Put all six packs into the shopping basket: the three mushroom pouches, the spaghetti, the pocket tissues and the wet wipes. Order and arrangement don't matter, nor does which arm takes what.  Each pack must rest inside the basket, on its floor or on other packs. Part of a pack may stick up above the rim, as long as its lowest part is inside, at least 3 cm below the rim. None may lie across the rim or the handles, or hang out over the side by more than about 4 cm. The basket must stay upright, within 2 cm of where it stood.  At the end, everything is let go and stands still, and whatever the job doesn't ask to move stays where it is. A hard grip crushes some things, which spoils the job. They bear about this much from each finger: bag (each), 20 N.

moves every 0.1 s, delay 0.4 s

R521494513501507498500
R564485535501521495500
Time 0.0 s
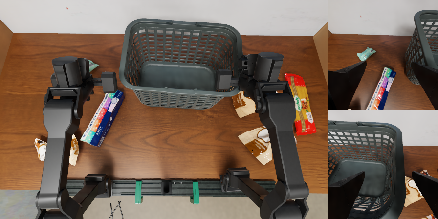C570 R566657341494564576600501507087 L444657336497565576600500505086

R579483538502525494500
R547489520502514497500
R512497505500504499500
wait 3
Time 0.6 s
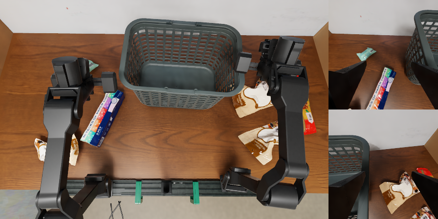C570 R589653353518563576598495481086 L444657336497565576600500505086

hold
R504501501
R513506505496500498500
R526515510491500496500
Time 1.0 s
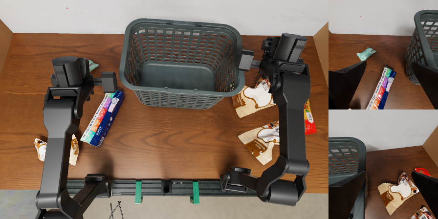C570 R588653353517563576598495482086 L444657336497565576600500505086

R538522514487500495500
R551529514484501495500
R562537512482500495500
R570543507481499497500
R575549500480498499500
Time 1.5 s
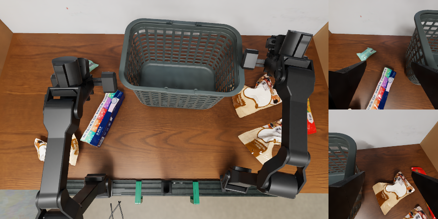C570 R598658356520570569598489482086 L444657336497565576600500505086

R577554491480498502500
R577557482481498504500
R572557475483497506500
R563554470486497507500
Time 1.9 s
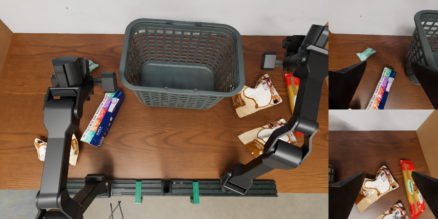C570 R625675358522584549597482487086 L444657336497565576600500505086

R553549468489497507500
R541542470492498507500
R528532476495498506500
R516519485497499503500
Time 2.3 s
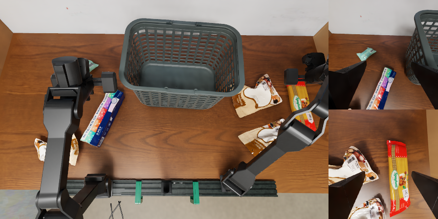C570 R653698348513595528599488495086 L444658336497565576600500505086

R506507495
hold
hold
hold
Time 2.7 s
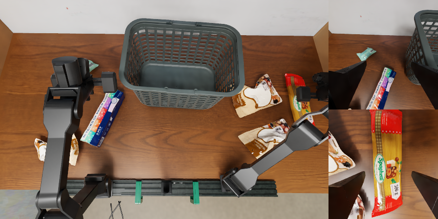C570 R666712338505598520600496497086 L444658336497565576600500505086

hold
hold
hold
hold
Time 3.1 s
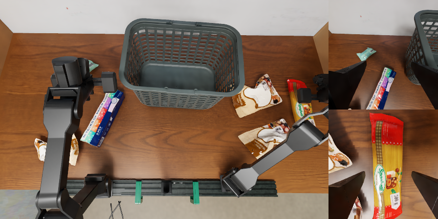C570 R666712338505598520600496498086 L444658336497565576600500505086

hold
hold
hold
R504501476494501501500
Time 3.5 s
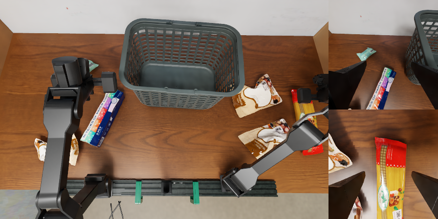C570 R666712338505598520600496498086 L444658336497565576600500505086

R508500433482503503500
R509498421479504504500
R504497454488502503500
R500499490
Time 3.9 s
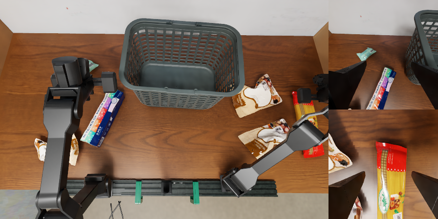C570 R666712337504598519600496497086 L444658336497565576600500505086

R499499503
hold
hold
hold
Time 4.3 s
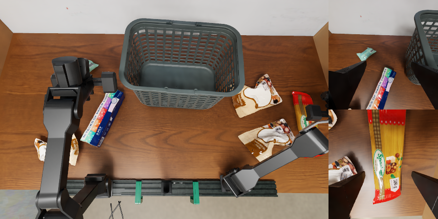C570 R668711316501600499600499495086 L444658336497565576600500505086

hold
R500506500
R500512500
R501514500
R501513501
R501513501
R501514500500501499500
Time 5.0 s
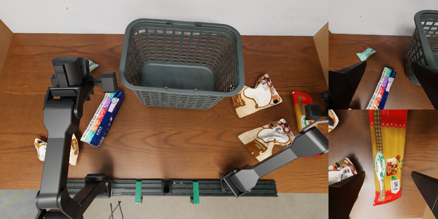C570 R668713316500600500600500495086 L444658336497565576600500505086

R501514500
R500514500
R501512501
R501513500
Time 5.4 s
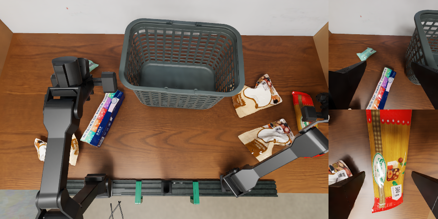C570 R668719316501600500600499495086 L444658336497565576600500505086

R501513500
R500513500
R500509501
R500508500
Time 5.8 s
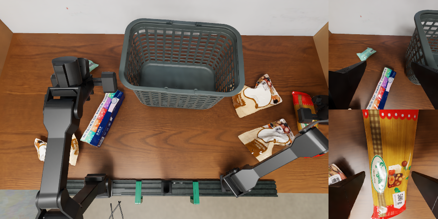C570 R668723316501600500600499495086 L444658336497565576600500505086

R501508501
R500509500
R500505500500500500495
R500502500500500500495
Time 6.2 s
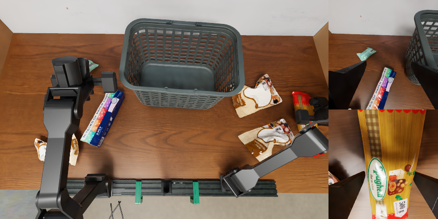C570 R669728316502600500600498495086 L444658336497565576600500505086

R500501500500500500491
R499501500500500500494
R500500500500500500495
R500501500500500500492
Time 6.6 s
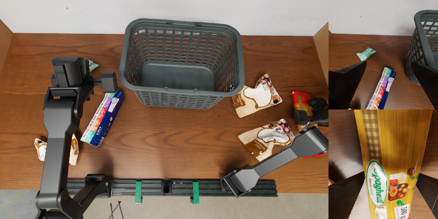C570 R669729316502600500600498495080 L444658336497565576600500505086

R500500500500500500495
R499500500500500500495
R500500500500500500505
hold
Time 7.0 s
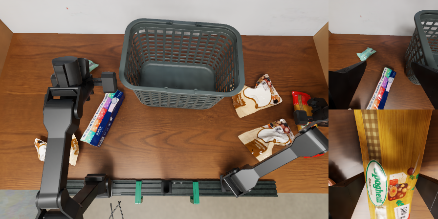C570 R668729316501600500600499495079 L444658336497565576600500505086

hold
R500495500
R500490500
R499487500
R500485500
R500485499
R501485500
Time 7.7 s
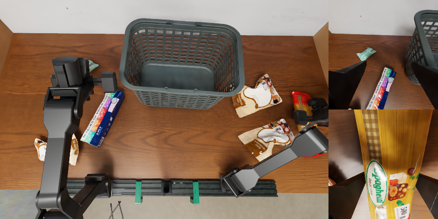C570 R668729316501600499600499495078 L444658336497565576600500505086

R500489500
R501494501
R501497500
R500497500
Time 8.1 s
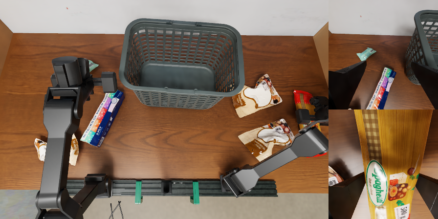C570 R668724315501600499600499495078 L444658336497565576600500505086

R500497500
R501498500
R501498501
hold
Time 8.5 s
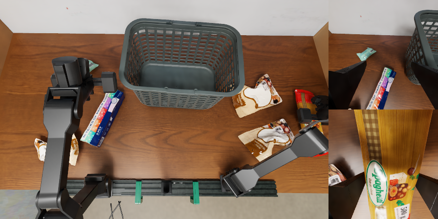C570 R668723315501600499600499495078 L444658336497565576600500505086

hold
hold
hold
R498497505501498499500
R492487520504495497500
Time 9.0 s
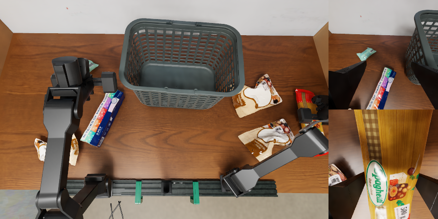C570 R668722317502600500600498496078 L444658336497565576600500505086

R482473540507489495500
R470458560512484493500
R455446573516479491500
R437435580520475490500
R419424580522472490500
R400415574525469492500
R386409561526467493500
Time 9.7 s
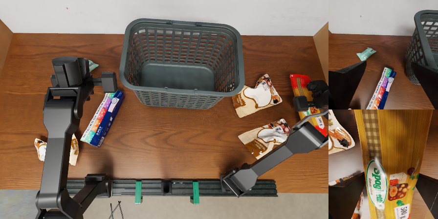C570 R657708337509598515599489514078 L444658336497565576600500505086

R375406543527466494500
R371407522528465496500
R373409501527466498500
R382414483525468499500
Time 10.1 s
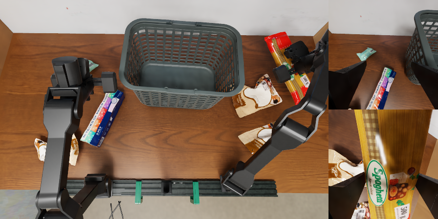C570 R621676368506586550584468545078 L444658336497565576600500505086

R394422469523471500500
R412433461521474501500
R432446461517478502500
R453461467512484502500
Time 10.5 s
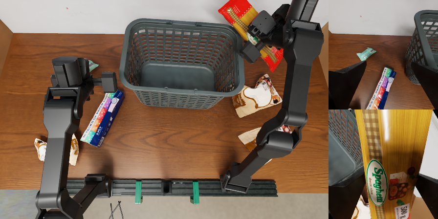C570 R570640372478563574556446562078 L444658336497565576600500505086

R473476479507490501500
R489490491503496501500
R498497499
hold
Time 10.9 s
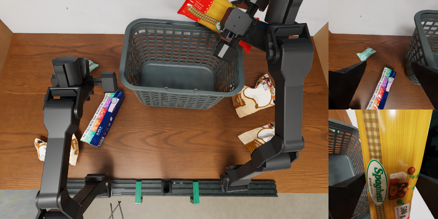C570 R539616357452543576538431562078 L444658336497565576600500505086

hold
hold
hold
hold
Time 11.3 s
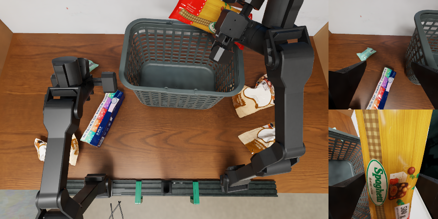C570 R538615356450542576537431562078 L444658336497565576600500505086

R498508504498500499500
R493530516491500497500
R485563529482501493500
R477594536474501489500
R472619533469500484500
R472632522467499480500
R473637505466497478500
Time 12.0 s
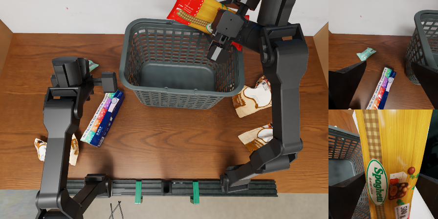C570 R534631363453556568533439572078 L444658336497565576600500505086

R479633490468496476500
R485619479471495476500
R492599474476494478500
R497572475482495482500
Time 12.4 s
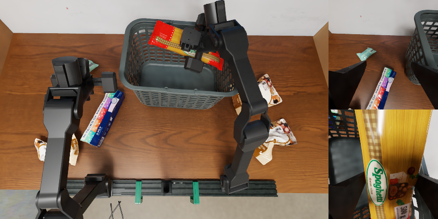C570 R524677368470587538520466592078 L444658336497565576600500505086

R500542483489497489500
R500516492496499496500
R501502499
hold
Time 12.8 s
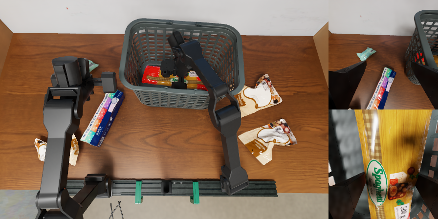C570 R520718358496600504506496600078 L444658336497565576600500505086

hold
hold
R501500499499500499514
R501499499500500499509
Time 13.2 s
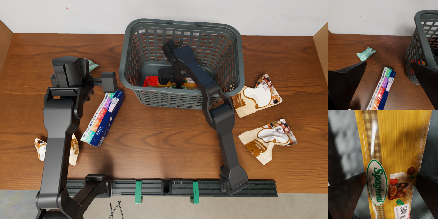C570 R520722356500600501505499600078 L444658336497565576600500505086

R500495499500500500506
R501492499
R500489499
R501488499
R501488499
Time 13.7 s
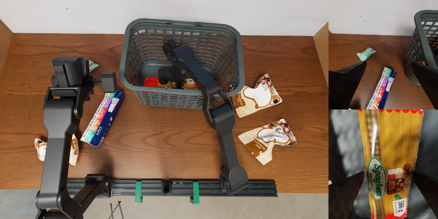C570 R520720356500600502505498600085 L444658336497565576600500505086

R501488499
R500494499
hold
hold
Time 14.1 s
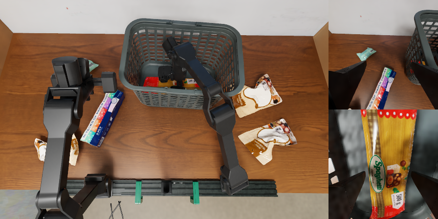C570 R520715356500600502505498600085 L444658336497565576600500505086

hold
R506493503501501501500
R521471513507505504500
R543442522514510508500
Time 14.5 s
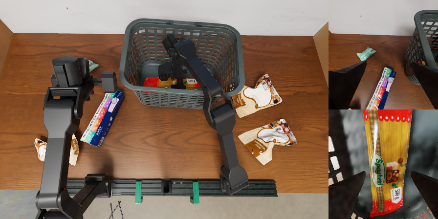C570 R521713356500600502505498600085 L444658336497565576600500505086

R563416524521514511500
R578402517525517511500
R585397503528517509500
R583399488528517507500
R572411476526514504500
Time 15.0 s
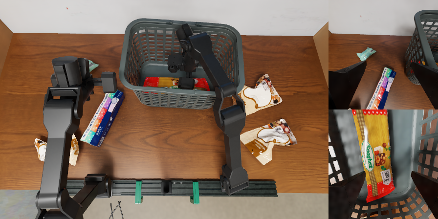C570 R535693364492598519518483597085 L444658336497565576600500505086

R554432473520511501500
R532460480512507500500
R511485491505503500500
R502498498
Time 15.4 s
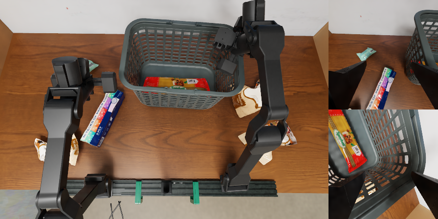C570 R570649361492580560544449574085 L444658336497565576600500505086

hold
hold
hold
hold
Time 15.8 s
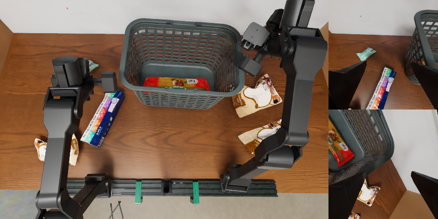C570 R575642358495575566547443568085 L444658336497565576600500505086

R504503499499501501500
R513511498496506504500
R529522495493514508500
R542533490491521512500
R553542482489527515500
R560548473488533519500
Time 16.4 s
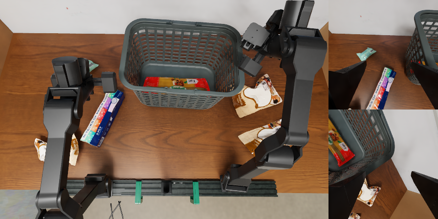C570 R579645357496577564552447567085 L444658336497565576600500505086

R562553463488537522500
R560558453488541523500
R556560444488544525500
R547559437489546526500
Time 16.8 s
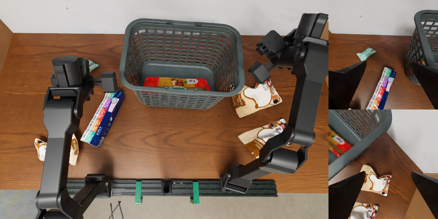C570 R598659350501585553580467550085 L444658336497565576600500505086

R536557433491546526500
R524554432492545525500
R514549435493544523500
R504542441494540521500
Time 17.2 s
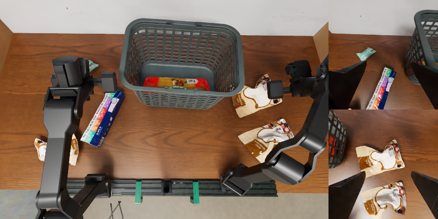C570 R620682328500593538600502495085 L444658336497565576600500505086

R497536450496535519500
R493528461497529516500
R493520472498522512500
R495511484499513507500
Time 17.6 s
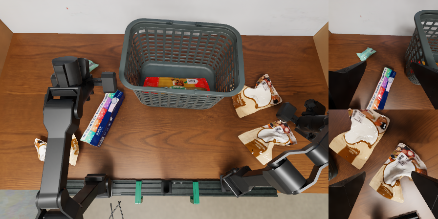C570 R626701302491595530573527437085 L444658336497565576600500505086

R498505493500505503500
hold
hold
hold
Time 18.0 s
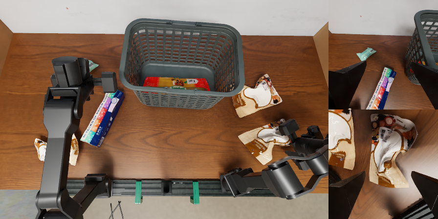C570 R624709289485594531544534417085 L444658336497565576600500505086

hold
L496525497491500503500
L490570485473502509500
L488582478467503510500
L493546485481502506500
L498509497496501501500
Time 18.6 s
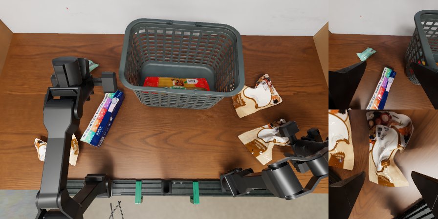C570 R624709289485594531543535417085 L443664335495571570600503504086

L500498501
hold
hold
hold
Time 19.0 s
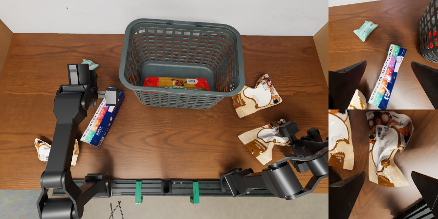C570 R624709289485594531543535417085 L441681330491585552599510500086

L499504500497501500500
L497514498490505500500
L494528493480511500500
L493536489473515497500
L493538485470517493500
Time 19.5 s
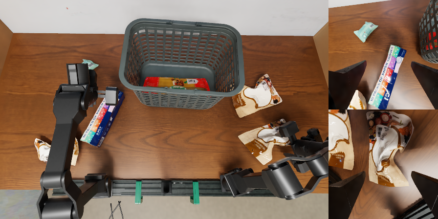C570 R624709289485594531543535417085 L440681330492585551599510499086

L494535483471517489500
L496529483475515486500
L497521487481511487500
L499512492488507491500
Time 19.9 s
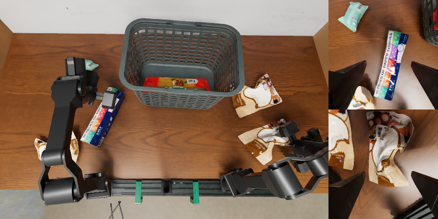C570 R624709289485594531543535417085 L438694326502598521598502479086

L500504497495503496500
hold
hold
hold
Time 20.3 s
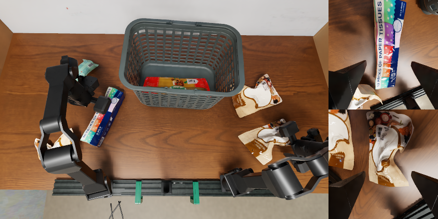C570 R624709289485594531543535417085 L436703321520598492591478466086

hold
L501506499
L501512500
L502515499500499500500
L502515499
L503514499
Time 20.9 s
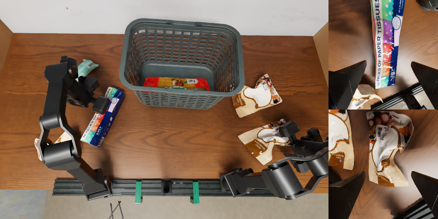C570 R624709289485594531543535417085 L436703321521597491591477465086

L503512499
L503512499
L503513499
L503513499
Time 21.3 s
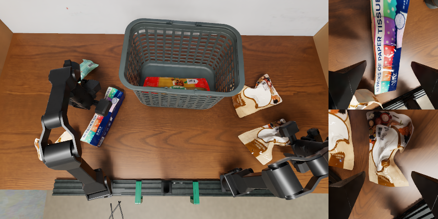C570 R624709289485594531543535417085 L437709320521597491591477466086

L503513499
L503513499
L503512499
L502507500
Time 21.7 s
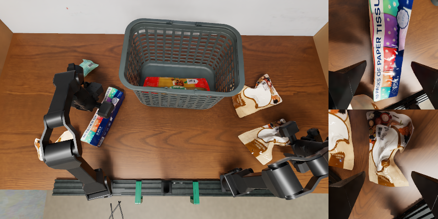C570 R624709289485594531543535417085 L438714320521597491591477466086

L502507499
L502508499
L502508500
L501504500500500500495
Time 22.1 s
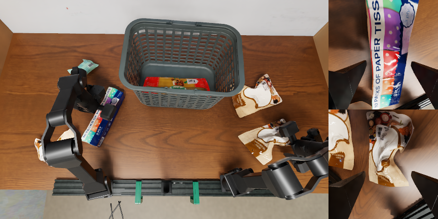C570 R624709289485594531543535417085 L439719320521597491591477466086

L501501500500500500495
L500501499500500500492
L500500499500500500492
L500500499500500500495
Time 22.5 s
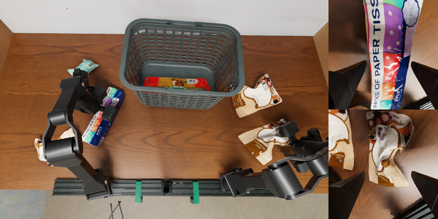C570 R624709289485594531543535417085 L440721320521597491591477466083

L500500500500500500493
L500500500500500500492
L500499500500500500492
L500500500500500500495
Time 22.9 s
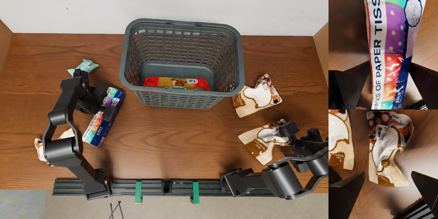C570 R624709289485594531543535417085 L440721320521597491591478466070

L500500500500500500495
hold
L500500500500500500507
hold
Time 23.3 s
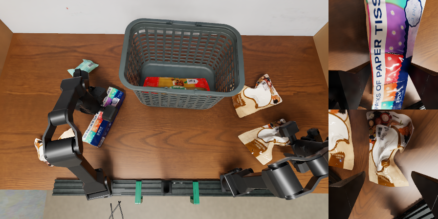C570 R624709289485594531543535417085 L440721320521597491591478466063

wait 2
L500495499
L500490499
L500487500
L500487500
L500487500
L501487500
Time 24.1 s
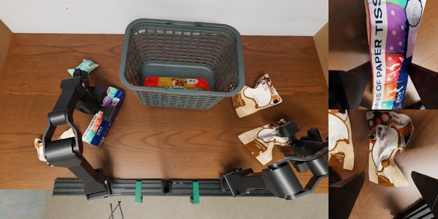C570 R624709289485594531543535417085 L440719319521597491591477466062

L500492500
L500497500
hold
hold
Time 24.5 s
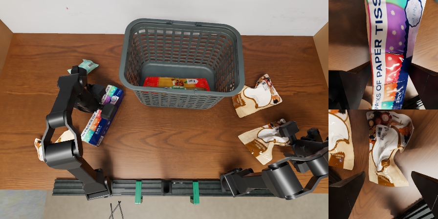C570 R624709289485594531543535417085 L440714319521597491591477466062

L500497502501499500500
L501487507503495501500
L502472513506491502500
L504456518511486502500
L506444518513483501500
L509434515515480500500
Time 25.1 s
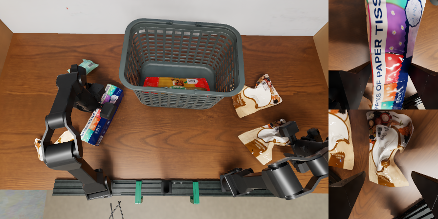C570 R624709289485594531543535417085 L440711321520598495593479469062

L510427510517478498500
L512422503518477496500
L513420496519478494500
L514424488518480491500
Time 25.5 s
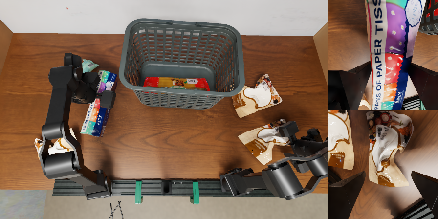C570 R624709289485594531543535417085 L442692327517598513598484487062

L514429481517482490500
L512438478515484490500
L510449478512487490500
L507463481509491492500
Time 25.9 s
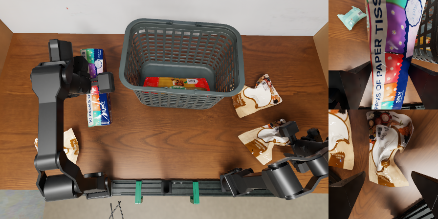C570 R624709289485594531543535417085 L447660327515589542597478512062

L504478488506495495500
L502492495503498498500
L501498499
hold
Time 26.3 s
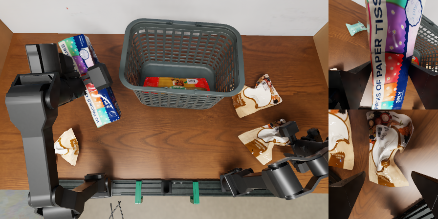C570 R624709289485594531543535417085 L451639318516579560589462525062

hold
hold
hold
L501499502
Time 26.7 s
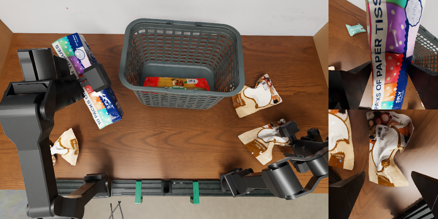C570 R624709289485594531543535417085 L451637317517577562588460526062

L504498506500498498500
L508497512500497495500
L513495518500495493500
L517495523500494491500
L522494527500493488500
L527495530500492486500
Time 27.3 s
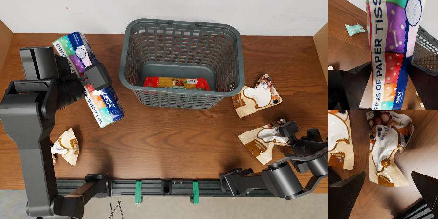C570 R624709289485594531543535417085 L453637319517576562586458528062

L532494531500491485500
L537495530499491484500
L540496530498491483500
L544497528498491482500
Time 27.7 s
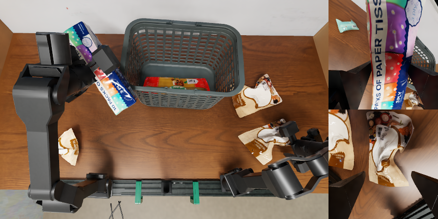C570 R624709289485594531543535417085 L462635330523573564576446536062

L546497525498491482500
L547498522497492483500
L545499519497493484500
L542500515497494485500
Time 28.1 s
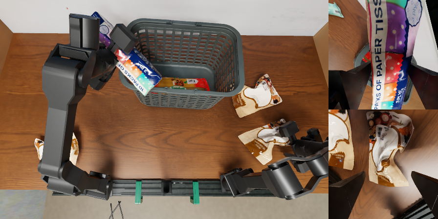C570 R624709289485594531543535417085 L478634341530569566557432546062

L538500511497495486500
L532500508497496489500
L524500505498497492500
L514500503499499495500
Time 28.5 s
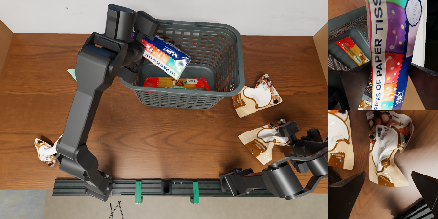C570 R624709289485594531543535417085 L496634349537564567536424554062

L505500502
hold
hold
hold
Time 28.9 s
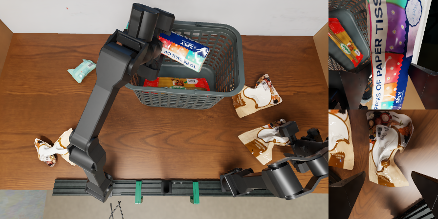C570 R624709289485594531543535417085 L507634351542562567524422557062

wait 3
L503507505498498500500
L508526517494495501500
L515554533489491502500
L521580543485488503500
L522599545483485504500
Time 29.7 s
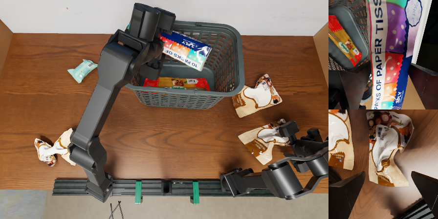C570 R624709289485594531543535417085 L507635352542562567524422558062

L520609539483483505500
L516609530485483505500
L511601520487485506500
L506581511491489505500
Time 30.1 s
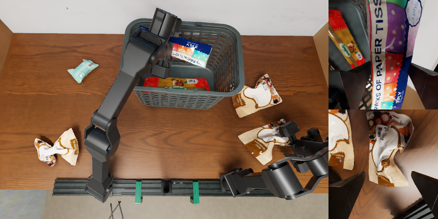C570 R624709289485594531543535417085 L514664366529575559516435575062

L502550506495493504500
L501519502498497501500
L501503500
hold
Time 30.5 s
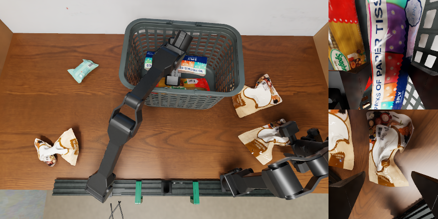C570 R624709289485594531543535417085 L518706374510587548504452588062

hold
hold
L499501500500500501525
L499501500500500501525
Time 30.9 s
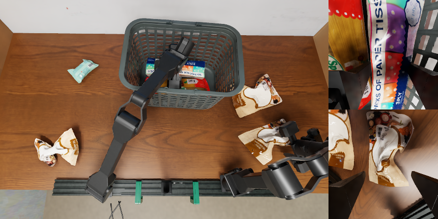C570 R624709289485594531543535417085 L519710375509588547502453588062

L499495498500500500515
L500490497
L500488497
L500488497
L499488496501500500500
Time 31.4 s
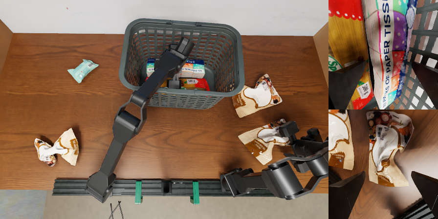C570 R624709289485594531543535417085 L518710375508588547502453588088

L499488497
L500493498
L500497500
hold
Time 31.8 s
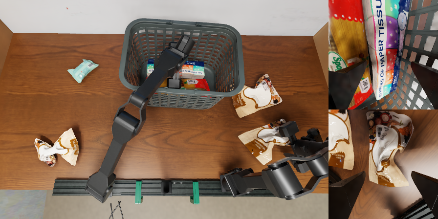C570 R624709289485594531543535417085 L518705373509588547502452588086

hold
hold
L495490503503501500500
L480463509508502499500
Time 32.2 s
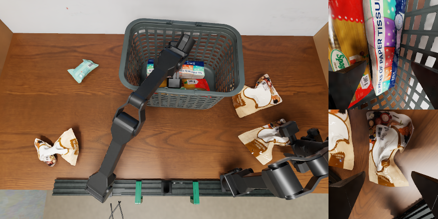C570 R624709289485594531543535417085 L518703373509587548502452588086

L460428514514504499500
L442398513520506501500
L430384504524506504500
L426384492525505507500
L431395481524504508500
L444417476519502508500
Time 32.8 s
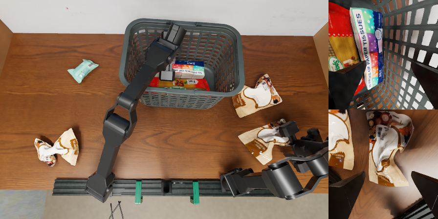C570 R624709289485594531543535417085 L501672378513575565507434575086

L466450481512501506500
L487480492505500503500
L499497499
hold
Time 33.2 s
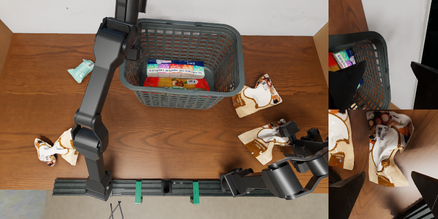C570 R624709289485594531543535417085 L478635374511555583517417553086

hold
hold
hold
L493510505497499498500
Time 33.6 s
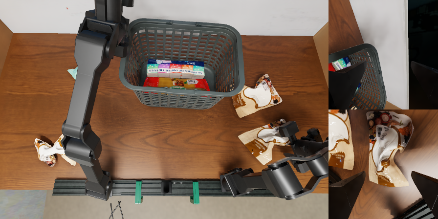C570 R624709289485594531543535417085 L474630372509552585519415550086

L475535519490493493500
L448569532480486486500
L423598535473479478500
L403615525469472471500
L394621508468466466500
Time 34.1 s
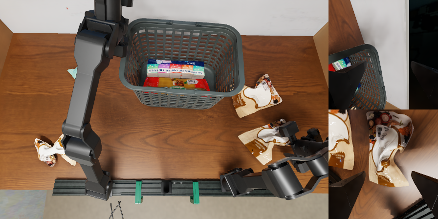C570 R624709289485594531543535417085 L471635374508555583514417554086

L396615490470464464500
L409599477475465466500
L431575473482471472500
L461545480489482483500
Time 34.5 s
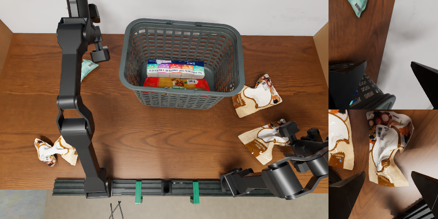C570 R624709289485594531543535417085 L429685382509585552454457578086

L486518491496493493500
L499502499
hold
hold
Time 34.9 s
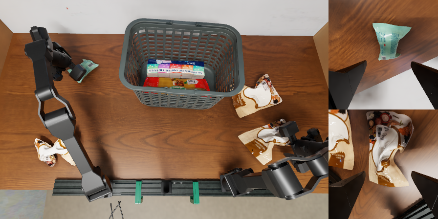C570 R624709289485594531543535417085 L404711373522590537421494561086

hold
L500505502
L500511505
L501514506499501500495
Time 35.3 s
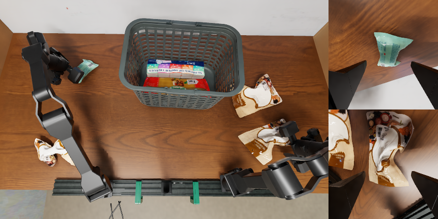C570 R624709289485594531543535417085 L405711373522590538421494561086

L501514506499501500495
L502512506
L502512505
L503512505
L503512505
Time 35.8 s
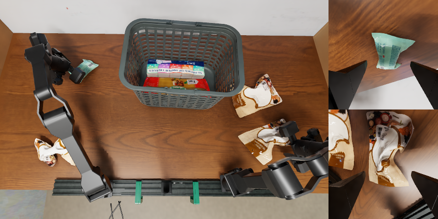C570 R624709289485594531543535417085 L405715375523590537421495561077

L503512505
L503512505
L503512504
L502511504
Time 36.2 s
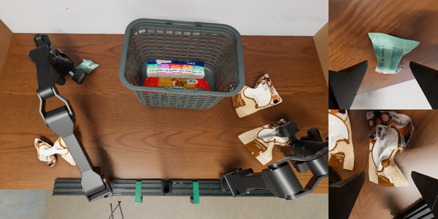C570 R624709289485594531543535417085 L406720377522590537421494561081

L502507503
L501507503
L502507503
L502507503
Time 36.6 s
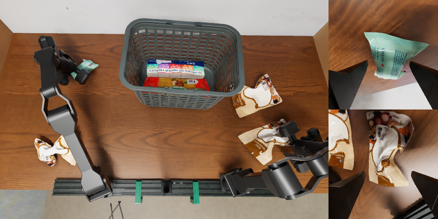C570 R624709289485594531543535417085 L407724379522590537421494561081

L501504501500500500495
L501502500500500500495
L501501500500500500492
L500500501500500500492
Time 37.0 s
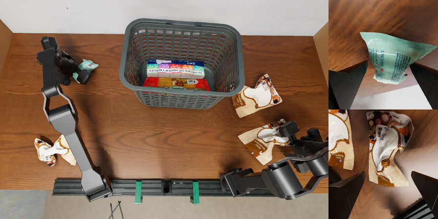C570 R624709289485594531543535417085 L408727380522590537421494561081

L500499500500500500495
L501500500500500500496
hold
hold
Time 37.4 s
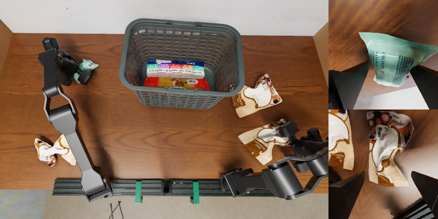C570 R624709289485594531543535417085 L408728380522590537421494562064

hold
hold
hold
hold
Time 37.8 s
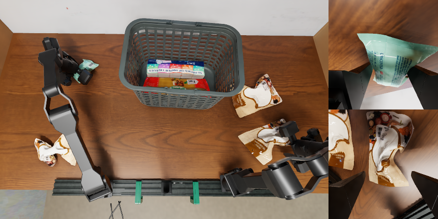C570 R624709289485594531543535417085 L408728380522590537421494562059

hold
L500499500500500500495
L500500500500500500495
L499500499500500500495
L500501500500500500506
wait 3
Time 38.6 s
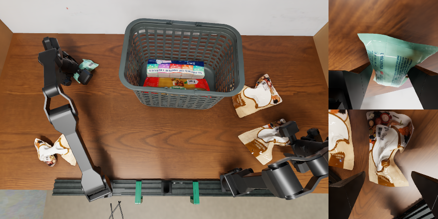C570 R624709289485594531543535417085 L408728380522590537421494561058

hold
L500495498
L501490497
L501487497
L501487498
L501487498
L501487498
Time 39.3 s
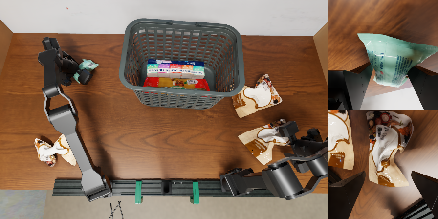C570 R624709289485594531543535417085 L408726380522590537421494561058

L501492498
L500497499
hold
hold
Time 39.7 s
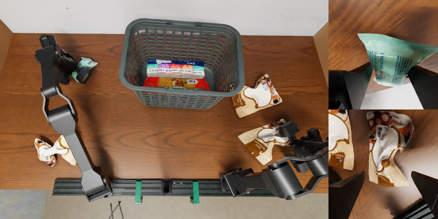C570 R624709289485594531543535417085 L408721379522590537421494561058

hold
L505491504502503502500
L516466512508510509500
L534432520516520519500
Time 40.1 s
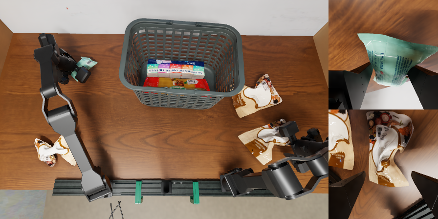C570 R624709289485594531543535417085 L408720378522590537421494561058

L552402521524527527500
L563382514528530532500
L569372501530530534500
L568374486530527532500
L560388475528522527500
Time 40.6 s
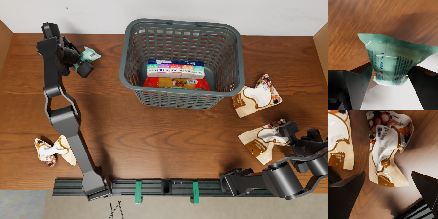C570 R624709289485594531543535417085 L420697385513586550442466574058

L545412472523515521500
L526447479514508513500
L509480491505503505500
L501497498
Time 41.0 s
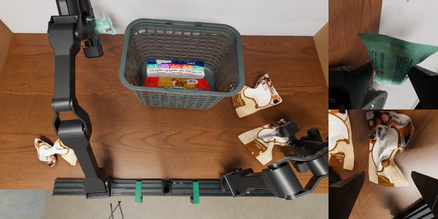C570 R624709289485594531543535417085 L449643382507559580500419559058

hold
hold
hold
L507504500499502502500
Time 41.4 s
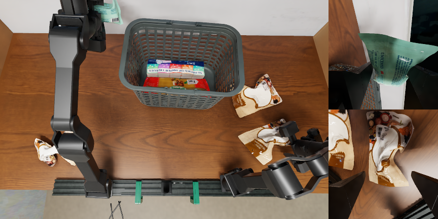C570 R624709289485594531543535417085 L453634378506553585509415552058

L523515499495508508500
L545528495491517514500
L563539489488525520500
L573545482488531524500
L577548474488534525500
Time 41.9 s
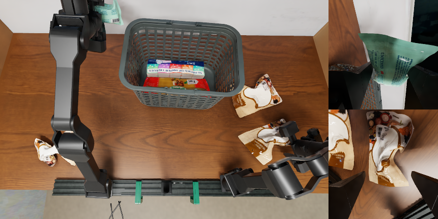C570 R624709289485594531543535417085 L457635378508554584514416553058

L572546469489534525500
L561540467491532522500
L546530470494526517500
L527519480496517511500
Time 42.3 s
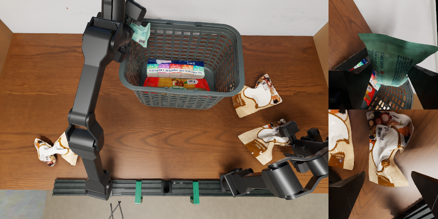C570 R624709289485594531543535417085 L485652371520571567559436550058

L511507492499507505500
hold
hold
hold
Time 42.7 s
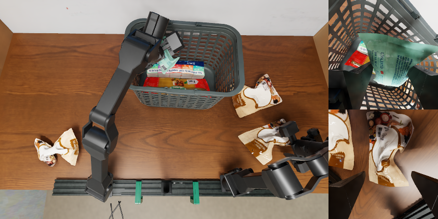C570 R624709289485594531543535417085 L505665359524583551587458527058

hold
hold
hold
L499506500498501502500
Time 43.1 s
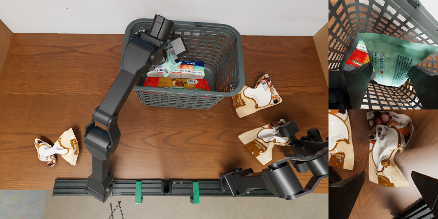C570 R624709289485594531543535417085 L505665359524583551588459526058

L498523500494505508500
L498543500490511514500
L496561498486517519500
L494571494482522521500
L491573489480524521500
L489569486479524519500
L489558484480522516500
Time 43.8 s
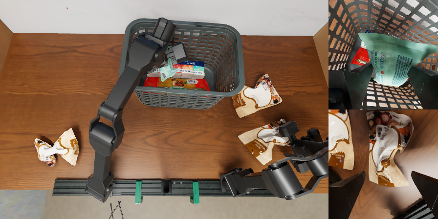C570 R624709289485594531543535417085 L504684358513593534597481514057

L490544486484518512500
L495526490490511506500
L498511496496505502500
L500503499
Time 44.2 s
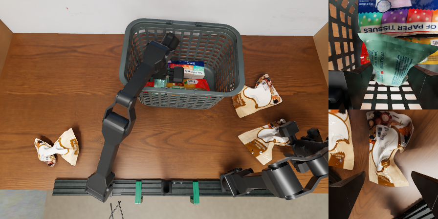C570 R624709289485594531543535417085 L500707352498600507599503487057

hold
hold
hold
L500500500500500500524
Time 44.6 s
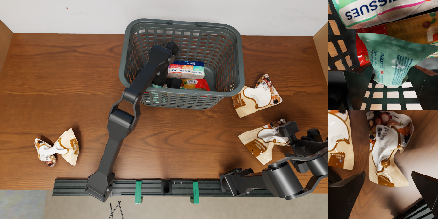C570 R624709289485594531543535417085 L498714350493600499597507477057

L500500500500500500524
L500495500501500500515
L500490500502500499500
L500487500
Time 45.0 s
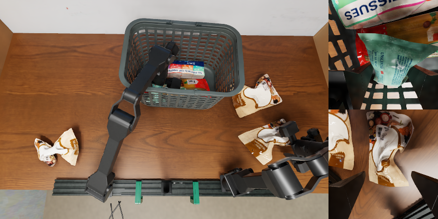C570 R624709289485594531543535417085 L498714350493600499597507477075

L500487500502500499500
L501487499502500499500
L500488500502500499500
L500493500
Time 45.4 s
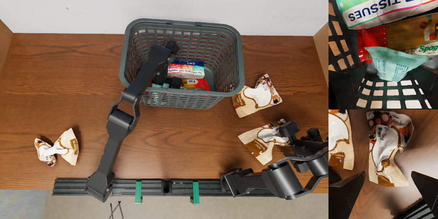C570 R624709289485594531543535417085 L498711350494600501597506477080

L499497500
hold
hold
hold
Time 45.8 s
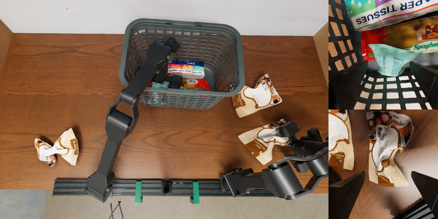C570 R624709289485594531543535417085 L498706350495600503597506477080

L503489506505497497500
L509455520518491489500
L513409533533484478500
L511370533543480468500
L504352520544481464500
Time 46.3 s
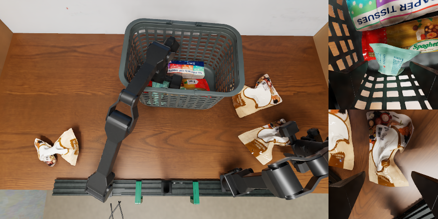C570 R624709289485594531543535417085 L498705350496600505597505478080

L497365503537485468500
L495408494524492478500
L497462496510497490500
L499495500
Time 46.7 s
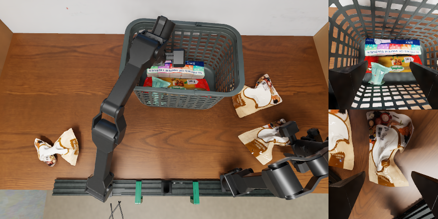C570 R624709289485594531543535417085 L503660363523579557596473498080

L500502501
hold
hold
hold
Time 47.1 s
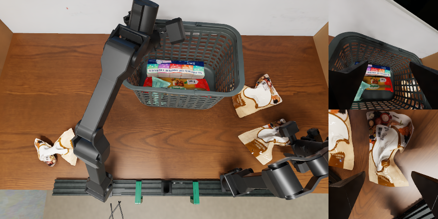C570 R624709289485594531543535417085 L502637362532560574590456497080

hold
L496502501499499501500
L483508504497496501500
L466516508495492501500
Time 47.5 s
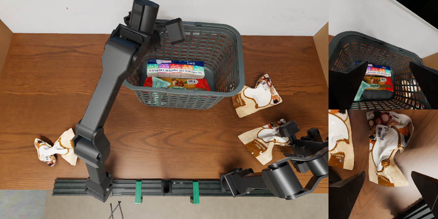C570 R624709289485594531543535417085 L502637362532560574590456497080

L448524511492487501500
L433531511490483501500
L420537505488479500500
L409543498486476500500
L401547488484474498500
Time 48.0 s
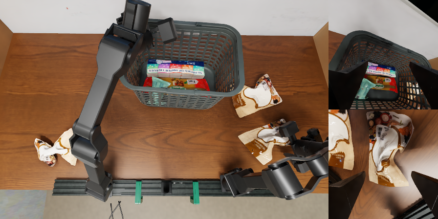C570 R624709289485594531543535417085 L486644365521567572590458513080

L398549474484472497500
L398551461484470496500
L404551448483469495500
L412551436483469493500
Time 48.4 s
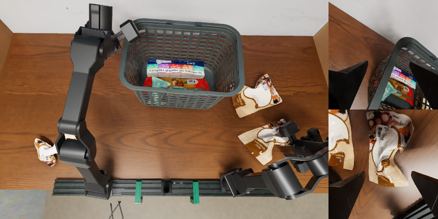C570 R624709289485594531543535417085 L454659364501578562581463545080

L423550426484469491500
L437547420485469490500
L452543418487470490500
L466540419488472490500
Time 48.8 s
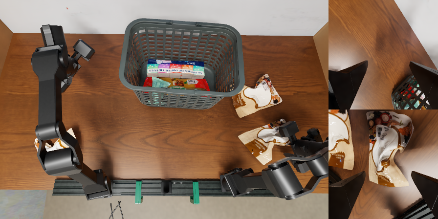C570 R624709289485594531543535417085 L415679344486591539551473582080

L478535424490474490500
L488530433491476490500
L496525442493480491500
L501519454495484493500
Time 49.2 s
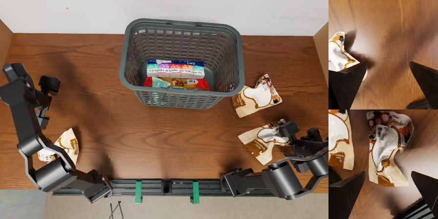C570 R624709289485594531543535417085 L394696311487598515509486599080

L503513467496488495500
L503508481498493497500
L501503493499497499500
hold
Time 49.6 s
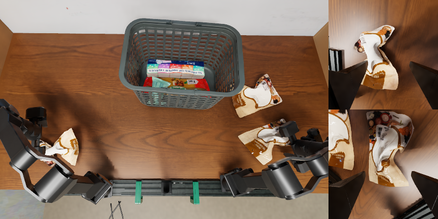C570 R624709289485594531543535417085 L391707286498600502478498597080

hold
hold
hold
L500505500
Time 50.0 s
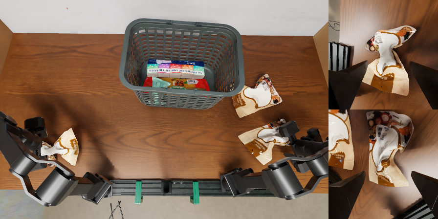C570 R624709289485594531543535417085 L392708282500600500473500596080

L501511499
L501515499500500499495
L501515499500500500495
L501515500500500500495
L500514500
L499512500
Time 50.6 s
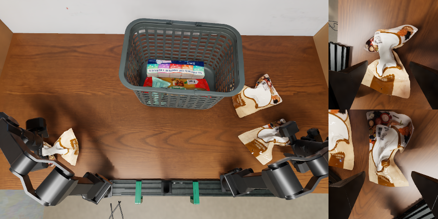C570 R624709289485594531543535417085 L392711282500600500473500596077

L500513500
L500513500
L500513500
L500513500
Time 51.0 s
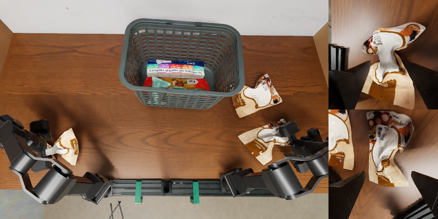C570 R624709289485594531543535417085 L392717282500600500473500596070

L500512500
L500508500
L499507500
L500508500
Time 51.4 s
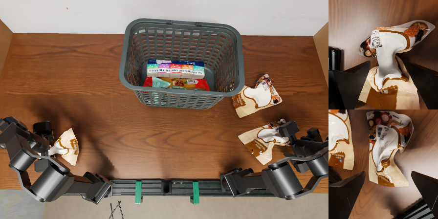C570 R624709289485594531543535417085 L392722282500600500473500596070

L500508500
L500505500500501500495
L500502499500500500495
L500500500500500500493
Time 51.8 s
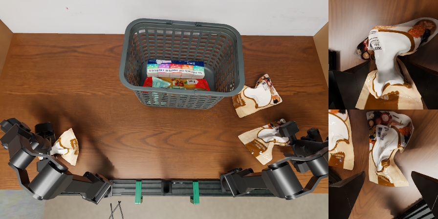C570 R624709289485594531543535417085 L392725282500600500473500596070

L500500500500500500493
L500500500500500500493
hold
hold
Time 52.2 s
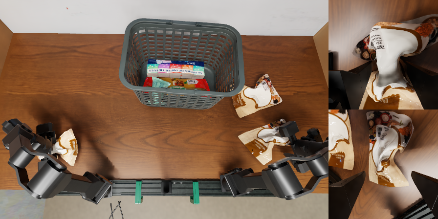C570 R624709289485594531543535417085 L392726282500600500473500596065

L500500500500500500495
hold
hold
hold
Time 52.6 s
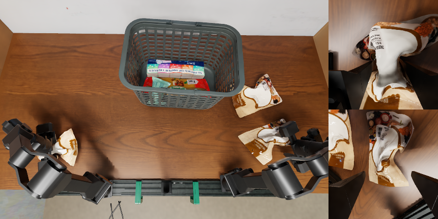C570 R624709289485594531543535417085 L392726282500600500473500596057

hold
hold
L500500500500500500495
L500500500500500500495
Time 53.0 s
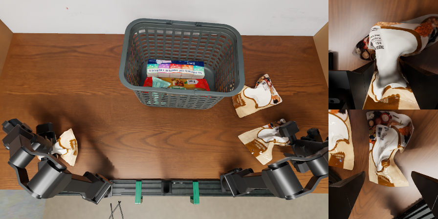C570 R624709289485594531543535417085 L392726282500600500473500596052

L500500500500500500493
L500500500500500500493
L500500500500500500493
L500500500500500500493
L500500500500500500494
L500500500500500500495
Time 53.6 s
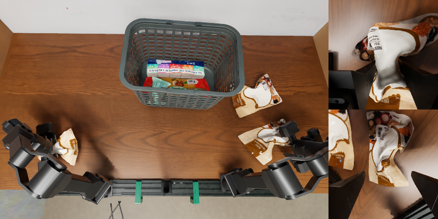C570 R624709289485594531543535417085 L392726282500600500473500596038

hold
hold
hold
L500500500500500500495
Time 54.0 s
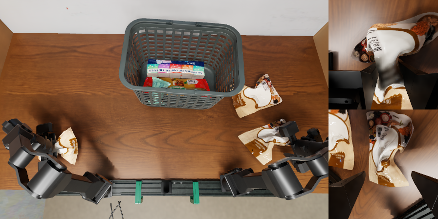C570 R624709289485594531543535417085 L392726282500600500473500596034

L500500500500500500507
hold
hold
L500495500
L500490500
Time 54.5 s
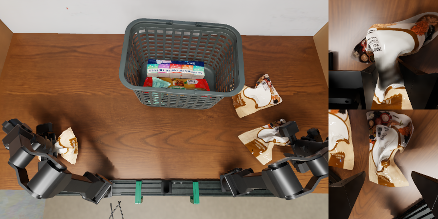C570 R624709289485594531543535417085 L392726282500600500473500596033

L500487500
L501487500
L500487500
L500488500
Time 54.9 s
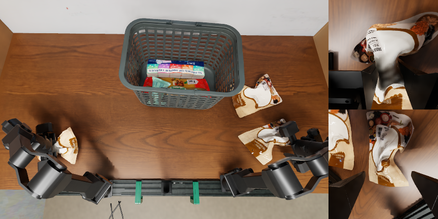C570 R624709289485594531543535417085 L392725282500600500473500596033

L500493500
L500497500
hold
hold
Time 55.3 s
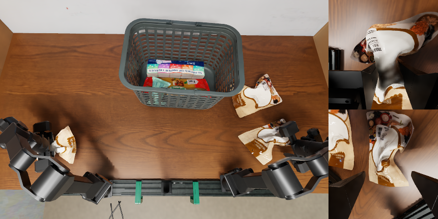C570 R624709289485594531543535417085 L392720282500600500473500596033

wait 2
L499497504501501501500
L496490516503503503500
L494479533506505506500
L495466551510507509500
L501454565513509511500
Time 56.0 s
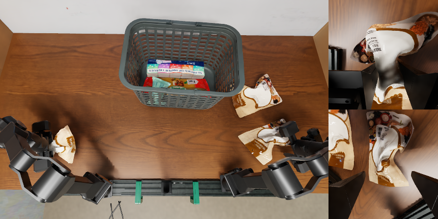C570 R624709289485594531543535417085 L392719282500600500473500596033

L511441577517512512500
L526429584521514511500
L543419584524515509500
L561411578526516506500
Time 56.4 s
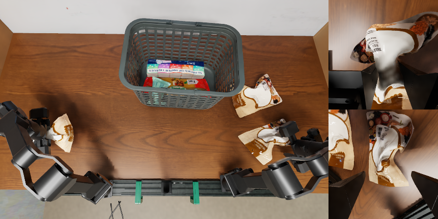C570 R624709289485594531543535417085 L390707301489599513484485598033

L577405567528518503500
L589401551528519500500
L596401533528519496500
L597404514526520493500
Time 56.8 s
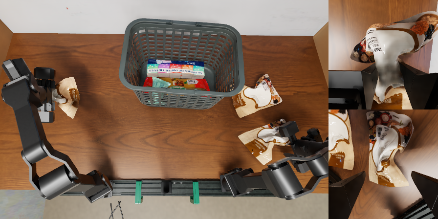C570 R624709289485594531543535417085 L406676335482587546507455589033

L591411496524519491500
L582420483521518490500
L569431475517516490500
L553444473513514491500
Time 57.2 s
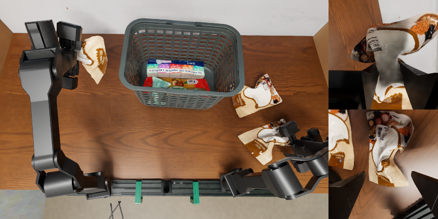C570 R624709289485594531543535417085 L448633350505560580525422557033

L537459476510511493500
L521477485506506496500
L508491494502502498500
L502498499
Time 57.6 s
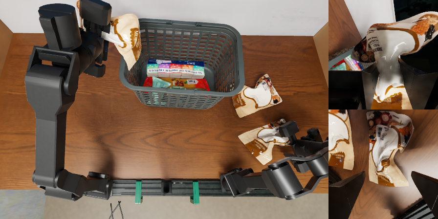C570 R624709289485594531543535417085 L472608343527540587524409534033

hold
hold
hold
L503506505499501502500
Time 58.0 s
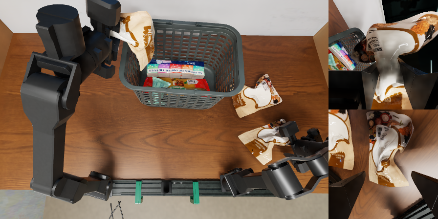C570 R624709289485594531543535417085 L477602339534535588522407528033

L511521518496503506500
L524543535491506512500
L536566548487509518500
L546586551485513523500
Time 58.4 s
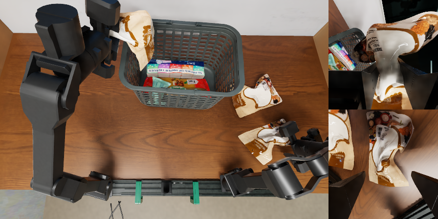C570 R624709289485594531543535417085 L478604340534536587524407529033

L553602547483516526500
L556615538482519528500
L556620526482521528500
L551619513484521527500
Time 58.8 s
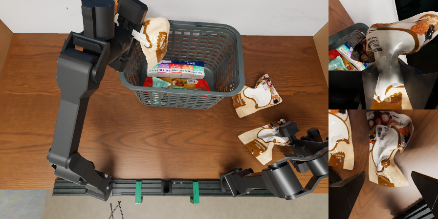C570 R624709289485594531543535417085 L490627355534556576546420538033

L543611502485521525500
L533596494487519521500
L523573491491515516500
L513543493495509509500
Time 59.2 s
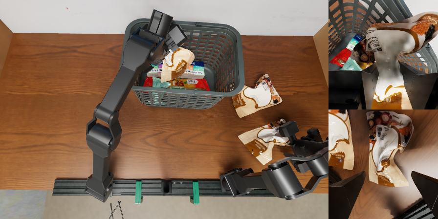C570 R624709289485594531543535417085 L512675366525583550582455535033

L505517497498504504500
L500503500
hold
hold
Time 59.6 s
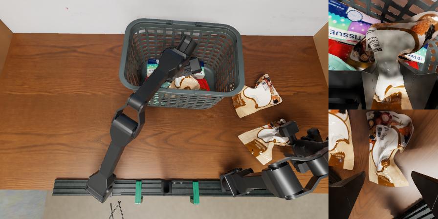C570 R624709289485594531543535417085 L522706362513594533596479520033

hold
L500500500500500500528
L500500500500500500528
L500495499500500500516
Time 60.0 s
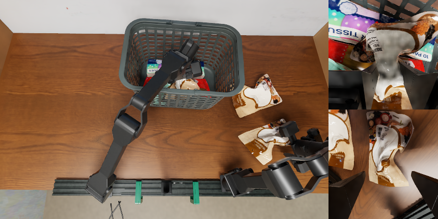C570 R624709289485594531543535417085 L522707362513594532596480520033

L500490498501500499500
L499487498501500499512
L498488497501500499514
L498488497501500500519
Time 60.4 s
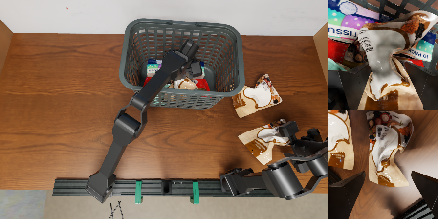C570 R624709289485594531543535417085 L522705362513594533596480520060

L499488497501500500511
L499493499501499500507
L499497500
hold
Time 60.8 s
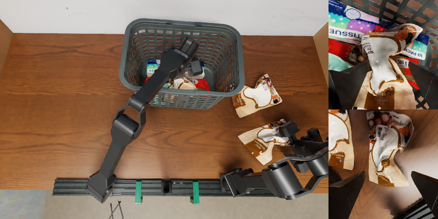C570 R624709289485594531543535417085 L522701361514593534596478519079

hold
hold
hold
hold
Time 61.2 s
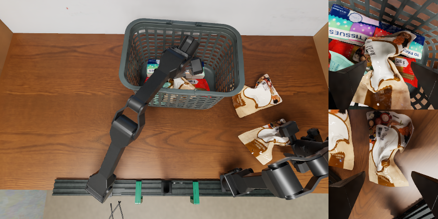C570 R624709289485594531543535417085 L522699361514593535596478519085

L493485508503498496500
L472443529514491489500
L441390545528482481500
L414350543538477476500
L441402522525486485500
L438406505524487488500
L435399493527487488500
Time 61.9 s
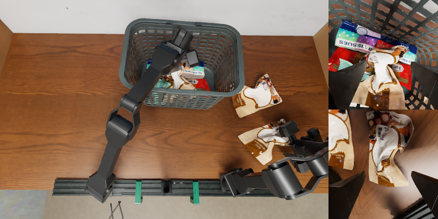C570 R624709289485594531543535417085 L511679371521583552589462525085

L437407490525487490500
L472456492512494495500
L498496499
L502504501
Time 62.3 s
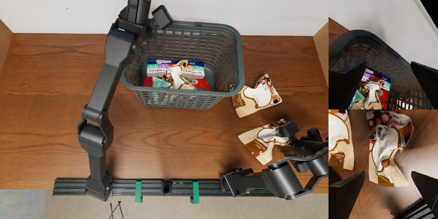C570 R624709289485594531543535417085 L483634378519550585572434522085

hold
hold
hold
hold
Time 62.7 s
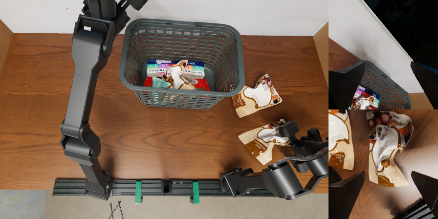C570 R624709289485594531543535417085 L476622376517540590568429519085

R500505502500500500495
R499510505501500500495
R500514506501501500493
R501514506501501500493
R500513505500501500493
R499512504
R498511504500500500494
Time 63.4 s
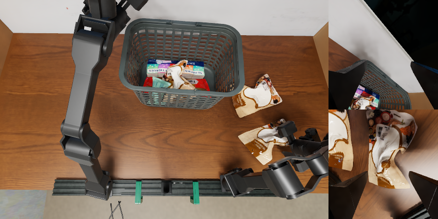C570 R623713291485593532543536417072 L476622376517540590568429518085

R499512504500500500493
R499512505
R499512504
R499511504
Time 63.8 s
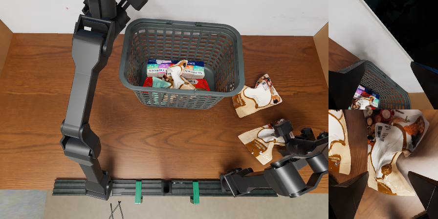C570 R623718292485593533543536417064 L476622376517540590568429518085

R499510504
R499507503
R499507502
R499508502
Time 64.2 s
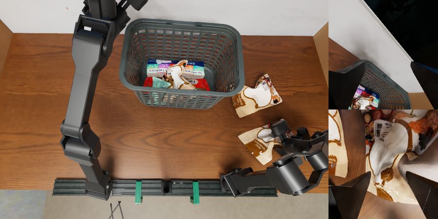C570 R622722294485593533543536417065 L476622376517540590568429518085

R499507502
R500503502500500500495
R501501501500500500495
R501500500500500500493
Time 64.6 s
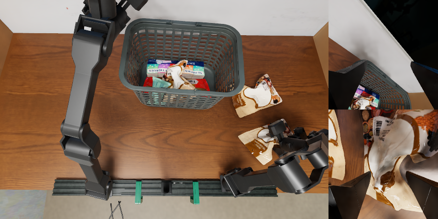C570 R622725295485593533543536417065 L476622376517540590568429518085

R501500500500500500493
R500500500500500500493
R501500500500500500495
R500500500500500500495
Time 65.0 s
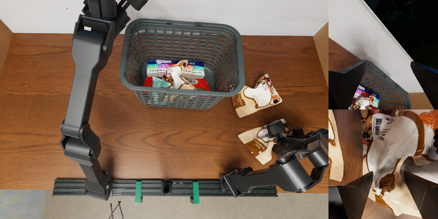C570 R621726295485593532543536417054 L476622376517540590568429518085

R500500500500500500495
hold
hold
hold
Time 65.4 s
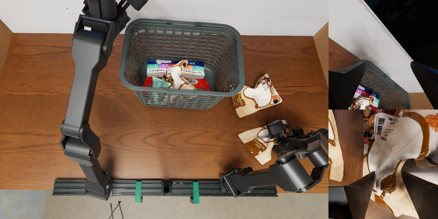C570 R622726295485593532543536417047 L476622376517540590568429518085

R500500500500500500495
R500500500500500500506
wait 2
R500495500
R500490499
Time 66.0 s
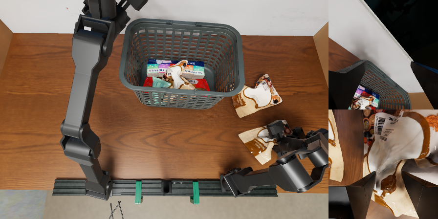C570 R622726295485593532543536417046 L476622376517540590568429518085

R500487500
R500487500
R500487500
R500487500
R500492500
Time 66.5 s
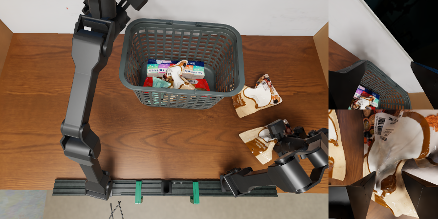C570 R621723295485593532543536417046 L476622376517540590568429518085

R500497500
hold
hold
hold
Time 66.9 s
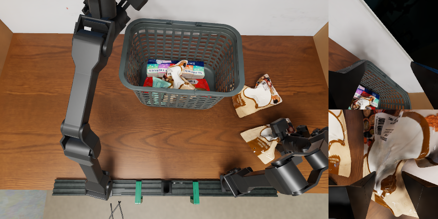C570 R621719295485593532543536417046 L476622376517540590568429518085

hold
R501493504500496497500
R503474515501486488500
R502447528502473477500
R493423537503461468500
R480403537505455463500
R465394528507454461500
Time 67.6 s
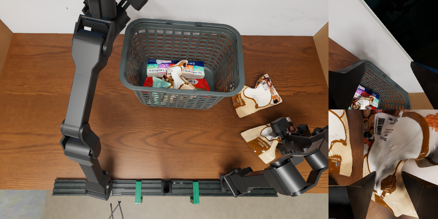C570 R622712299491594532556531424046 L476622376517540590568429518085

R455395514508458461500
R453407499508464465500
R460428489507472473500
R475456487505483483500
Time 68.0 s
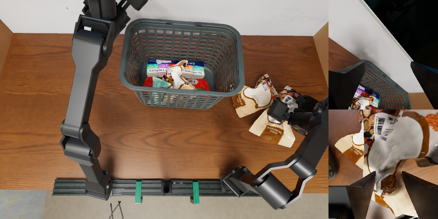C570 R616680312512591539594501467046 L476622376517540590568429518085

R490483494502493493500
R498497499
hold
hold
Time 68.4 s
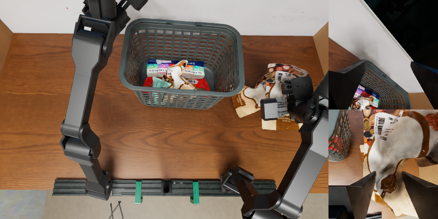C570 R600650310525579557594465506046 L476622376517540590568429518085

hold
hold
hold
R498496507501497499500
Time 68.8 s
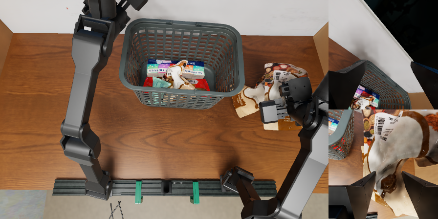C570 R599649310526578557593464507046 L476622376517540590568429518085

R490485526502486494500
R477471551505472488500
R460460571508461482500
R441455580511455479500
R422456579514453478500
R410460570516455479500
R410467555516461481500
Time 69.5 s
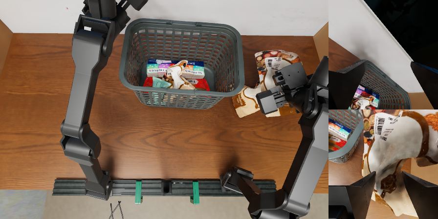C570 R591640328515571568580451533046 L476622376517540590568429518085

R422475536514469485500
R450486519509481491500
R480495507503493497500
R496499502
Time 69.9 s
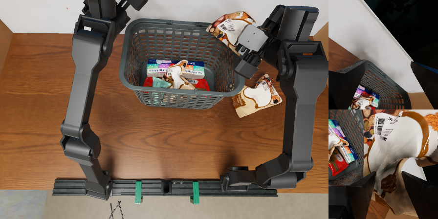C570 R558625357485556582532424557046 L476622376517540590568429518085

hold
hold
hold
hold
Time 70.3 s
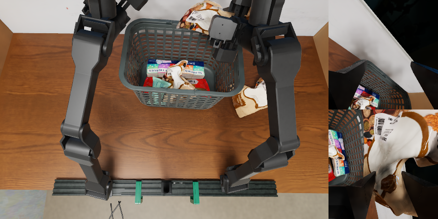C570 R545622362475551582516419556046 L476622376517540590568429518085

R498516507495499500500
R494556520483498500500
R491607530467498500500
R490642526456499501500
R493646510455501503500
R497623495461502503500
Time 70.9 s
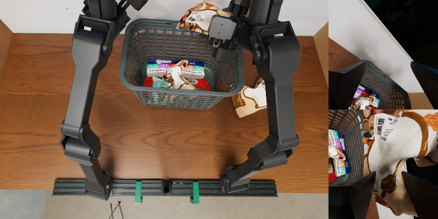C570 R544629365474557578516423562046 L476622376517540590568429518085

R500579491474502502500
R499532495489500501500
R500505498
hold
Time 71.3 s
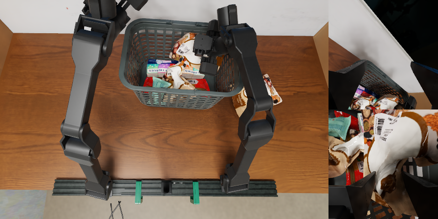C570 R542685368473591532519472594046 L476622376517540590568429518085

hold
hold
hold
R499500500500500500520
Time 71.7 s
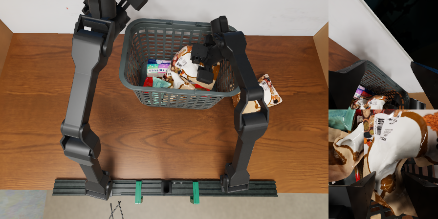C570 R542692367472593524519481596046 L476622376517540590568429518085

R500500501500500500520
R501495499499500500512
R502490498
R502488498500500500505
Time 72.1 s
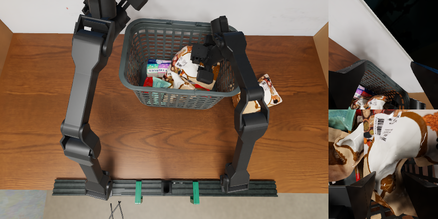C570 R542692367472593524519481596053 L476622376517540590568429518085

R502489498500500500506
R501488498500500500508
R502487498500500500505
R501493499
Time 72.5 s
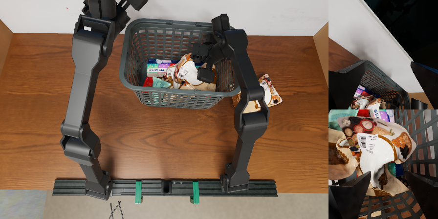C570 R542689366472593523519482596066 L476622376517540590568429518085

R500498500
hold
hold
hold
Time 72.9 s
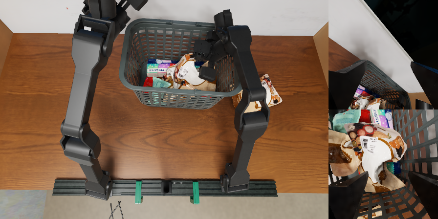C570 R543685366472593523519482596074 L476622376517540590568429518085

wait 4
R512485504505503500500
R541447511517510501500
R573403510531518502500
R591377496539521500500
R584383479536520497500
R555420477524514497500
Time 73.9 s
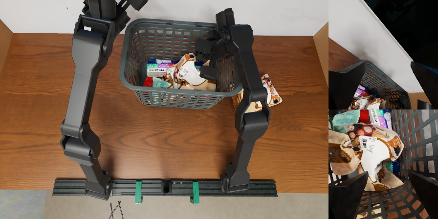C570 R548678368473591532524475594074 L476622376517540590568429518085

R522467488510506499500
R504495498
R499502500
hold
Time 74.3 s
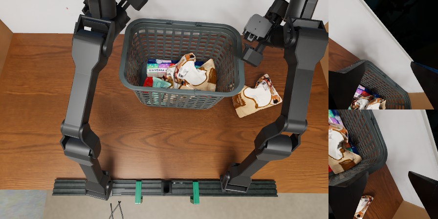C570 R580633364489564576544435562074 L476622376517540590568429518085

hold
hold
hold
R505510505497503500500
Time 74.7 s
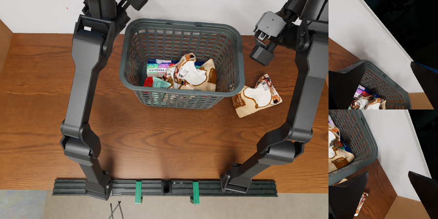C570 R581633364490564576545435561074 L476622376517540590568429518085

R522537516489510502500
R541572525479518504500
R558603526470525504500
R565619516466529504500
R565621501466529502500
R557611489469526500500
R544589482475521500500
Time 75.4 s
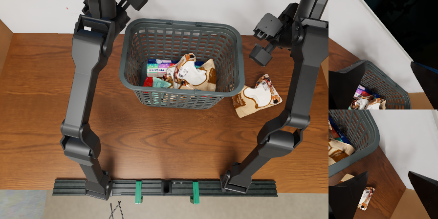C570 R598664372504584554564457564074 L476622376517540590568429518085

R526555485484513500500
R509522493494505500500
R501503499
hold
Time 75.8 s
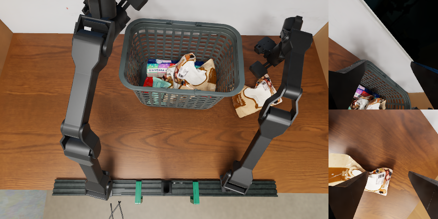C570 R618702367515598516582479553074 L476622376517540590568429518085

hold
hold
hold
R501506501
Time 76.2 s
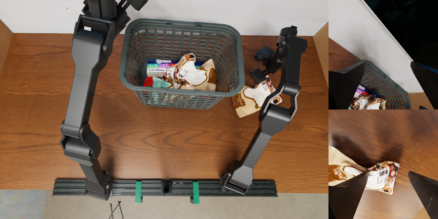C570 R620707365516598510585481550074 L476622376517540590568429518085

R502511502
R503514502
R503514502
R503514502
R502513502
R503513502
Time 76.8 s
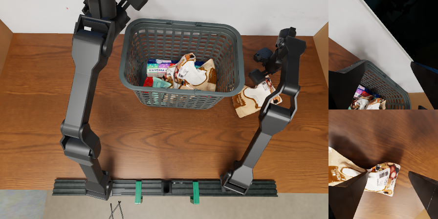C570 R620711366516598510585481550074 L476622376517540590568429518085

R503513502
R503513502
R502513502
R502513502
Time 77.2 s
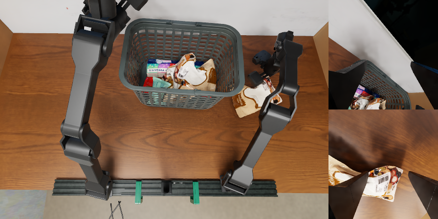C570 R621716366516598510585481550074 L476622376517540590568429518085

R503513502
R502508501
R501507501
R502508501
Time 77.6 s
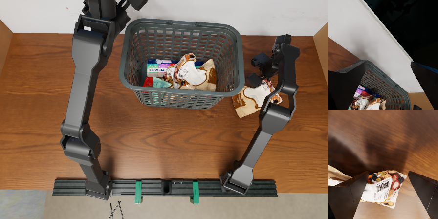C570 R622722367516598510585481550074 L476622376517540590568429518085

R501508501
R501505500500501500495
R500501500500501500495
R500500500499500500493
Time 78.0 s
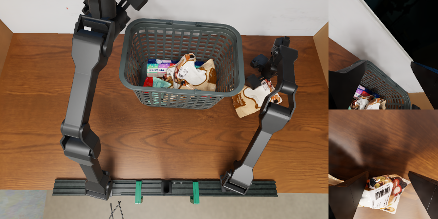C570 R623724367516598510585481550074 L476622376517540590568429518085

R501500500500500500494
R500500500500500500493
hold
hold
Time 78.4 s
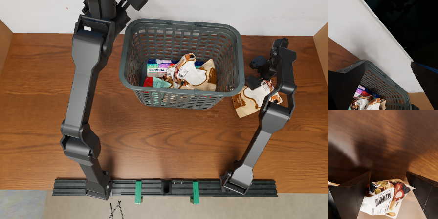C570 R623726367516598510585482550068 L476622376517540590568429518085

hold
hold
R500500500500500500495
R500501500500500500495
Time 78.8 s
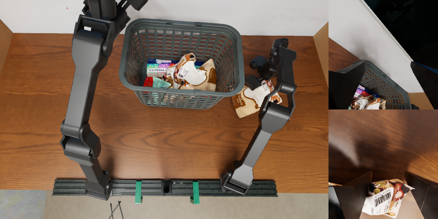C570 R623726367516598510585482550060 L476622376517540590568429518085

R500500500500500500493
R500500500500500500493
R500500500500500500495
R500500500500500500493
R500499500500500500493
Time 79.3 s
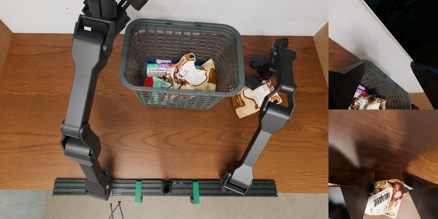C570 R623726367516598510585482550053 L476622376517540590568429518085

R500500500500500500493
R500495500500500500493
R500490499500500500495
R500487500500500500495
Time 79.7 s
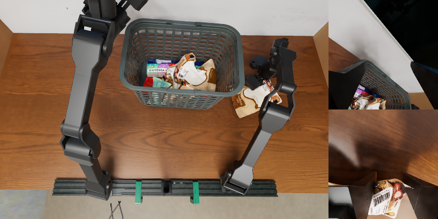C570 R623725367516598510585482550042 L476622376517540590568429518085

R499487500500500500506
R500487500
R500488499
R500491500
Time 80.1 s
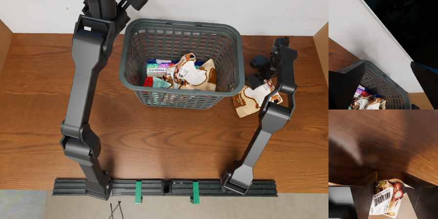C570 R623722367516598510585482550041 L476622376517540590568429518085

R500496500
hold
hold
hold
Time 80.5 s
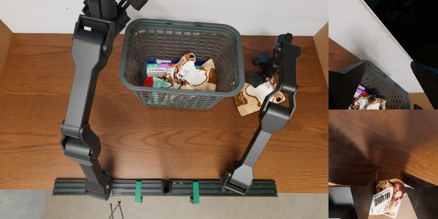C570 R623718367516598509585482550041 L476622376517540590568429518085

R502491503504502499500
R506464513514506498500
R509427522527512497500
R511391524538516497500
R509365517545517498500
R503350504549515500500
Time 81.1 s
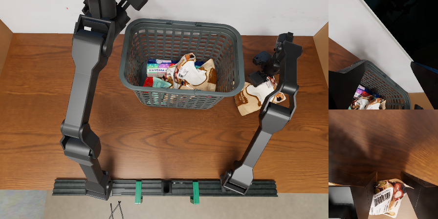C570 R624710371519596520587474543041 L476622376517540590568429518085

R497348487549512501500
R491362475544508501500
R488392471534505501500
R490433478521502501500
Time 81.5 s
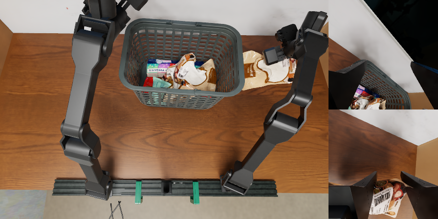C570 R628664378530573561591459505041 L476622376517540590568429518085

R495474491509500501500
R499496498
hold
hold
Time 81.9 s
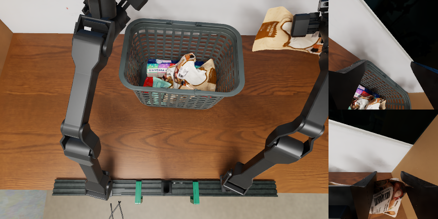C570 R625618370537536586590465476041 L476622376517540590568429518085

hold
hold
hold
hold
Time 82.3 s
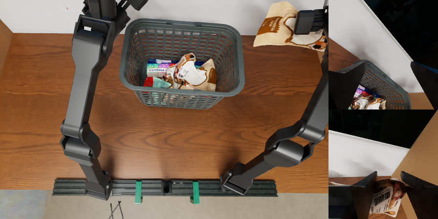C570 R625618370536535586591465476041 L476622376517540590568429518085

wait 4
R492501503499499501500
R470503509498497503500
R442506515498494506500
R419510517496491508500
R403511512495489509500
R397510502495489508500
R401509493495490507500
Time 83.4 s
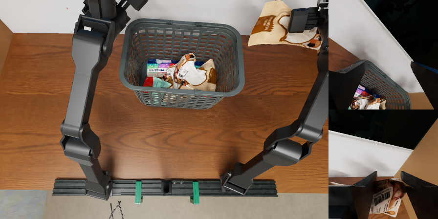C570 R613619373531538587593468481041 L476622376517540590568429518085

R412508488495491505500
R433505485496493503500
R460504489498496502500
R484502495
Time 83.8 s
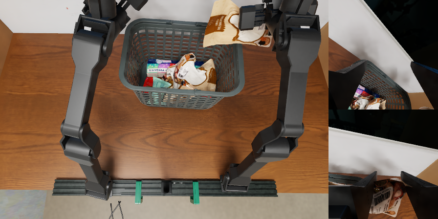C570 R572622375513546588597477498041 L476622376517540590568429518085

R497501499
hold
hold
hold
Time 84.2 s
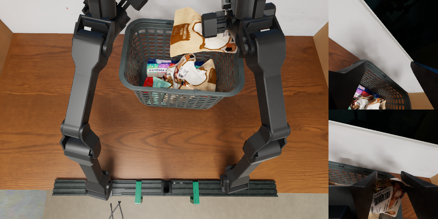C570 R552624370505549587598480505041 L476622376517540590568429518085

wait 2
R489545508486499502500
R468643509454500505500
R473624505460500504500
R474643478451505503500
R482622464456507501500
R489577475472505500500
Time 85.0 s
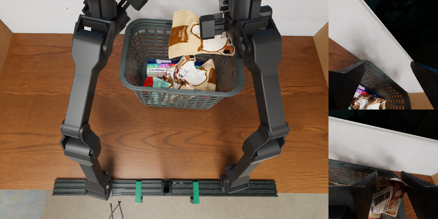C570 R548643372504566575598484508041 L476622376517540590568429518085

R498524490490502499500
R501495502
hold
hold
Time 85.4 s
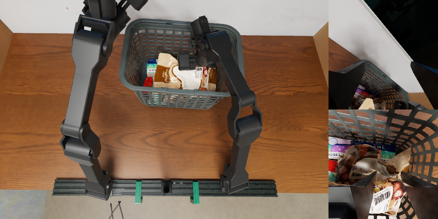C570 R540692360506597523599492508042 L476622376517540590568429518085

hold
hold
hold
hold
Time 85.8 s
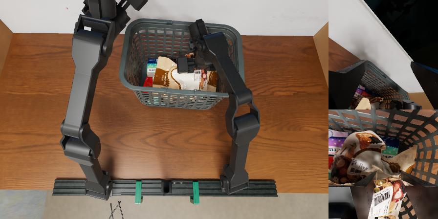C570 R541691361506597525599491508042 L476622376517540590568429518085

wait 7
R500500500500500500529
R500500500500500500529
R500495499500500501519
R500490498
R500487498500500500507
R500487498500500500508
R500488498500500500513
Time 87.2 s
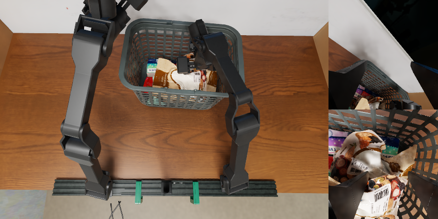C570 R541690361506597525599491508071 L476622376517540590568429518085

R499488498500500500507
R500492499500500500505
R500497500
hold
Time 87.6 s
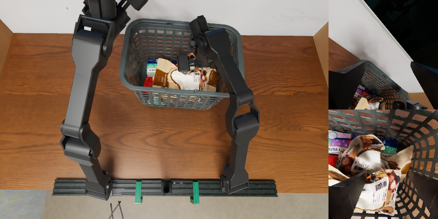C570 R541684360506597525599492508084 L476622376517540590568429518085

hold
hold
hold
hold
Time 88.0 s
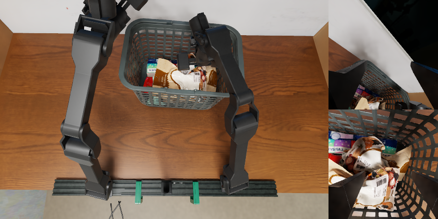C570 R540683360506597525599492508086 L476622376517540590568429518085

hold
R500479506509500502500
R501431517527500508500
R503390519541499512500
R506398510536500510500
R504450502517500504500
R501490500504500500500
R500502501
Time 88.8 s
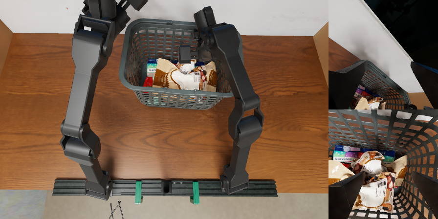C570 R541660366498585553600499506086 L476622376517540590568429518085

hold
hold
hold
hold
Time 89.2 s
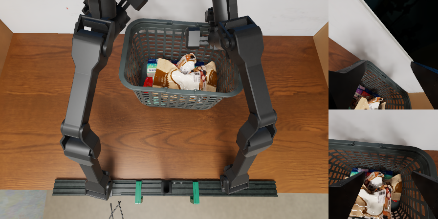C570 R542647367495575566600501507086 L476622376517540590568429518085

hold
hold
hold
hold
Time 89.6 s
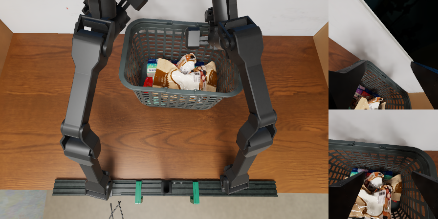C570 R542647367495575566600501507086 L476622376517540590568429518085

hold
hold
hold
hold
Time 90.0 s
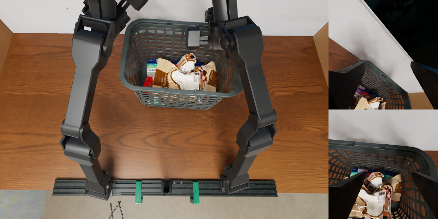C570 R542647367495575566600501507086 L476622376517540590568429518085

hold
hold
hold
hold
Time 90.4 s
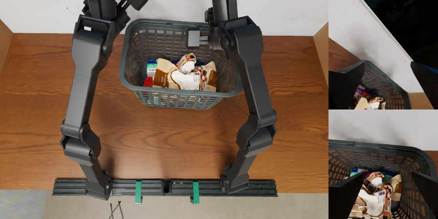C570 R542647367495575566600501507086 L476622376517540590568429518085

done
